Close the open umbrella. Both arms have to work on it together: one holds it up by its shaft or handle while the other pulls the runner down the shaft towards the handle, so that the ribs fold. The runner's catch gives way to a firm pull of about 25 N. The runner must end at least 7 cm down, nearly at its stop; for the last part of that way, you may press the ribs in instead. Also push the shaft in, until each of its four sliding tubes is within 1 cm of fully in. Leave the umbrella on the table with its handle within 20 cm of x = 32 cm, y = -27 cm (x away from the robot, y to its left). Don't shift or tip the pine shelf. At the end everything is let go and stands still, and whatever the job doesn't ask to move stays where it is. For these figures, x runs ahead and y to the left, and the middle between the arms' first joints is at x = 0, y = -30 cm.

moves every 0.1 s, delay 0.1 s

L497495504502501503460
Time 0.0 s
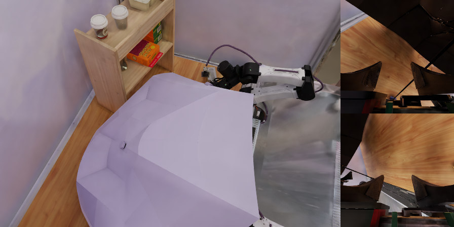C557 R542786447428566479538563568090 L495761324407534515490438578089

L494491509504503507460
L489483515507505513466
L484474520510507518493
L482464523513508523500
L481457525515508525500
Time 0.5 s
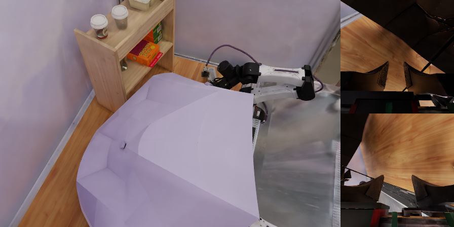C557 R542786447428566479538563568090 L492761327406529520496435576045

L482454527516510527500
L483451529516512527500
L483449528516512528500
L484448529515513528500
L484450529515513527500
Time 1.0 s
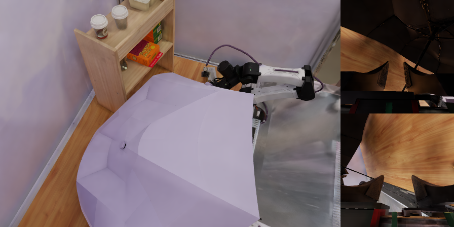C557 R542786447428566479538563568090 L486754335405506531517428567045

L486450528514513527500
L488447527514514529500
L490444526515514530500
L493442526515515531500
L495441525515515532500
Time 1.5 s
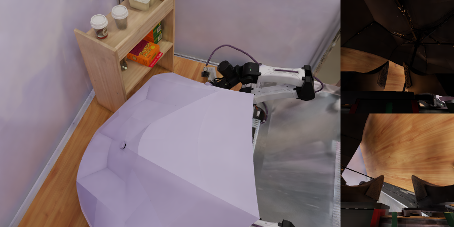C557 R542786447428566479538563568090 L476746346412481543542426553045

L501443520513513530500
L506446515512511528500
L513452508510508524500
L516456502508506520500
L515465500506504515500
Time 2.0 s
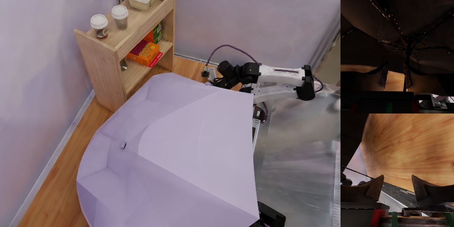C557 R542786447428566479538563568090 L470738353422461549560431540045

L512474500504503511500
L510480501503503508500
L508484500502502506500
L506487500501502504500
L504490501501501503500
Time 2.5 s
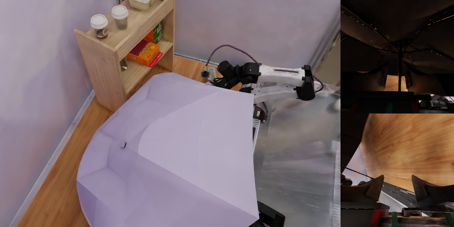C557 R542786447428566479538563568090 L473732354427453550567435536045

L502493501
L500495501
L498497499
L498498500
L498499500
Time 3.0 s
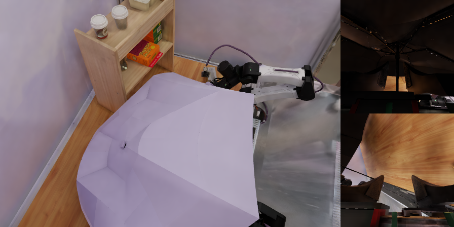C557 R542786447428566479538563568090 L474730353429450550569436535045

hold
L498501500
L499502499
L499501499
hold
L498502500
L498502500
L498502500
hold
L496499504500500499491
L493496508500500500491
L491494510500500500494
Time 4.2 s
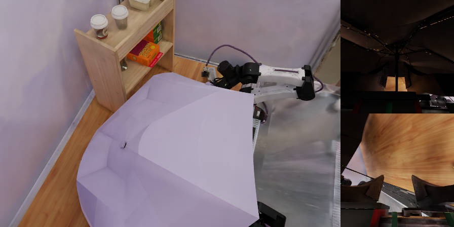C557 R542786447428566479538562568090 L474729354429449550570437535039

L491496510
L495496505
L497495504
L498492504500499503500
L496492505500499503500
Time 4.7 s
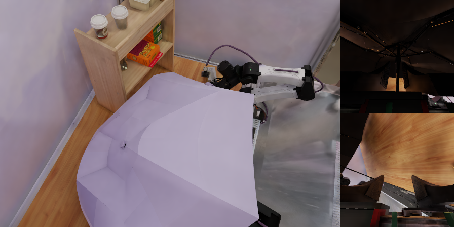C557 R542786447428566479538562568090 L470729357428452551567435534036

L496491506499499503500
L498492504500499503500
L500492502500499503464
L501495501500499503464
L501496500499499503476
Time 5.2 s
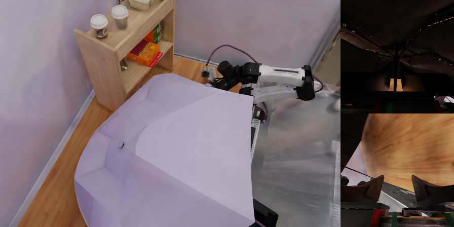C557 R542786447428566479538562568090 L468728359428452551567434534021

L502495500499499503482
L502495500499499503482
L502495500500499503482
L502495500500499503490
L501496500
L501496499
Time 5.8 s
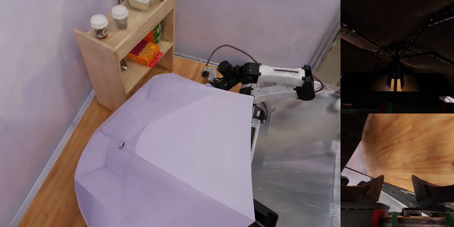C557 R542786447428566479538562568090 L468728359428452551568435535019

L501496499
L501496499
L501497499
L501497499
L501497499
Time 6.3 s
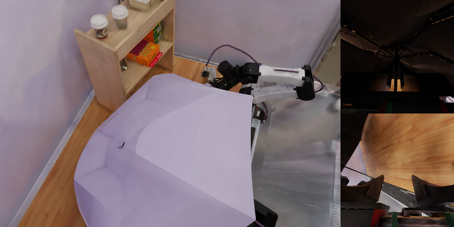C557 R542786447428566479538562568090 L468728359428452550568436536019

L501497499
L502497499
L502497499
L501498499
L501498499
L501498499
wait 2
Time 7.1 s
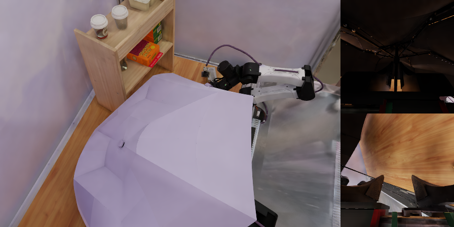C557 R542786447428566479538562568090 L469727359429451550569437536019

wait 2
L500500500500500499514
L500500500500500499512
L500500500500500499512
L500502501
L499503501
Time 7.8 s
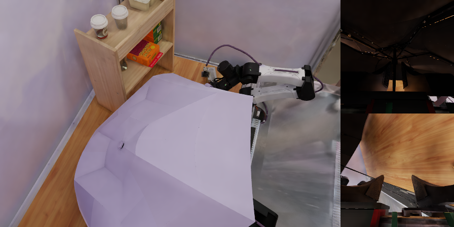C557 R542786447428566479538562568090 L469726359429450549569437535030

L499503501
L497502501503500500500
L494500501508499502500
L495500502507500502500
L497501502505500502500
hold
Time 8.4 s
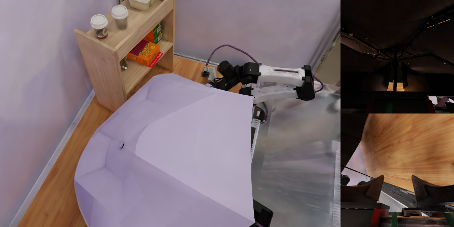C557 R542786447428566479538562568090 L467726359429447547570436533030

L502499499
L500504501
L499505502
L499505502
L499505502
L499505501
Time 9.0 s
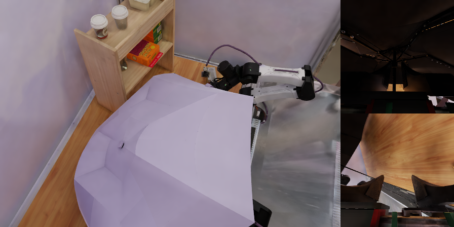C557 R542786447428566479538562568090 L468725359430444545571437532030

L500505501
L500505501
L499505501
L499505500
L499505500
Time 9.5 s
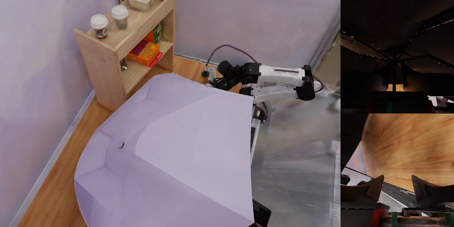C557 R542786447428566479538562568090 L467725359430444545571437531030

L499505500
L499504500
L499504500
L499504500
L499504500
L499504500
L499503500
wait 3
L499503501
L498505501
L499504501500500500469
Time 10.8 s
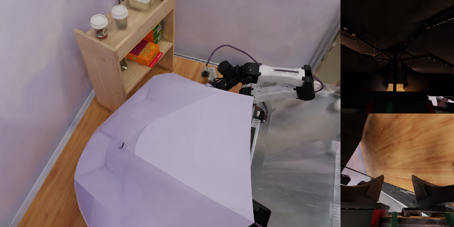C557 R542786447428566479538562568090 L467726359430445545570436532030

L500502500500500501469
L501498499501500501480
L500499499500499501482
L501499499500500501482
L501499499500500501482
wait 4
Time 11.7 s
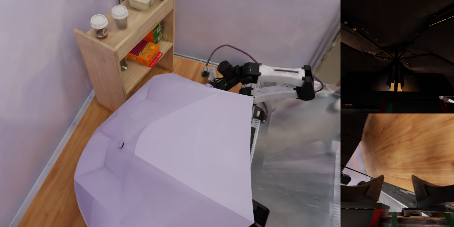C557 R542786447428566479538562568090 L467727359430446546570436531019

hold
hold
R495492492500499502460 L501490500500499499490
R491484483501498503460 L501482499500498497490
R485474475501497505471 L501475498500497495490
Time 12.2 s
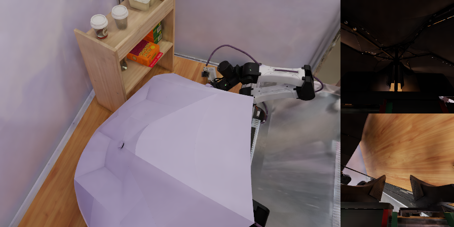C557 R543786446429567479537562569066 L467727359430446546570436531019

R478463472501498509500 L499470497501496494490
R472458477501501511500 L497467498501495494490
R470457478500503512500 L496467497502495494490
R469456477499504512500 L496467495502494494490
R470456477499503513500 L497467493503494495490
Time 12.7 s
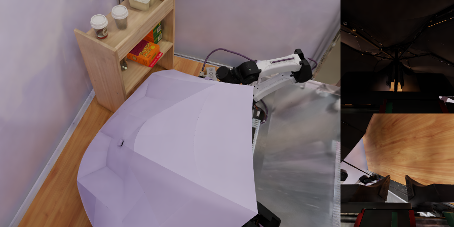C557 R539778434429565472528562573051 L468723359424453546564431534019

R470454475498503513500 L499465492503494496490
R470453475498502514500 L500464491504494496490
R471454474497502514500 L501463491504494497490
R472453473496501514500 L502462489504494497490
R473452472496501514500 L502462488505494497490
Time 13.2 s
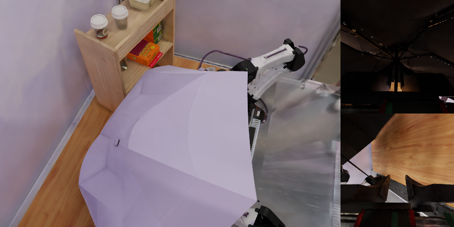C557 R531768423426559469520563575051 L466719359418461542555425538019

R474451472495501513500 L503462488505494496490
R474450471495500514500 L504462488505495496490
R474451470494500513500 L504462488506495496490
R475451471494499513500 L505464487506495497490
R475449470493499513500 L505465487507496497490
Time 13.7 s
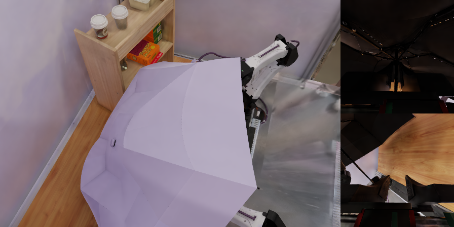C557 R525759413423554466513565575051 L465714357413468538547422541019

R476450469493499513500 L506465487507496497490
R478451469493499513500 L506463487507496497490
R478451468492498513500 L507462487508496498490
R478450468492498513500 L507463487508496498490
R478450469491498512500 L507466488508497499490
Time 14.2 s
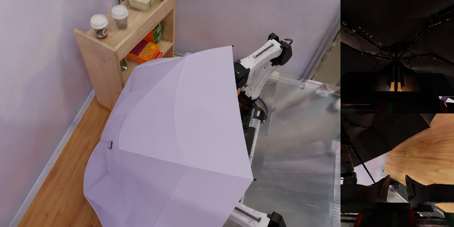C557 R516747400421545460503569572051 L464711354409476533537417542019

R479449468491497512500 L507466488507497498490
R480448468491497512500 L507466488507497499490
R481449468491497512500 L506465488507497499490
R482449466490496511500 L505467488507497499490
R483449465490495511500 L504469488507497498490
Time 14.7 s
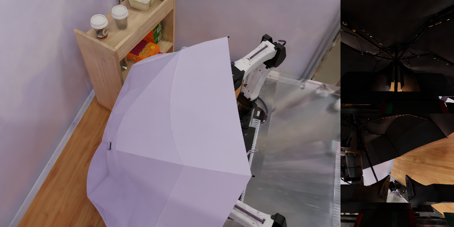C557 R508735388419536454495574567051 L464708352407482531531414542019

R484450466490495510500 L505470489507497499490
R485449465489494510500 L505470487507497499490
R486449465489494510500 L504470486507496499490
R487450466489494510500 L504469486507496499490
R488452467489494509500 L504469486507496500490
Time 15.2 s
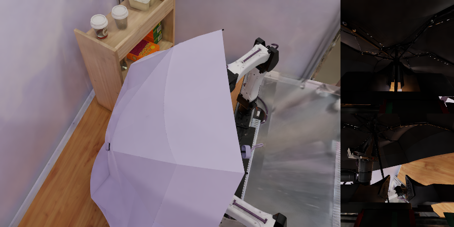C557 R500724376419527448486578562051 L464706351405488530524412541019

R491454469489494508500 L504470487507497501490
R493458473489494507500 L504471487507497501490
R495461477490495507500 L505471488507497502490
R498465481491496506500 L506470490506498503490
R499467483492496506500 L507470490506498503490
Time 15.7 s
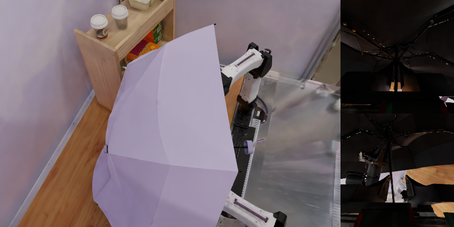C557 R494716367420519443480581555051 L463706350404493528518410540019

R501470485493496506500 L506470490506498504490
R501472487493497505500 L506470491507498504490
R501474489493497505500 L506470491507498505490
R502474489493497505500 L506470492506499505490
R502474489493497505500 L507469491506498505490
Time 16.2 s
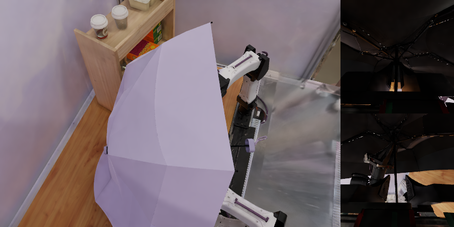C557 R492712364421516440477582552051 L463706349404496527516410540019

R502473490494497505500 L507470492506499505490
R503475491494498505500 L505480495504499504490
R505477493495498504500 L502492497
R505482495496498503500
R505482496496499503500
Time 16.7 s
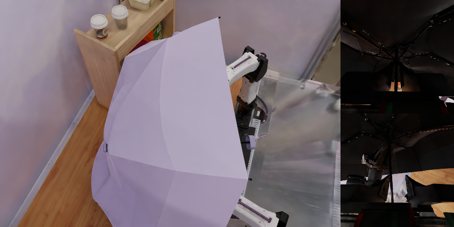C557 R492710362422514439475583550051 L465698347404490526519409536019

R505483496496499503500
R504485497496499503500
R504486497496499503500
R502488498497499503500
R501491499498500502500
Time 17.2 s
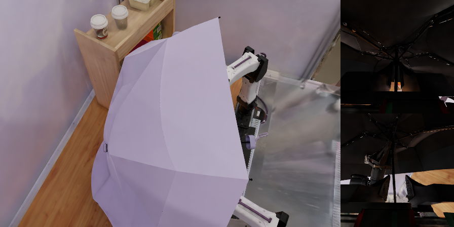C557 R492708361422512438474584548051 L465698347404490526519409536019

R501492500
R501496500
hold
R500502500
R500502501
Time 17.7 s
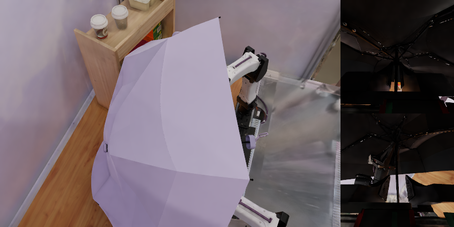C557 R493705360422509438472584547051 L465698347404490526519409536019

R500502500
R500502500
R500502500
R500502500
R500502500
R500502500
R500502500
R500502500
R500502500
R500502500
R500502500
R494501496500498501479
R489500492500498501479
R485499489500497502485
R486497492
R489495495
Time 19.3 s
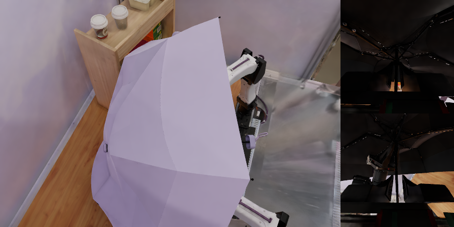C557 R491707357424510436472584546030 L465698347404490526519409536019

R492492498
R491489498500499503500
R490493498
R488498497502499502500
R488502498503499501500
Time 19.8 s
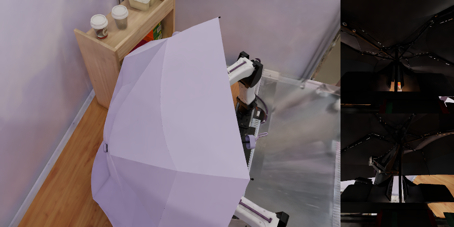C557 R489704354425506434469584544030 L465698347404490526519409536019

R489504501503499501500
R491504504503500500471
R493502506503500500471
R494500506502501501482
R496496505501500502493 L500503501
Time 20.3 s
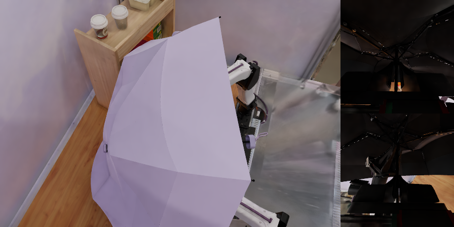C557 R487706353426508433469584545008 L465697347404489525520409535019

R496496505501501502493 L500503501
R496496504501501502493 L500503500
R497496504 L499503500
R497497504 L499503500
R498497504 L500504501
R498497503 L500504501
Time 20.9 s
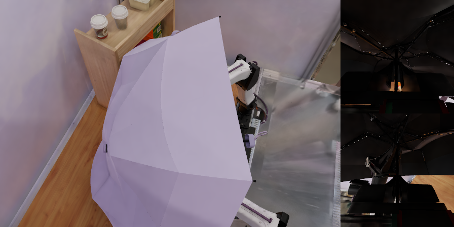C557 R487705353427508433468583545008 L465697346404489524520408535019

R498497503 L500504502
R498497503 L500504501
R498497503 L500504501
R498497502 L499504501
R498498502 L500504501
R498498502 L500504501
R498498502 L500504501
R498498502 L500504501
R499498502 L499504501
R499498502 L499504500
R499498502 L500504501
R499498502 L500503501
R499498502 L500503501
R499498502 L499503500
R499498502 L499503500
R499498501 L499503500
R499498501 L500503500
R499498501 L500503501
R499498501 L500503501
R499498501 L500503501
R499498501 L499503500
R493495506498504501493 L505506504499503498490
R487491510497506503493 L510508508498505498490
R487491510497506503493 L510509508498505498490
R483488513496508504493 L512511510498506497490
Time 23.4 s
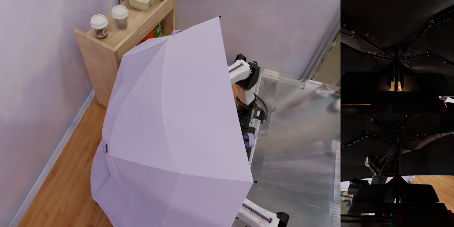C557 R487705353427508432467583546008 L465697347404488525520408535019

R480486516495510504493 L514512512497507497490
R478484518494511505493 L514513513497508496490
R478484518494511505493 L513512511497507496490
R477482519494511506493 L513512510497507496490
R475481520493512506493 L514513512497508496490
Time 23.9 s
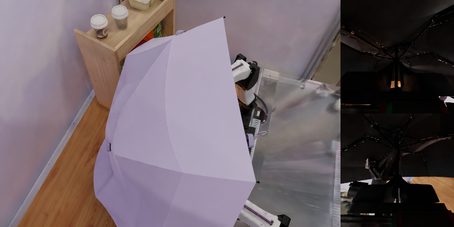C557 R486705353426508433468583546008 L467698348404489527520408535019

R473480522493513507493 L516514513496509496490
R471478524492514507493 L518515514496509496490
R470478525492515507493 L519516515496510495490
R470477525492515507493 L519515515496510495490
R470477525492515508493 L518515516496511496490
R470477525492515508493 L518515516496511496490
R470477525492515508493 L518514516496511496490
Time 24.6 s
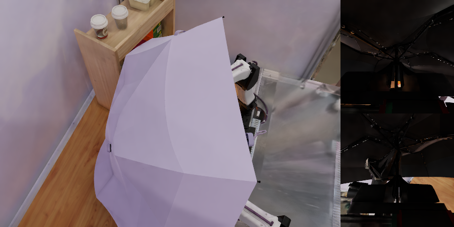C557 R486706353426509433468582547008 L467698348404489526520408535019

R470476525491515507493 L518514516496511495490
R470476525491515507493 L518514516496511495490
R470476525491515507493 L518514516496511495490
R470476525491515507493 L518514516496511496490
R470476525491515507493 L526518515496511494490
R470476525491515507493 L533523513496511492490
R470476525491515508493 L540526512496511491490
R468474527491516508493 L544528514496512490490
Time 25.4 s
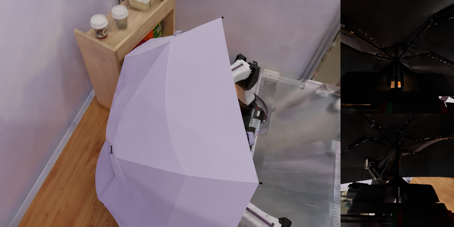C557 R487707352428510432467582547008 L468699346403490523518408535019

R464472530490518509493 L540526518496514491490
R459470534489520510493 L540525524495517491490
R454469536489522510493 L539525527495520491490
R452469537488523510493 L539525529495521491490
R449468538488524511493 L537525530495522492490
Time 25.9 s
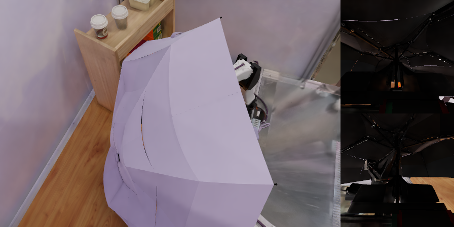C557 R492708350433513427466582546008 L474701343401492514512407535019

R447468538488525511493 L536524532495522492490
R446468539488526511493 L534524532494522492490
R447468538487525511493 L529525528494519492490
R446466537486526511493 L528524529495519492490
R446466538486526511493 L529523530495520493490
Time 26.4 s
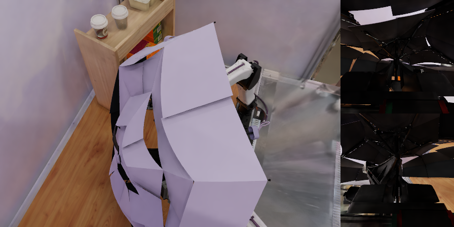C557 R493708350434514426466581547008 L479703344401495516511408537019

R445465538486527511493 L528522530495521493490
R443465539486528512493 L525521531495522493490
R441465539486528512493 L524521532495522493490
R441465540486529512493 L523521533495522494490
R441465540485529512493 L523521533495522494490
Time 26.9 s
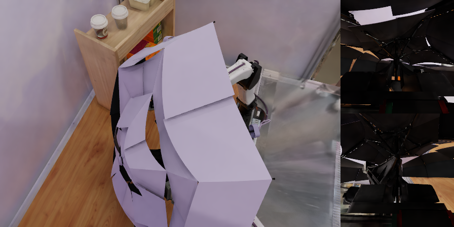C557 R494708350436515425465581546008 L480703343401495514510407537019

R440465540485529512493 L523521533495523494490
R440465540485529512493 L523521533495523494490
R440464540485529512493 L523521533495523494490
R440464540485529512493 L523521533495523494490
R440464540485529512493 L517517534495523495490
R440464540485529512493 L512514535495524497490
R440464540485529512493 L508511536495524499490
R440464540485529512493 L506511536495524499490
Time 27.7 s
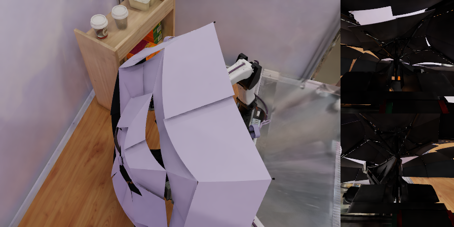C557 R494709350435515425465581547008 L480703343401495515510408537019

R442465539485528512493 L506508534496522500490
R445465538486526511493 L509509532496521499490
R447466537486525510493 L509508530497519499490
R449467535486524510493 L508508529497519499490
R451467533486523510493 L507508529496518499490
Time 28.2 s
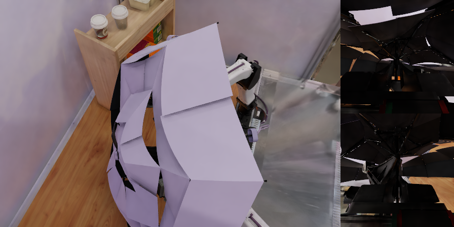C557 R491708352432514428466581548008 L477702346402493520515408537019

R453467532486523510493 L506508528496518500490
R456467530486522510493 L507508526496516500490
R457468529486521509493 L509509525496516499490
R459469528486520509493 L511510523496515498490
R459469528486520509493 L511511523496515498490
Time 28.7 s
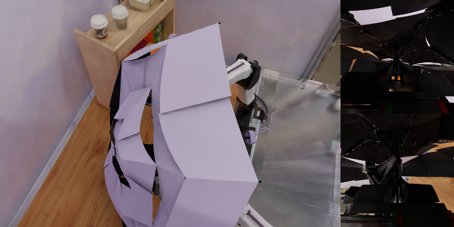C557 R489707353429512431466580549008 L475701347403491523517409537019

R459469528486519508493 L511511522497514498490
R460469527486519508493 L512511522497514498490
R460469527486519508493 L512511522496514497490
R460469527486519508493 L512511522496514497490
R460469527486519508493 L512511522496514497490
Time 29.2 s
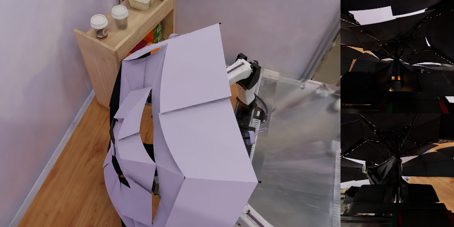C557 R489707353429512431466580549008 L475701348403490524518409537019

R468475520488515506493 L506505516496511498490
R477480513489511504493 L500500511495508499490
R485485507491507502493 L495493506494506499490
R493490500493502500493 L492485499494502501490
R494491500494502500524 L495486499495502501490
R495494500496501500524 L498490498497501501490
R497496499496500500522 L500491496
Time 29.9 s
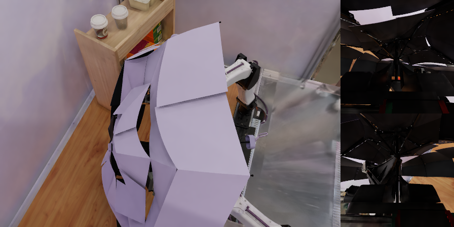C557 R486706354425509434468581548019 L473700349404493528519411541019

R505497492496496499500 L502486498502500503490
R508496489496495499500 L502485499503500503490
R508496489496495499500 L502485499503500503490
R508497489496495499500 L502486499503500503490
R514495501497495499520 L501487499504500503490
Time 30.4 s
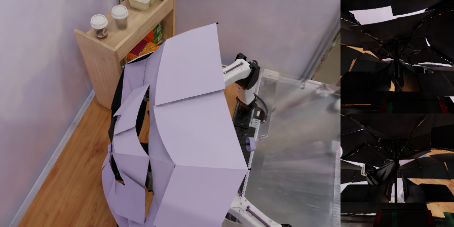C557 R484705356423508436468581549031 L473700348404494528518412544019

R520495513498495499520 L500490499503500502490
R532499521499495499519 L500494500503500501490
R547497524500495500506 L499495501
R551498525500496500500 L500492500503500502490
R552505519501497500500 L501491499504499503490
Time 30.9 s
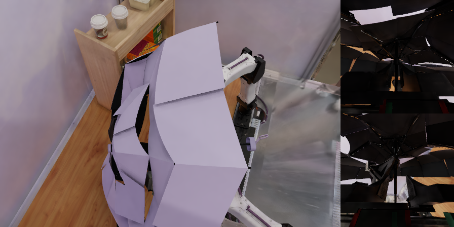C557 R491704362423505436467583545055 L473700348404495528518412544019

R550517512502498499500 L502490498504499503490
R549529505504499497500 L502490498504499503490
R548534504505500496500 L500492497503499503490
R546532507505501497500 L500494498502499502490
R545530510504503497500 L499496498
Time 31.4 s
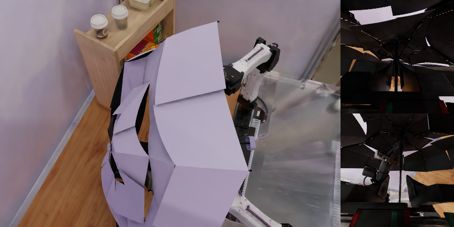C557 R509704368424500435464584542055 L473699348404493528519411542019

R545529511504503498500
R544530510504504498500
R542533509505504498500
R541536509506504498500
R540538509507505498500
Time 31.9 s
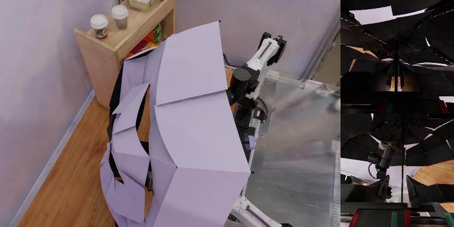C557 R528707372423495437463585539055 L473698348404492528520411541019

R539539509508505498500
R539539508508505498500
R538540508509506499500
R538542507510506500500
R538544506511507500500
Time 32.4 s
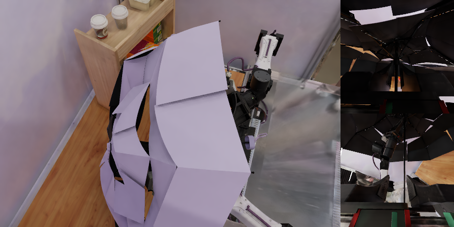C557 R546712375421492439464586535055 L472698348404492528520411541019

R537544505512507501500
R536543505512508501500
R533543503513508502500
R529542502513508503500
R524540501513508503500
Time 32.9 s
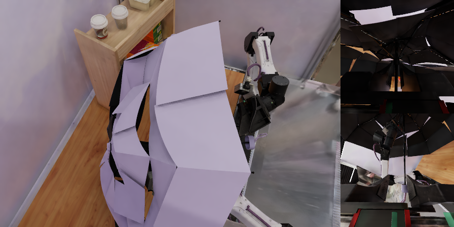C557 R563718376419491442466587534055 L473698348404492528520411541019

R520538499514507504500
R518536497515505504500
R516535493516503505500
R513534490516501505500
R511534488517500506500
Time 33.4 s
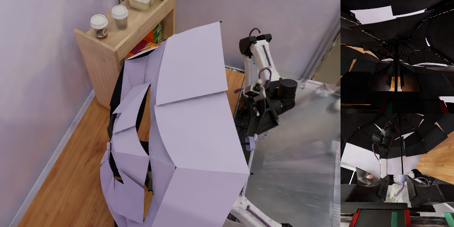C557 R569722377414491449470589535055 L473698348404492528520411541019

R511534487518499506500
R513534487518498506500
R514534486518497507500
R514534486518497507500
R512532488518497507500
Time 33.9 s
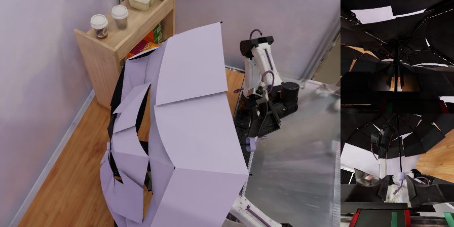C557 R571724376413492452472589536055 L473698348404492528520411541019

R509530490517497507500
R508528492517497506500
R508529492518497507500
R508529491518497507500
R508529491518496507500
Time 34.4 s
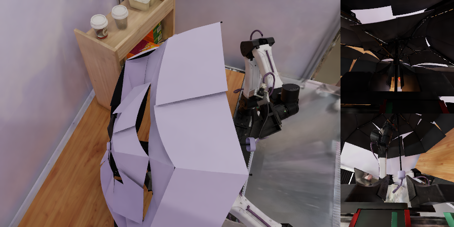C557 R572725375413492452472589536055 L473698348404492528520411541019

R507526492517497506500
R505520493514497505500
R504514494511497504500
R503511495508498503500
R502508497506499502500
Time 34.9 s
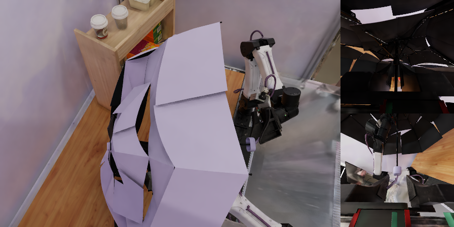C557 R573730374414493450468584544055 L473698348404492528520411541019

R501505499503499501500
R500502500
hold
R499497502
R499496502
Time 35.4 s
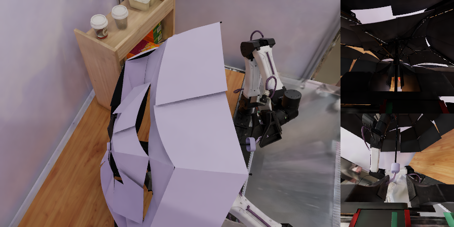C557 R574733373415495448465579550055 L473698348404492528520411541019

R499497502
R499496502
R499497502
R499497502
R499497501
R499498501
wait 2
R494497498497501499490
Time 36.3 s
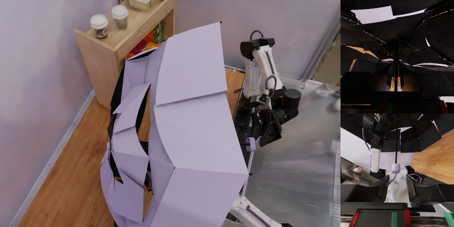C557 R574732373415495448465580549055 L473698348404492528520411541019

R489496495495500499490
R486495494494500499492
R489496493496499499500
R493497492497498500500
R495497491497498500500
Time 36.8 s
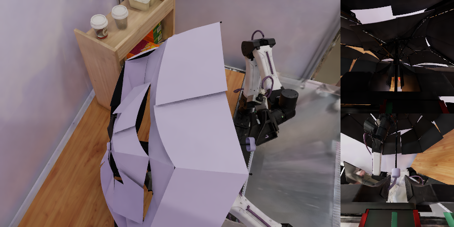C557 R570731373414493449467583544046 L473698348404492528520411541019

R493497491
R491497491497499500500
R491496491497498500500
R493495492497498500500
R496495493497498500460
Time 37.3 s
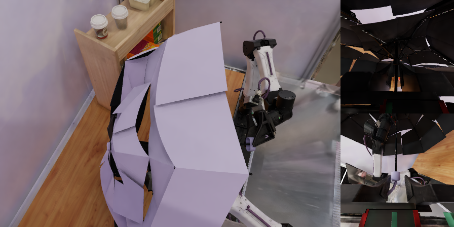C557 R568730371415492448467585542046 L473698348404492528520411542019

R499496493499499500460
R499497494499499500468
R499498495501500500475
R499498495501500501475
R499498496501500501475
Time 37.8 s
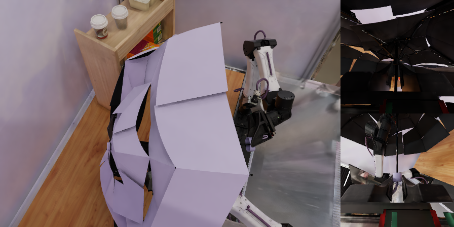C557 R567730371415491448468587538026 L473698348404492528520411541019

R498498497
R499498498
R499498499
hold
hold
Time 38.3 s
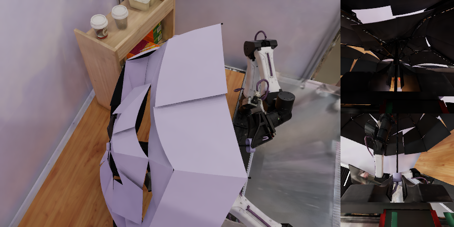C557 R567730369415491448467587538026 L472698348404492527519411541019

hold
hold
hold
L501501501
L501502501
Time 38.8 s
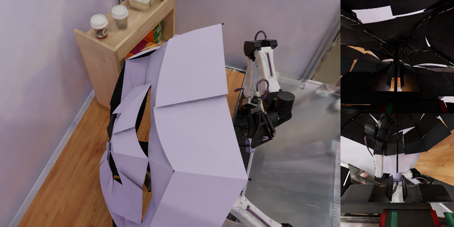C557 R567729369415491448467586539026 L472698348404491527520411541019

L501502502
L501502502
L500503502
L500502501
L500502501
L500502501
L500502501
hold
L501502501
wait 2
L500503501
L500502502
L500502501
L500502501
R490497499499504501504
R480493497497507503500 L501502501
R466488495495512505500 L500502502
R456483495492516506500 L501502502
R459480499490516504500 L501502502
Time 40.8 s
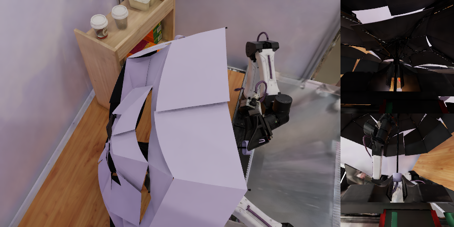C557 R562730367414489450464583543026 L472697347404491526519411541019

R458474503486517504500 L501502502
R456470506484519505500 L500502501
R459471507483517504500 L500502501
R457471508482518505500 L500502501
R456471510482519505500
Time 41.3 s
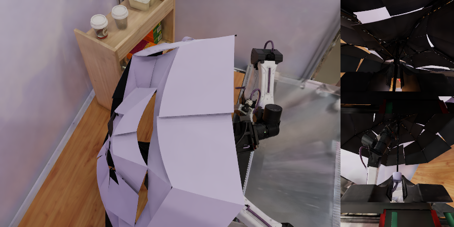C557 R548727362408480465465581546026 L472697347404491527520411541019

R461473511482517504500
R460473511482516504500
R460474511483515504500
R461475510483514504500
R458475509484512504500
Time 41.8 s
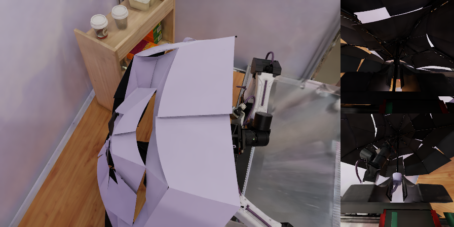C557 R534721359406472484467582547026 L472698348404492527519411542019

R458476508484511505500
R462478507485509504500 L500498499
R460478506485509505500 L500497499
R459479504486509506500 L500497499
R463480504486508506500 L501496499
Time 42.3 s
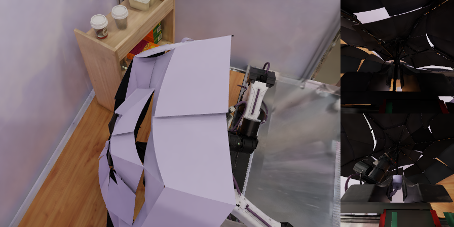C557 R521716358405467497470584546026 L472699348404494527518411543019

R464482503487508506500 L501496499
R470484503487506506500 L501496499
R473486503488506506500 L501496499
R477488503488504506500 L501496499
R482490503489503505500 L501496499
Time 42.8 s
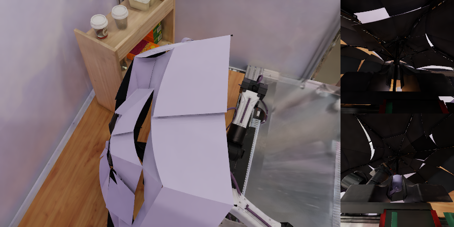C557 R506711357408463512472585545026 L472699348404494527518412543019

R485491502490502505500 L501496499
R487492502490502505500 L501496499
R489493502490501505500 L501496500
R490495503491501504500 L500497500
R490495503491500504500 L500498500
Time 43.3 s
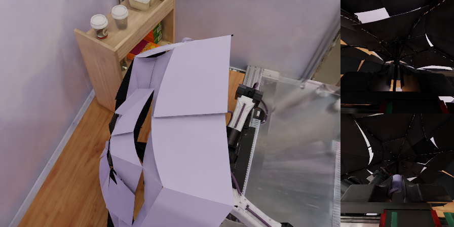C557 R501709356410461518472585544026 L472699348404493527518411543019

R489495502491500504500
R491497502491500504500
R493498502491499504500
R496499503492498503500
R497500503492498503500
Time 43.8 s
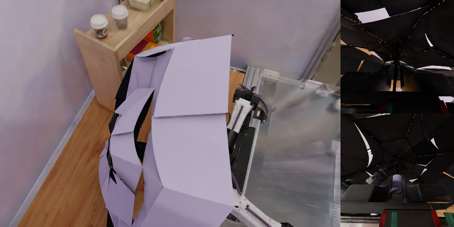C557 R499708356411460521472585544026 L472698348404493527519411542019

R497500503492498503500
R497500502492498503500
R497500502492498503500
R497500502493498503500
R498499501494498502500
R499499501495498502500
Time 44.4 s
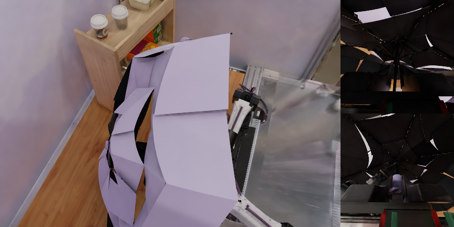C557 R499708356411459522471586541026 L472699348404493527519412543019

R499499501496498501500
R499499500497498501500
R500499500497498501500
hold
hold
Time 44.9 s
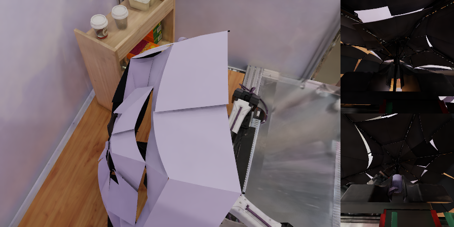C557 R498708357411459522469587538026 L472698348404492527519412543019

hold
hold
hold
L499501501
hold
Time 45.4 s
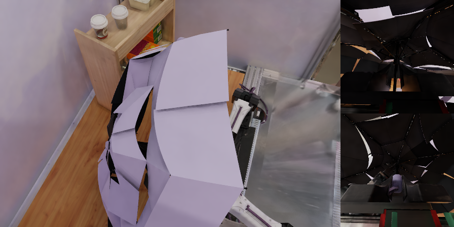C557 R498708357411459522469588536026 L472698348404492527519412542019

L499501501
R501501499502500500490 L499501501500500499522
L499501501500500499522
L499501501500500500521
R504497498 L497503497497497500500
R506496497 L496503494496495500500
R506496497 L495503494496495500500
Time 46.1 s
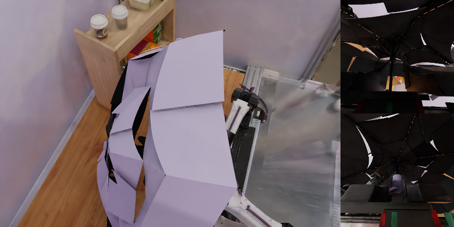C557 R497709357411460523470588537025 L473698350405491531521410538040

R504495499 L496503494497495500500
R503496500 L506502489498494501500
R503496500 L517502486499493503500
R503495500 L528504482500491503500
R503495500 L535506476501489504500
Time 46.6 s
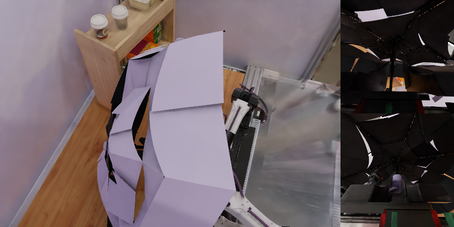C557 R496709357411460523470588538025 L476697348404490527521411540040

R503496500 L524505478500489502500
R503496500 L511516471495487500500
R503495500 L499529468489485498500
R503496500 L498538469485487496500
R502496500 L503540467484489496500
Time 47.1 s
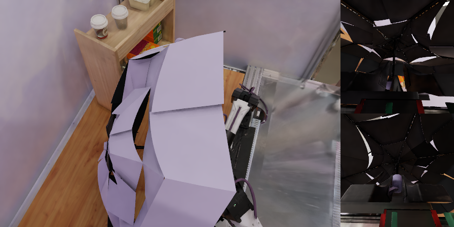C557 R497709357411460522470587538025 L487698339403484519523412542040

R501496501 L506542468482490495500
R501496502 L505545474482492494500
R501496502 L506549476480492493500
R501496502 L505549478481492492500
R501496501 L506548481481494492500
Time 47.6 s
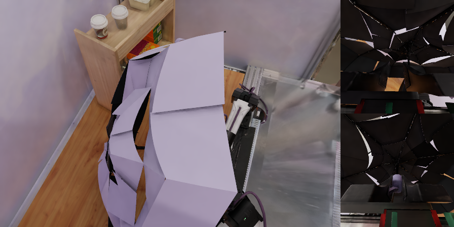C557 R497709357411460522470587538025 L491708326401486509517418556040

R500496502 L503538486485495493500
R500497502 L502534488486495493500
R500497502 L501532493488497493500
R500497502 L501532494488497493500
R500497502 L502530493489497493500
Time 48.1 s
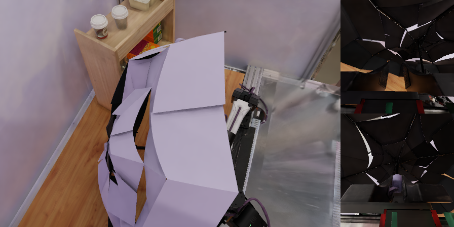C557 R497709357411459522470587538025 L494716320401490503510425566040

R500497502 L501526494491497494500
R500497502 L500523496492498494500
R500497502 L499522496493497495500
R500498502 L500522497492498495500
R500498501 L500523497492498495500
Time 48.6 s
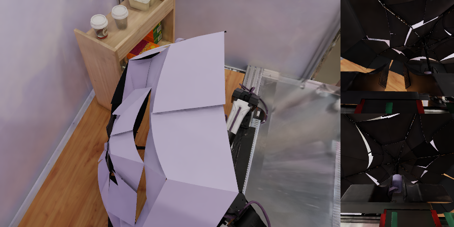C557 R497709357411459522469587538025 L495720317400491501507429570040

R500498501 L501522496492498495500
R500498501 L499520497493498495500
L498518498494498495500
L498516500495499495500
L498515501495499495500
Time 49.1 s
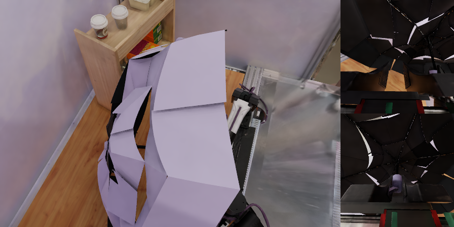C557 R497708357411459522469587537025 L496722316400492500506431572040

L498515502495499495500
L498514502496499496500
L498513501496499496500
L499509501497499497500
L499504499
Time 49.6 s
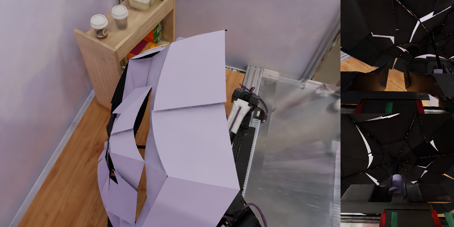C557 R497708357411459522469587537025 L495725316400495501504433574040

hold
hold
hold
L500499502
L500499503
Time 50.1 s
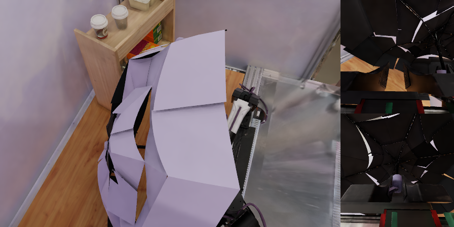C557 R497708357411459522469587537025 L495726315400496498501434575040

L500499502
hold
hold
hold
hold
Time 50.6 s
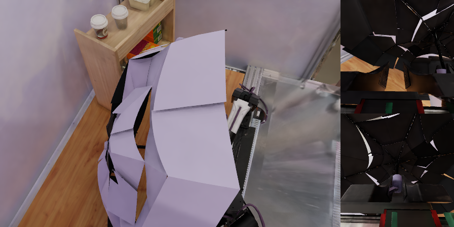C557 R497708357411459522469587537025 L495726316400497499502434575040

hold
hold
hold
hold
hold
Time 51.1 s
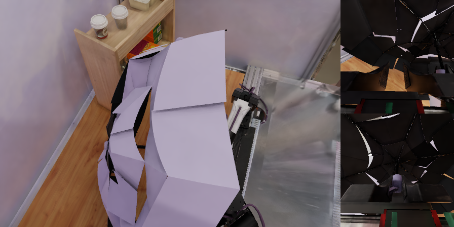C557 R497708357411459522469587537025 L495726316400496499502433575040

hold
R500504502500500496490 L506489494499501502500
R500507504500500492490 L512477487499502504500
R499508504500500492490 L512477487499502504500
R498517505499500487490 L519468483500503507500
R497528504499500483490 L523467483498504508500
R495537503500500480490 L526466483497506508500
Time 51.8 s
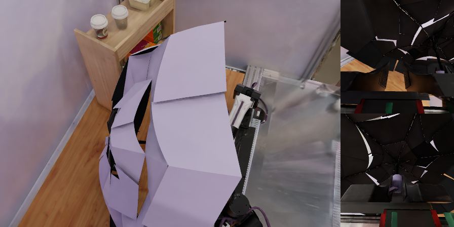C557 R498705360410462522471589536025 L498720312400492498503434575040

R495545504499499478490 L533463484497508510500
R495549505497499478490 L537463485496509511500
R496552506496499478490 L539466486495509511500
R494557508494500481490 L543467488494509512500
R493563509492500483490 L545469492492510513500
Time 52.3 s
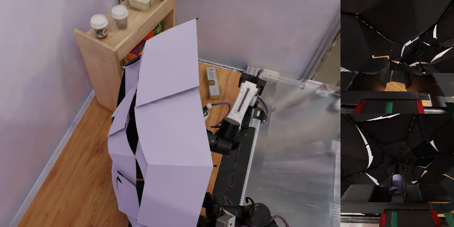C557 R498712362403481518487594533025 L507706306402481501513437577040

R493565509492501485490 L543474495492509512500
R491568514490501486490 L543477497492508512500
R488581516490500484490 L542479500492508511500
R489580509495501486490 L533486501493507509500
R490577499502502486490 L525491501495507506500
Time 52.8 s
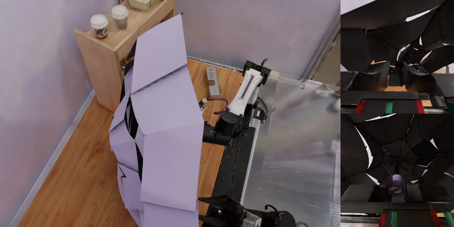C557 R498716370401491514493599512026 L518697304405470508524446581040

R492575490508503487490 L517497501497506504500
R493574489510504488490 L515498500499504503500
R492573489511504488490 L515497498500503503500
R492573489512505488490 L515496497501503503500
R492573489512505488490 L513496497501502503500
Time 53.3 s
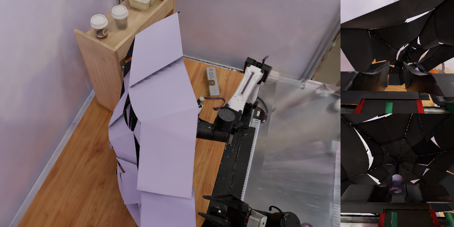C557 R497717371401493512494600506027 L521696305406468513528450582040

R492573490512505488490 L509497497501501503500
R492573489512505488490 L504499499
R492573489512505488490
R492573490512505488490 L498501501
R492573490512505488490 L498501501
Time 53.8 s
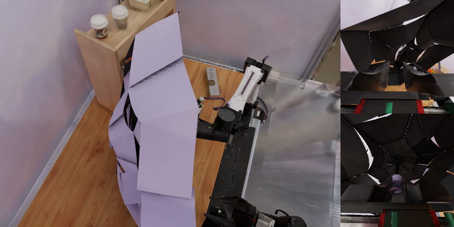C557 R497717371401493512494600506027 L524695304407465514531450581040

R492573489512505488490 L498501500
R500500500500500500490 L500500500
hold
R500502499
R498506502
R497508504500505499490
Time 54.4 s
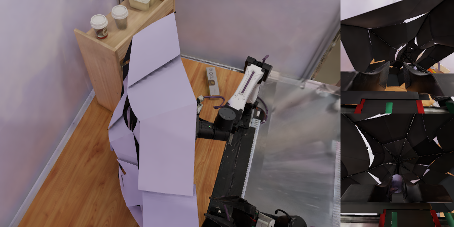C557 R498716370401492508493600507026 L524695304407465514531450581040

R497508505499505498490
R497508506499506498490
R497508506499506498490
R497508506499506498490
R495518505503506496490
R493529504507507494490
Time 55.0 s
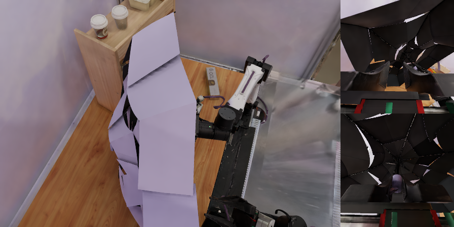C557 R498716370401492508493599507026 L524695304407465514531450581040

R491537503511507493490
R490544502513507491490
R491545501514507491490
R491550500516507490490
R490555500518507489490
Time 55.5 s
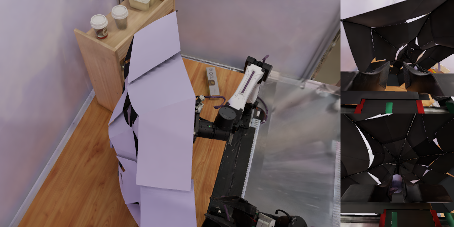C557 R498715371401492511493600506026 L525695304407465514531450581040

R490556499519507488490
R489559499520507488490
R489562499521507487490
R489561499521507487490
R490561500521507487490
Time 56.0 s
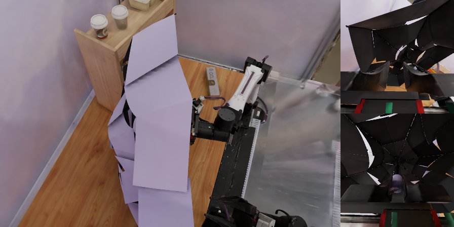C557 R497717371401493513494600507026 L525695304407465514531450581040

R490560502520506488490
R490561501520506488490
R490563501521505488490
R490563501521505488490
R490562501521505488490
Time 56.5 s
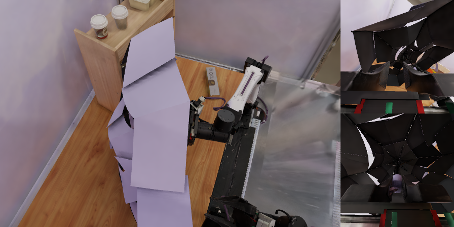C557 R497718372401494514495600508025 L525695304407465514531450581040

R490562499521505487490
R490561499521504487490
R490561499521504487490
R491561499521504488490
R491559499520504488490
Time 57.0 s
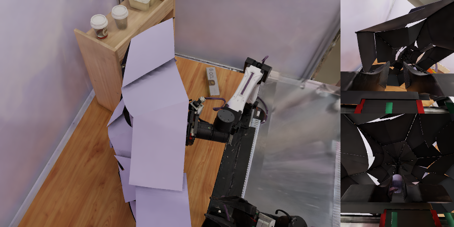C557 R497718373401494515495600507025 L525695304407465514531450581040

R492557497521503488490
R492555495521502488490
R492554493521501488490
R493552493521501489490
R494549492521500489490
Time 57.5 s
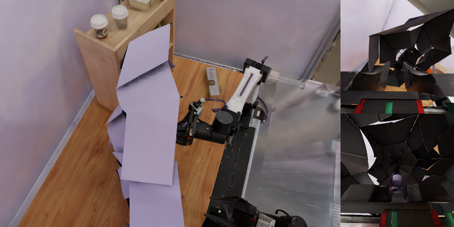C557 R496721374402496520497600506025 L525695304407465514531450581040

R496544492521499489490
R497537494520499490490
R499528498518500491490
R500517501514500494490
R501501503507500498490
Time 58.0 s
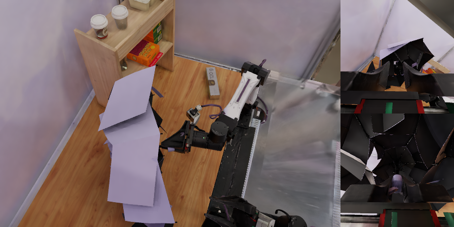C557 R495736371402502518507596526026 L524695304407465514531450581040

R502479504494500504490
R502462503484500508490
R501460502482500509490
R501460502483500509490
R501461502483500509490
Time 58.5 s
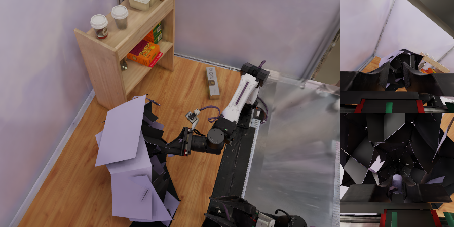C557 R495743372402507519514590540025 L524695304407465514531450581040

R502463502484500508490
R502470502487500507490
R501483500491500504490
R500496499496500502490
R499506497
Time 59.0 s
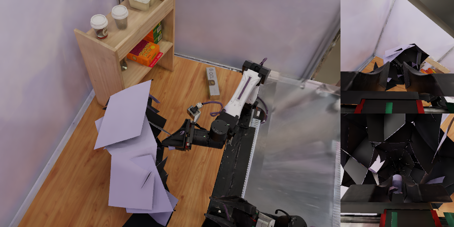C557 R495732373402502518506597525025 L524695304407465514531450581040

R499510497503500499490
R499511497503500498490
R499511497504500498490
R499512497504500498490
R499511497504500498490
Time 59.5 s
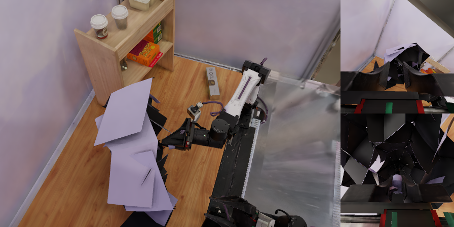C557 R495731373402501519505597523025 L524695304407465514531450581040

R498518499500499495490
R498525500495499493490
R498533503489499491490
R497537505485499489490
R496540507484499489490
R497543509485499488490
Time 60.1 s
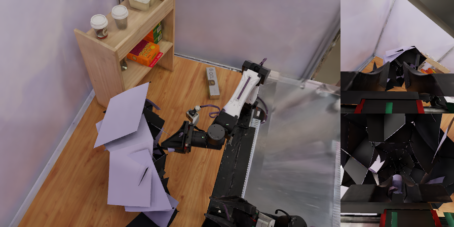C557 R495738373402508518511598516025 L524695304407465514531450581040

R497545510488499490490
R498548511491499491490
R499551511495498492490
R499551513498499493490
R497549515501500494490
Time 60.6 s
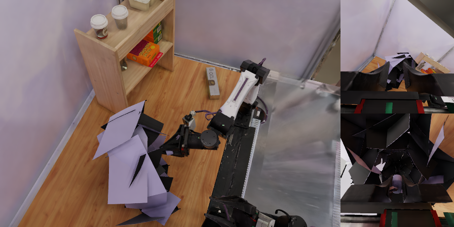C557 R493752375403521513521598499025 L524695304407465514531450581040

R497545514502500494490
R497537511504500495490
R498537509505500495490
R499538508506501495490
R499539509507501494490
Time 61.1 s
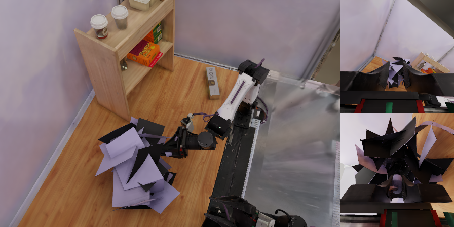C557 R492761378404524512523597494025 L524695304407465514531450581040

R499538510508501494490
R500536511508501494490
R500534511508501494490
R501536510509501493490
R501538509509500493490
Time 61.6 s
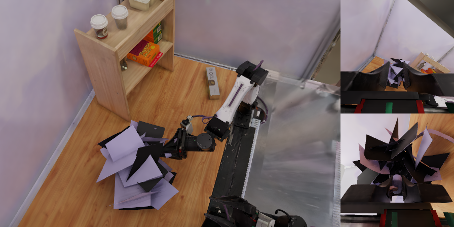C557 R492764379404524512523597492025 L524695304407465514531450581040

R502541510510500492490
R502540509510500492490
R502539508511500491490
R503538508512500491490
R503537508512499491490
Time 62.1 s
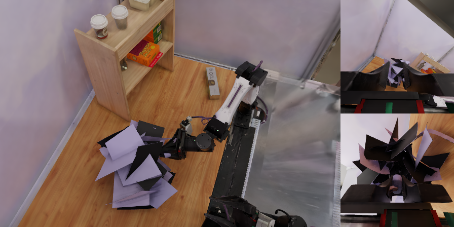C557 R491765379403523512522597490025 L524695304407465514531450581040

R504537508512499491490
R504537508512499491490
R504536508512499491490
R503535507512499491490
R503533507512499491490
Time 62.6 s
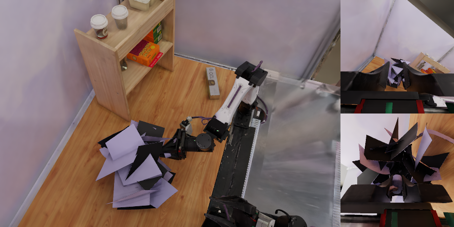C557 R491766379403523512521597489025 L524695304407465514531450581040

R503532507512500492490
R503532507512500492490
R502515508512499491490
R501499509512499491490
R500479511511497489490
R499460513510496488490
R500447515508494485490
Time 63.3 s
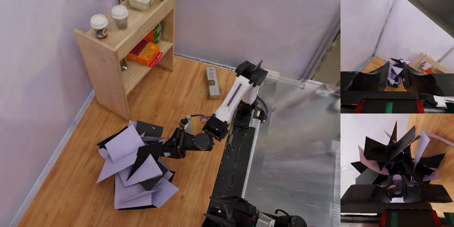C557 R490765381405527513527596495026 L524695304407465514531450581040

R501437516506493483490
R503441517504493481490
R504446519503493481490
R505457518503493482490
R504468514504491482490
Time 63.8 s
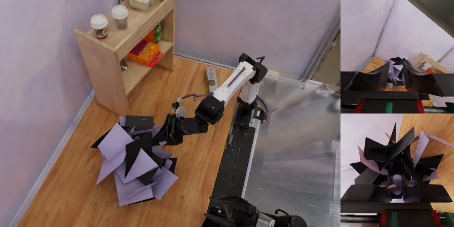C557 R487754385413548511549587507025 L524695304407465514531450581040

R502480510505490483490
R500487506506488483490
R495499499505491487490
R491508492504493490490
R495512491503495493490
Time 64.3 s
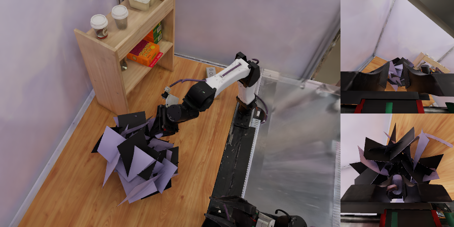C557 R483749390426567508567572519025 L524695304407465514531450581040

R493523489503496493490
R491533489504497492490
R489540488504498491490
R489546488505497490490
R497539492505497490490
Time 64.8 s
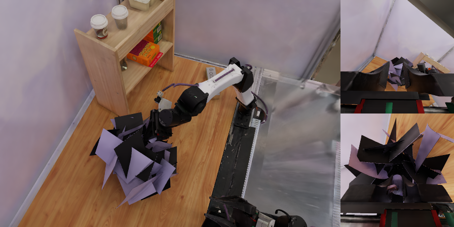C557 R477754387427568508568570520025 L524695304407465514531450581040

R501540495506497489490
R504539497507497489490
R505541497507497488490
R506544498507497488490
R506548499508497487490
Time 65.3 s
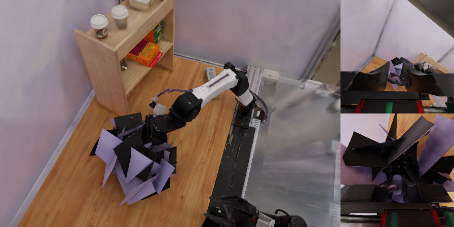C557 R473757384428569508569570520025 L524695304407465514531450581040

R506551499508498487490
R505553499508498486490
R506554500508498486490
R507557500508498486490
R507560501508498486490
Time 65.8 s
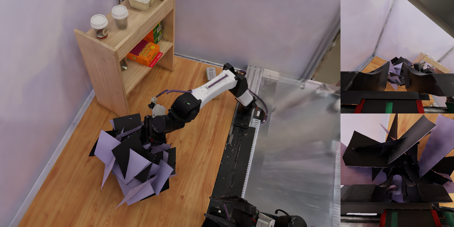C557 R473757384427568507568570520026 L524695304407465514531450581040

R507562501508498485490
R507562501508498485490
R508561501508499485490
R508562502509499485490
R508562502509499485490
R508562502508499485490
R508562502508499485490
R508562502508498485490
R508561502508499485490
R508560502508499485490
R504540503507500490490
R501522504505502495490
R503514506504501499490
R505505507502500504490
R510506510501498509490
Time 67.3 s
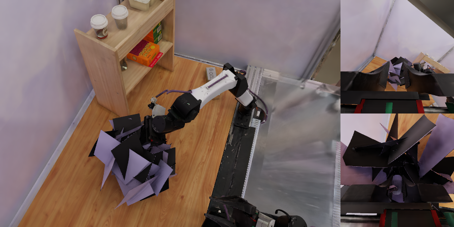C557 R473757384427568507568571520026 L524695304407465514531450581040

R513505511501496513490
R514506511501495517490
R513506510503495519490
R512508510503496520490
R512510510504497520490
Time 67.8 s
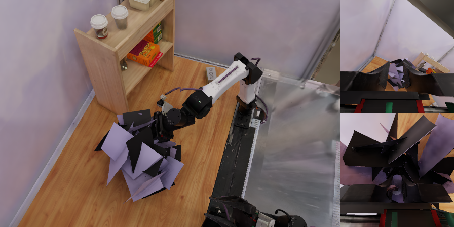C557 R479758388417555499554582518026 L524695304407465514531450581040

R512512512504498521490
R515513512504498520490
R511509508504499514490
R510508507504500512490
R510508507504501510490
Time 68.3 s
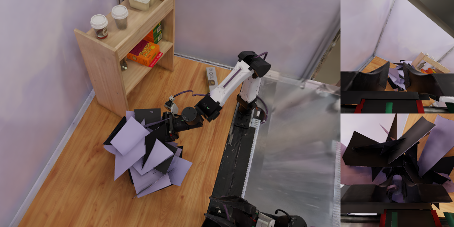C557 R483763392406534495533593516025 L524695304407465514531450581040

R512509507504501510490
R512507507504501509490
R510504506505501506490
R509504506505501505490
R508504506505502504490
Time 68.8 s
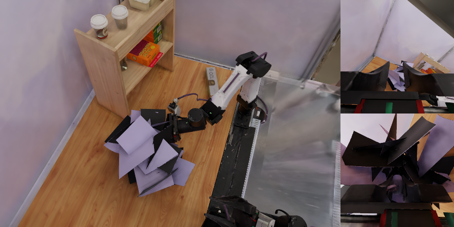C557 R486767394403524493523596515025 L524695304407465514531450581040

R509506507504502504490
R508506507504502504490
R507505506504502503490
R505505505505503502490
R504505504505503500490
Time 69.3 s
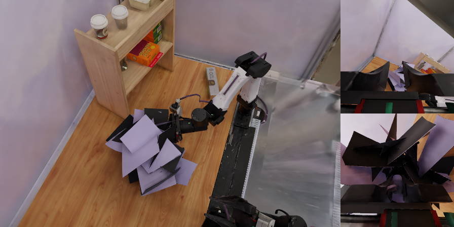C557 R488768395402518492517598514025 L524695304407465514531450581040

R503505504505503500490
R503505504505503499490
R503505504505503499490
R502505504505502499490
R502505504504502499490
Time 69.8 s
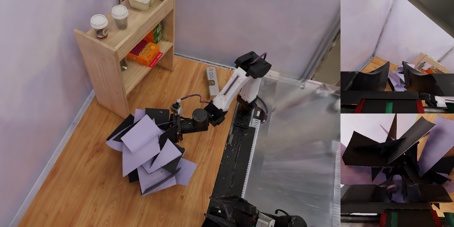C557 R488768395402517493516598514025 L524695304407465514531450581040

R502505503504501499490
R501505503504501499490
R501505503503501498490
R501505502503500498490
R501505502503500498490
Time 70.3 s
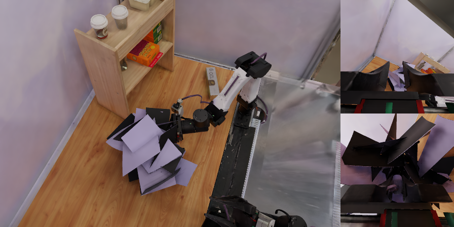C557 R489768395402517495516598515025 L524695304407465514531450581040

R501505502503500498490
R501504502
R501503501
R501503500
R501503499
R500503499
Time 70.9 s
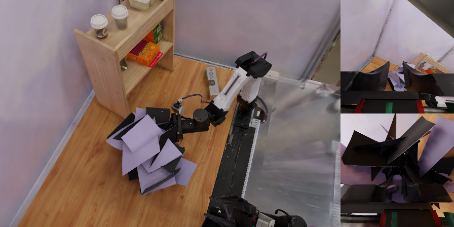C557 R489767396402517495516597516025 L524695304407465514531450581040

R500503499
R499500501501501499490
R497497503501503499490
R497496503501503499490
R497497502
R497497501
R498497500
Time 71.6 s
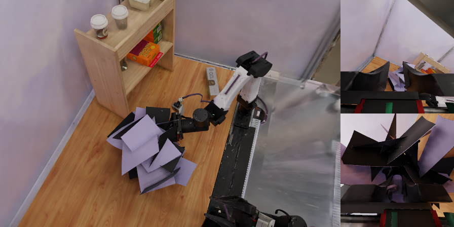C557 R489767396402518497517597518025 L524695304407465514531450581040

R497497500
R498497500
R497497501
R498497501
R498497500
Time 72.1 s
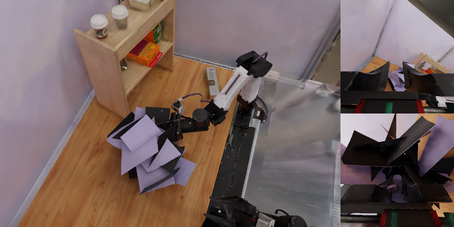C557 R488767396402519498518597518025 L524695304407465514531450581040

R499497499
R499497500
R499497500
R499497500
R499497500
R499497500
R499498499
R499498499
R499501501500502500525
R498503503501505499525
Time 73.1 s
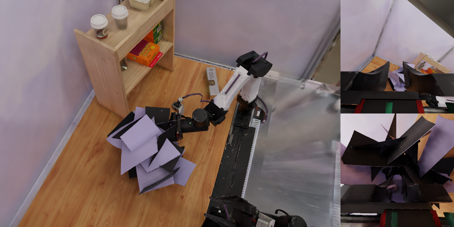C557 R488767397402519499519596519027 L524695304407465514531450581040

R501501502500504499521
R504490497496501502500
R508489494495498503500
R511488493494497503500
R512488493494496503500
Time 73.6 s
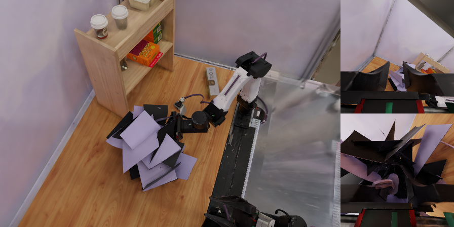C557 R488770399403522507523595523050 L524695304407465514531450581040

R511488494494496503500
R509488494493496503500
R506488494493496503500
R506488493493496503500
R506487493493496503500
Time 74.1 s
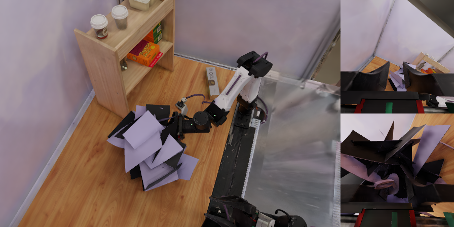C557 R490770400403522508523594524050 L524695304407465514531450581040

R506488493493496503500
R505488492493496503500
R503488492493496503500
R501488491494496503500
R501489492494496503500
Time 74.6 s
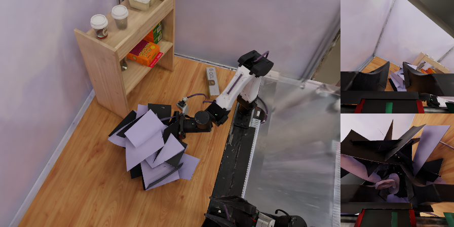C557 R491770400403522507523595523050 L524695304407465514531450581040

R500489494495497503500
R499490497496499503500
R498490499497500503500
R497492501498501503500
R498493501498501502500
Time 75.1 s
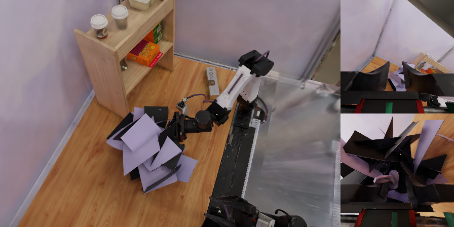C557 R492769398403522503522595521050 L524695304407465514531450581040

R498494501
R498496501
R498497501
R498497501
R498498501
R498498501
R499498501
R499498501
R499498501
R499498501
R500497503500501501486
R502496505500501501486
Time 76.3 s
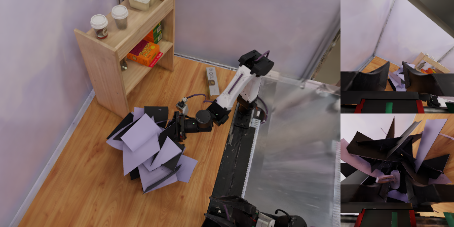C557 R492768398402521502521596520048 L524695304407465514531450581040

R504495507500501501490
R504496506500500500464
R503501505501500500464
R503506504502500499476
R503507503502500499476
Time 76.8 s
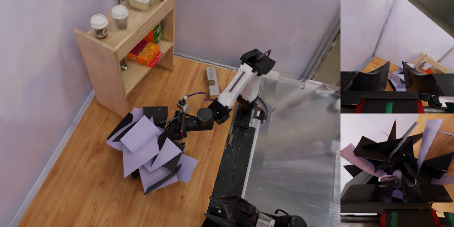C557 R492765398402519502519596518026 L524695304407465514531450581040

R503507503502500499476
R503507502
R503507503
R502506502
R501506502
R501505501
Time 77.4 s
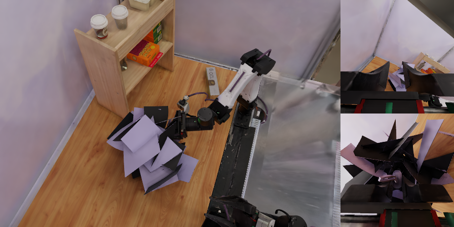C557 R493766399402519502519597518026 L524695304407465514531450581040

R501505501
R501505500
R500505501
R500504501
R500504501
R501504500
R500504500
R500504501
R500504501
R500504500
R500504500
R500504500
R500504500
R500504500
R500503500
R500503500
R500503501
R500503501
R500503500
R500503500
R494492498502501495490
R488480496503501491490
R481470492504502485490
R478466492504503481490
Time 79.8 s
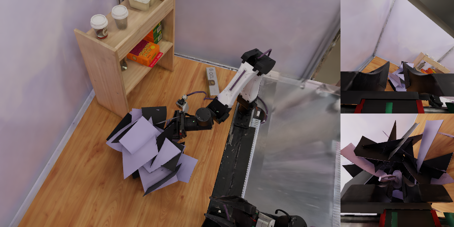C557 R491764398403524504524594523026 L524695304407465514531450581040

R478467489502504479490
R479470486499505479490
R481475484497505480490
R482479484496506481490
R482484486497507481490
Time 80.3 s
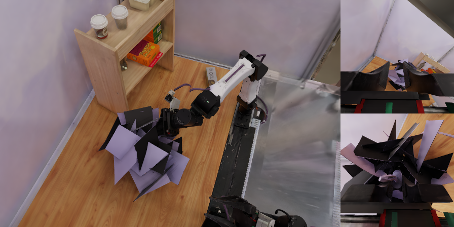C557 R483756393414550514551579534026 L524695304407465514531450581040

R481487486498507482490
R487498490498506486490
R493509495497505491490
R500519498497504493490
R500527497499502493490
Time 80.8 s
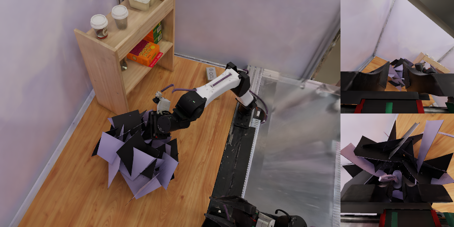C557 R476754389426564521567567533026 L524695304407465514531450581040

R498533494500501493490
R498538493501500492490
R497541493502500491490
R498543493502499491490
R500544494503499490490
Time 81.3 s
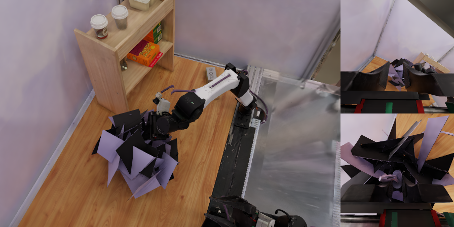C557 R476755389427564522568567531026 L524695304407465514531450581040

R502544495503499489490
R503545496503499489490
R503545496503499488490
R503548496504499488490
R504551496505499487490
R504550496504499487490
R504550496504498487490
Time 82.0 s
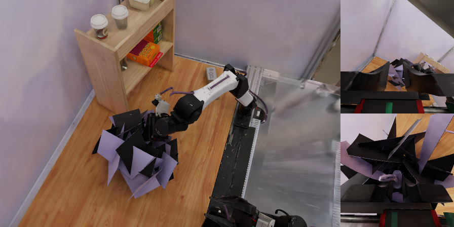C557 R475756389426564523568567530026 L524695304407465514531450581040

R504550496504498487490
R504550496504498487490
R504550496504498487490
R504550496504498487490
R504550496504498487490
R504550496504498487490
R504550496504498487490
R502532499504500492490
R499514502504502496490
R501507505501501500490
R503500507499500504490
R508500510496498509490
R510498511493495512490
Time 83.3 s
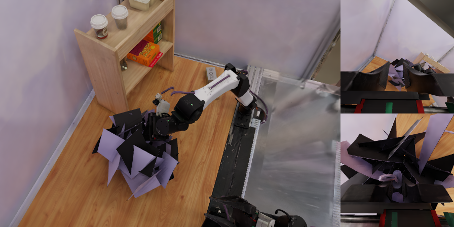C557 R476756390425563522566569530026 L524695304407465514531450581040

R510498510492495515490
R508498508492494518490
R505501506493494520490
R504503505495494521490
R502506503495495522490
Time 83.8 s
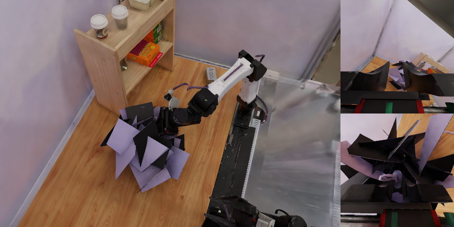C557 R484757396415551513553581527026 L524695304407465514531450581040

R502507503494496523490
R504511504493497523490
R506513503493497522490
R505510501494497517490
R504509500495498514490
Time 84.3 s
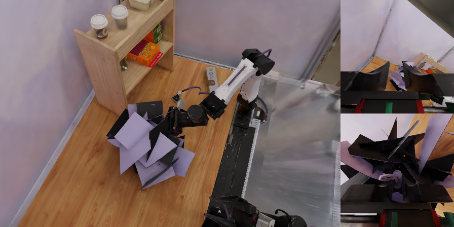C557 R487763401405529508530593523026 L524695304407465514531450581040

R503508499496498511490
R503508499496498509490
R501505497497498506490
R500502496498498504490
R499501495499498502525
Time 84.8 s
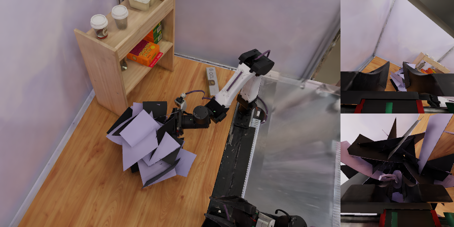C557 R489766403402519506520596520026 L524695304407465514531450581040

R499501495499498502525
R499500495499498502523
R499493494496498504500
R498491494495498504500
R499491494495499504500
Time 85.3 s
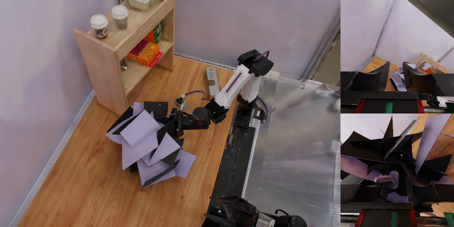C557 R489769403402520507521595523049 L524695304407465514531450581040

R499491494495499503500
R499491498496499503500
R498492502496499502500
R497492505497499502500
R497493509
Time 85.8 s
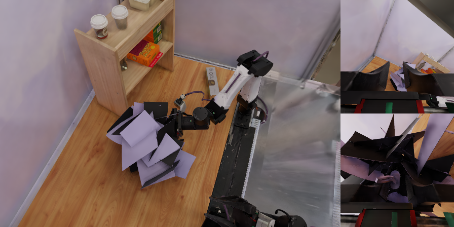C557 R489768402402518505519596521049 L524695304407465514531450581040

R497493510
R497493510
R499492508
R500491505
R500490505
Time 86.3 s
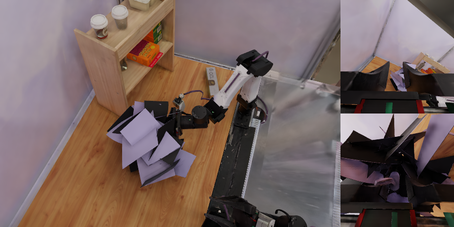C557 R488769403402519504519596521049 L524695304407465514531450581040

R500490505
R500490505
R500491505
R500492503
R500495502
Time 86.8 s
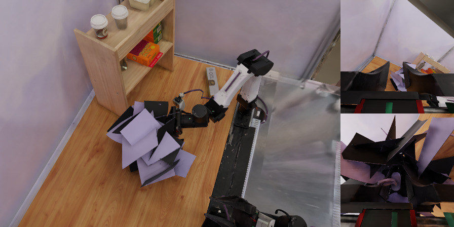C557 R488767404402518504518596520049 L524695304407465514531450581040

hold
hold
hold
R500500503500500500487
R501499506500500500487
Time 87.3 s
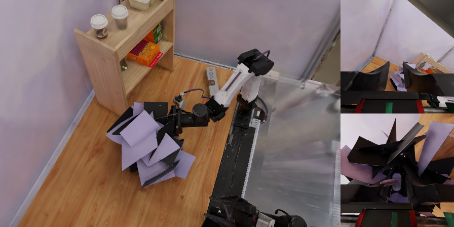C557 R488766404402517504518596519049 L524695304407465514531450581040

R501500507500500500490
R501501505500500499463
R501501501500500499464
R500500499500499500476
R500500499500500500476
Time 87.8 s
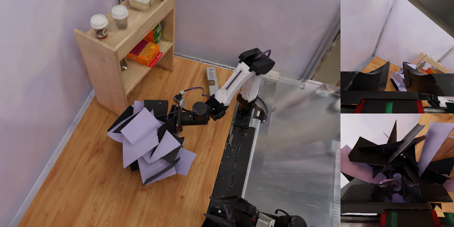C557 R488766406402518505518596519026 L524695304407465514531450581040

R500500499500500500476
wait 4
R500499499500500500520
R500499499500500500520
R500499499500500500520
hold
hold
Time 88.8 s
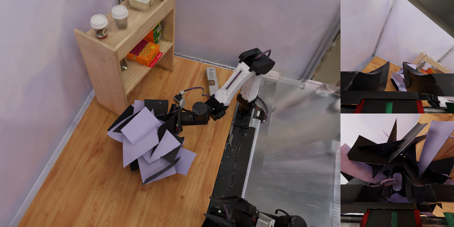C557 R488766406402518505519596519045 L524695304407465514531450581040

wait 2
R500498503
R501498506
R502497507
R502498506
R502500505
R501505503
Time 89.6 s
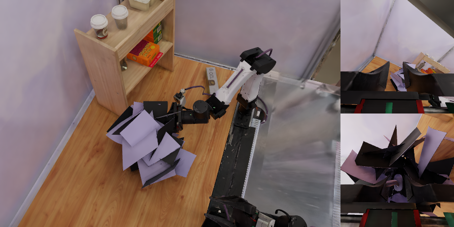C557 R488764407402517505518597519045 L524695304407465514531450581040

R501507502
R501508502501499499460
R501508502501499499460
R501507502501499499468
R500504501501499499476
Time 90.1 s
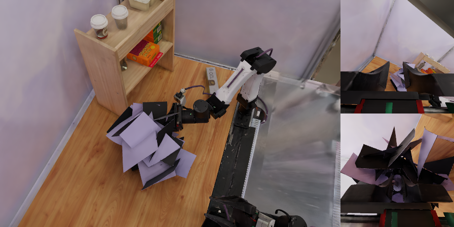C557 R489765408402517505518597518026 L524695304407465514531450581040

R500504500501500499476
R501504500501500499476
R501504500
R501503500
R501503500
R501503500
R501503500
R501503500
R501503500
R500503501
R500503501
R500503501
R500503500
R500503500
R500503501
R500503501
R500502501
R500503500
R500503500
R500502500
R500502501
R500502500
R500502501
R500502500
R500502501
R500502500
R500502500
R500502500501500499516
R500502500501500500516
R500502501501500500515
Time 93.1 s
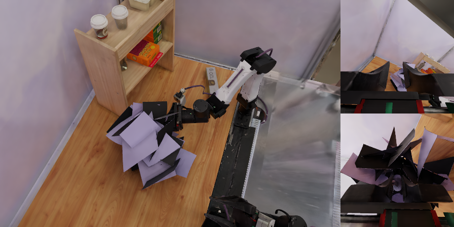C557 R489766408402518505519596519033 L524695304407465514531450581040

R499495499
R499494498498499502500
R499494497498499502500
R499494497498499502500
R498495495498499502500
R497495492498499502500
R496495491498499502500
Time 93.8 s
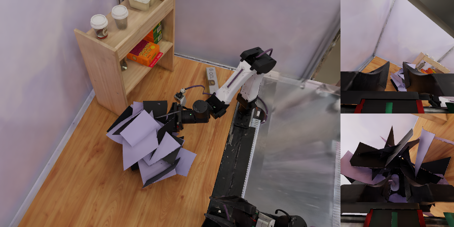C557 R489767409402519505520596521041 L524695304407465514531450581040

R496494493
R497493494
R498492494
R498489494497500502500
R498488494497500503460
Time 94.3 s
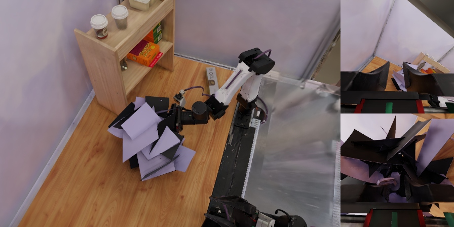C557 R488769409402520506521595521041 L524695304407465514531450581040

R498488495497500503460
R499493496498500502473
R499494498498500501474
R499494498498500501474
R499494499498500501474
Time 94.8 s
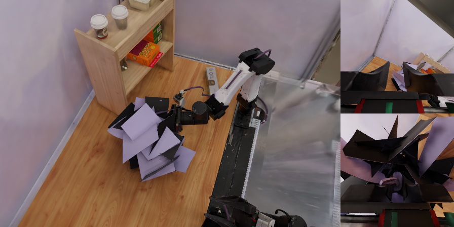C557 R488767407402519505519596521027 L524695304407465514531450581040

R499495499
R499495500
R499495500
R499495500
R499495499
R499495500
R499495500
R500495500
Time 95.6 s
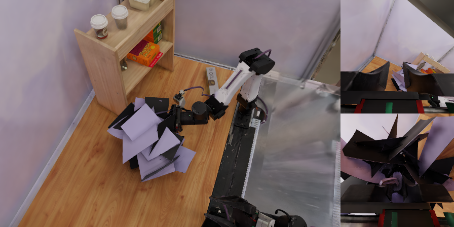C557 R488767407402519505520596521027 L524695304407465514531450581040

R499495500
R500495500
R500495500
R500496500
R500496500
R500496500
R499496500
R500496500
R500496500
R500496500
R500496500
R500496500
R500496500
R500496500
R500497500
R500497500
R500498500
hold
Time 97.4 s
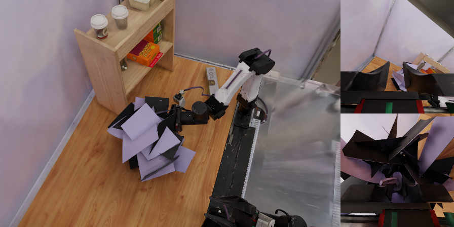C557 R488767407402519505519596520027 L524695304407465514531450581040

hold
R500497500500500501528
R500496500500500501528
R500496500500500500527
hold
R502516502505500495500
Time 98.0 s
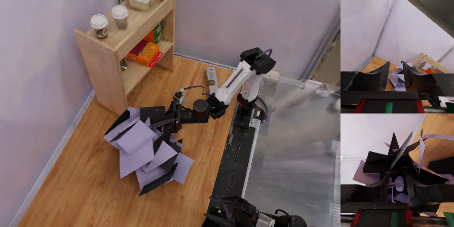C557 R487760406401513504513598514054 L524695304407465514531450581040

R502528502507500492500
R502531502508500491500
R502531502508500491500
R502530502507500492500
R502528502507500493500
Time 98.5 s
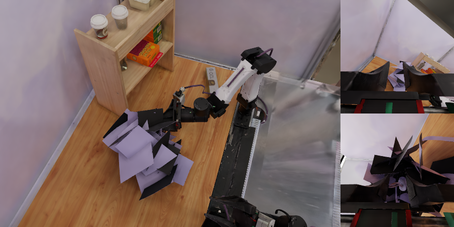C557 R487759406401512504512598514054 L524695304407465514531450581040

R502523502506500494500
R502516502504500496500
R501513502504500496500
R501513501504500497500
R501511501503500497500
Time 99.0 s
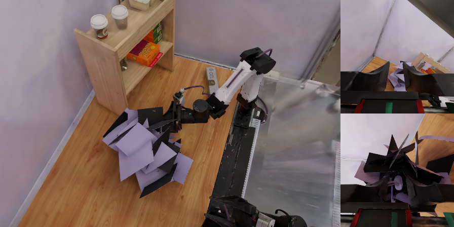C557 R487763407401515504516597517054 L524695304407465514531450581040

R501507501
R500494500
R498485499497500504500
R498484499496500504500
R498484499496500504500
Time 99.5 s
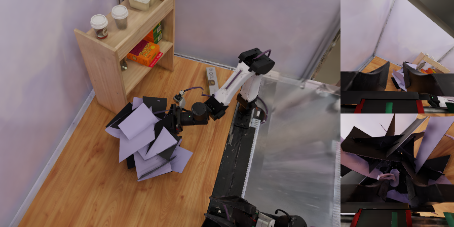C557 R488769407402521505522595522054 L524695304407465514531450581040

R498485499497500504500
R498485498497500504500
R498485499497500504500
R498486499497500504500
R499488499497500503500
R499490498498500503500
R499493499
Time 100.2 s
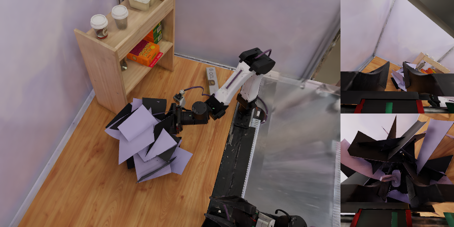C557 R488767407402519505520596521054 L524695304407465514531450581040

R499497499
hold
hold
R500503500
R500503500
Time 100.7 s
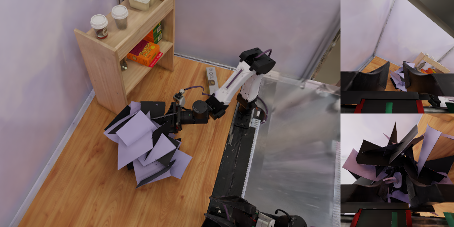C557 R488765407402517505517597519054 L524695304407465514531450581040

R500503500
R500503500
R500503500
R500503500
R500503500
R500503500
R500503500
R500503500
R500503500
R500503500
R500503500
R498503500500500499487
R495504499500500499487
R492504498500500499490
R492507498
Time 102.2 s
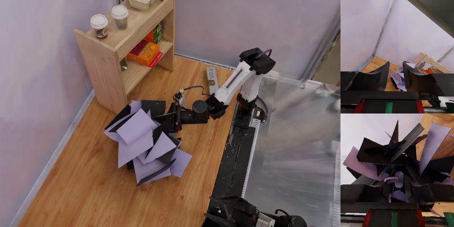C557 R487764407401516505517597519042 L524695304407465514531450581040

R494507499
R497506500
R498505500
R498504500
R498504500500499499460
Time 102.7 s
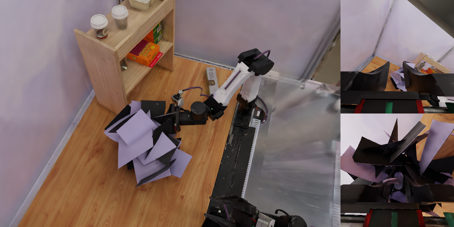C557 R486765406402517505517597519042 L524695304407465514531450581040

R498504500500500499460
R499502500500500500473
R499500500499500500475
R499500501499500500476
R499499500499500500476
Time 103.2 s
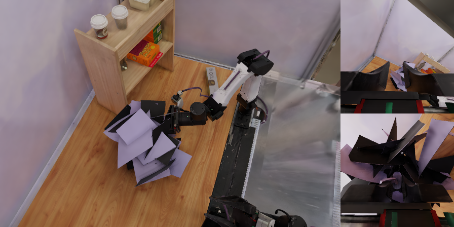C557 R486766406402518504518596520026 L524695304407465514531450581040

R500500500
hold
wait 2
R499493497500499497490
R498487494501498493490
R496480489502498488490
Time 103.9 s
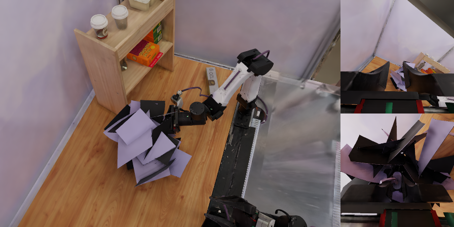C557 R486766406402518504519596520026 L524695304407465514531450581040

R496475486502498483490
R498473483502499481490
R500474482501501480490
R500483483502503479490
R500495482503504476490
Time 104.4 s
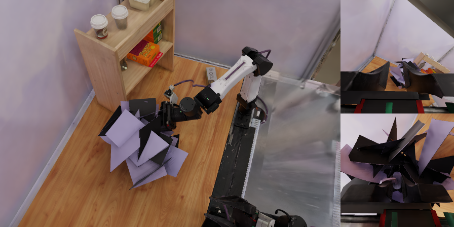C557 R481755400406534504534591522026 L524695304407465514531450581040

R502505482506504475490
R503508483507505476490
R505508486508505477490
R506506488508505478490
R508514494508504482490
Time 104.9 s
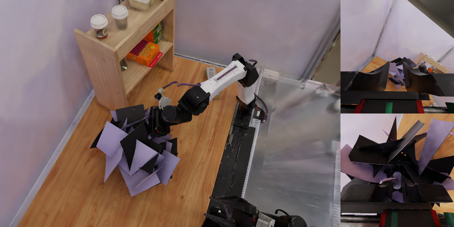C557 R475752391420559511560576525026 L524695304407465514531450581040

R511522500507502486490
R514530504507501489490
R510528502506501492490
R508532501507501492490
R507538500507500491490
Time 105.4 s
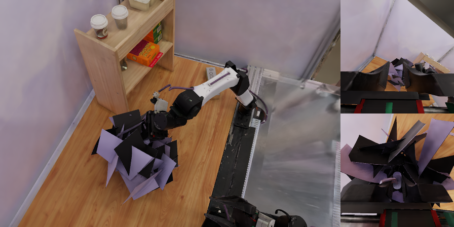C557 R474756389428567515569568526026 L524695304407465514531450581040

R507540500508500490490
R508544500508500489490
R509546501509500489490
R509548501509500488490
R509551501509500488490
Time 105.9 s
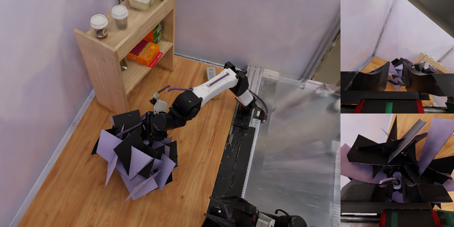C557 R474756389428567515569568526026 L524695304407465514531450581040

R509554501510500487490
R510556502510500487490
R510559502511500486490
R511559502511500486490
R511558502511500486490
R511558503510500486490
R511558503510500486490
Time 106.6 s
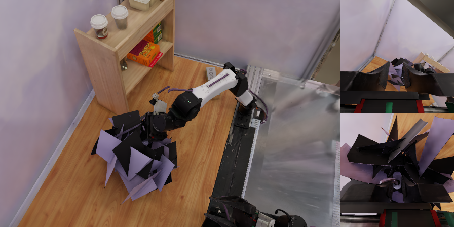C557 R473757388427567516568568526026 L524695304407465514531450581040

R511558503510500486490
R511559503510500486490
R511559503510500486490
R511559503510500486490
R511559503510500486490
R506538504508501491490
R501517504505503496490
R503508505503501501490
R506501507500499505490
R513501511497497511490
R517500512495495516490
R519502510496494520490
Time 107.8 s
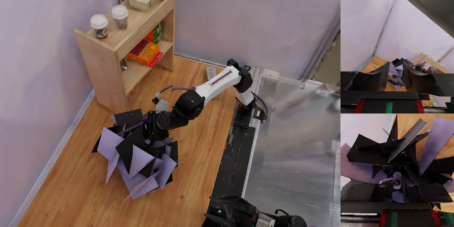C557 R475756389425565514566571524026 L524695304407465514531450581040

R517503507498493522490
R515506507499494524490
R516509506500495525490
R516511507500497523490
R514511506501498519490
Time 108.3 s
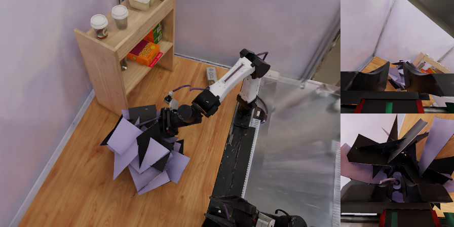C557 R483759395411545503545587521026 L524695304407465514531450581040

R512510506501499515490
R512508506502500513490
R512506506503500509490
R512505506503500507490
R511505506503500506490
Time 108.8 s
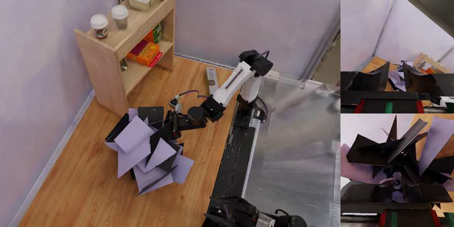C557 R486764396404527499527595518026 L524695304407465514531450581040

R512506507503500506490
R512507507503501506490
R512507506503501505490
R510505505504501504490
R508503505504501502490
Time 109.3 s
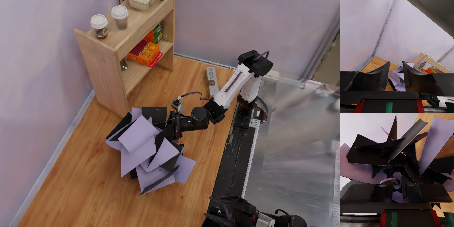C557 R488766397402521498520596517026 L524695304407465514531450581040

R506503505504501501490
R506502505504501501490
R506503504504501501490
R506503504504502501490
R505502504503502501490
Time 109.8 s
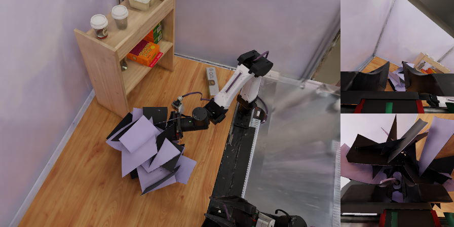C557 R488766397402520498519597518026 L524695304407465514531450581040

R504502504503502500490
R503501504
R502501504
R501501503
R500501502
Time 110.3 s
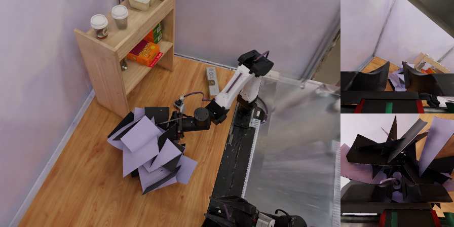C557 R490766398402518500518596520026 L524695304407465514531450581040

hold
hold
hold
hold
R500501499500499499529
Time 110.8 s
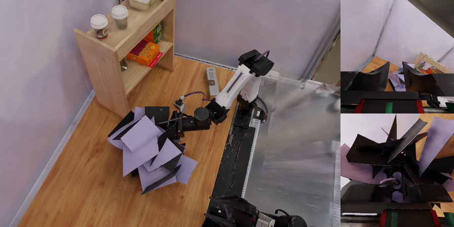C557 R490766398402519500518596521026 L524695304407465514531450581040

R500501499499499499529
R500501499499499499528
R499498498
R499496498
R499495497498499502500
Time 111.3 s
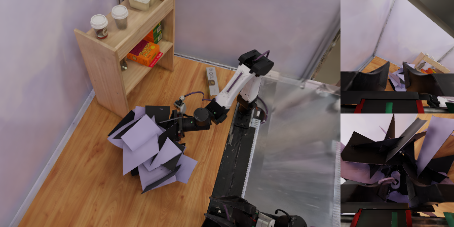C557 R490767399402521501521595522054 L524695304407465514531450581040

R499495497498499502500
R506494501
R511492506
R523489514
R532487519
R526491514
R528495514
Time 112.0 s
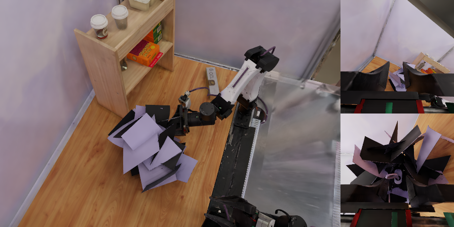C557 R496763403402518500517597519054 L524695304407465514531450581040

R529502516502500497500
R533510519504501495500
R532505520504501496500
R528505518504502496500
R523512516505502495500
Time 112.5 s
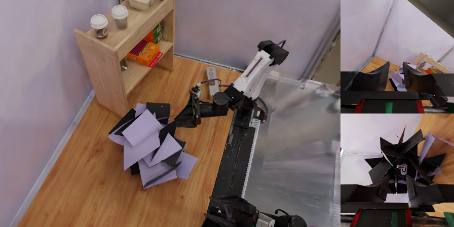C557 R508756409401515498514598516054 L524695304407465514531450581040

R519516514506502495500
R514518510506501495500
R512517508506501495500
R510515507505501495500
R510514506505501495500
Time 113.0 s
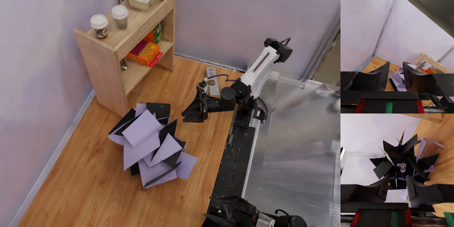C557 R514755414401515498515598516054 L524695304407465514531450581040

R509514506505501496500
R509515506505501496500
R508516505505501496500
R506515504505502496500
R504515503505502496500
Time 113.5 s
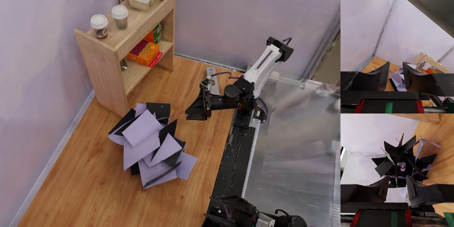C557 R517754416401515498515598516054 L524695304407465514531450581040

R502516502505501496500
R501516501505501496500
R501515501505501496500
R501514500505501496500
R500514500505501496500
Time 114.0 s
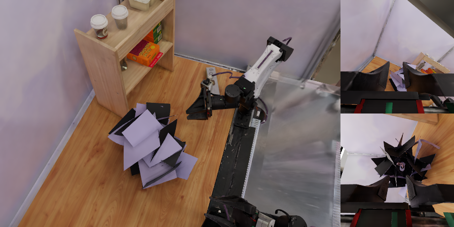C557 R518754417401516498516597517054 L524695304407465514531450581040

R500512500504501497500
R500510500503501498500
R500506500
R500502500
hold
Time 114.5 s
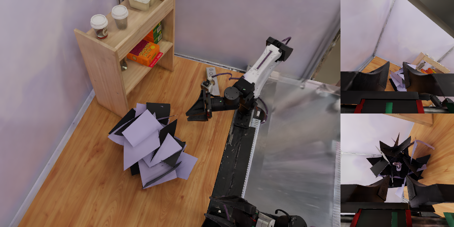C557 R518758417402519500519596520054 L524695304407465514531450581040

hold
hold
hold
hold
hold
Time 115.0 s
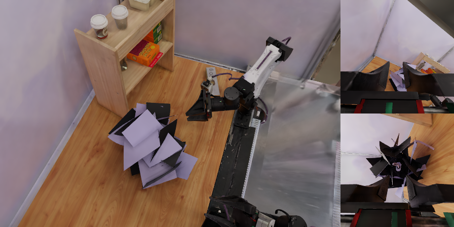C557 R518758417402519500519596521054 L524695304407465514531450581040

hold
hold
hold
hold
hold
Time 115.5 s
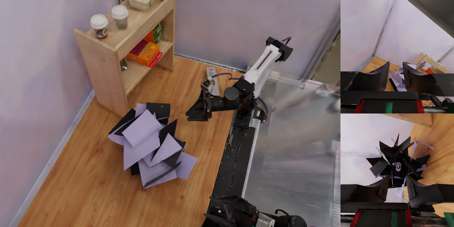C557 R518758417402519500519596521054 L524695304407465514531450581040

hold
hold
hold
hold
hold
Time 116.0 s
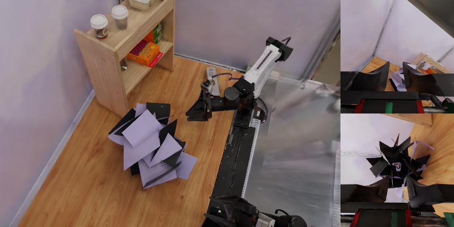C557 R518758417402519500519596521054 L524695304407465514531450581040

done
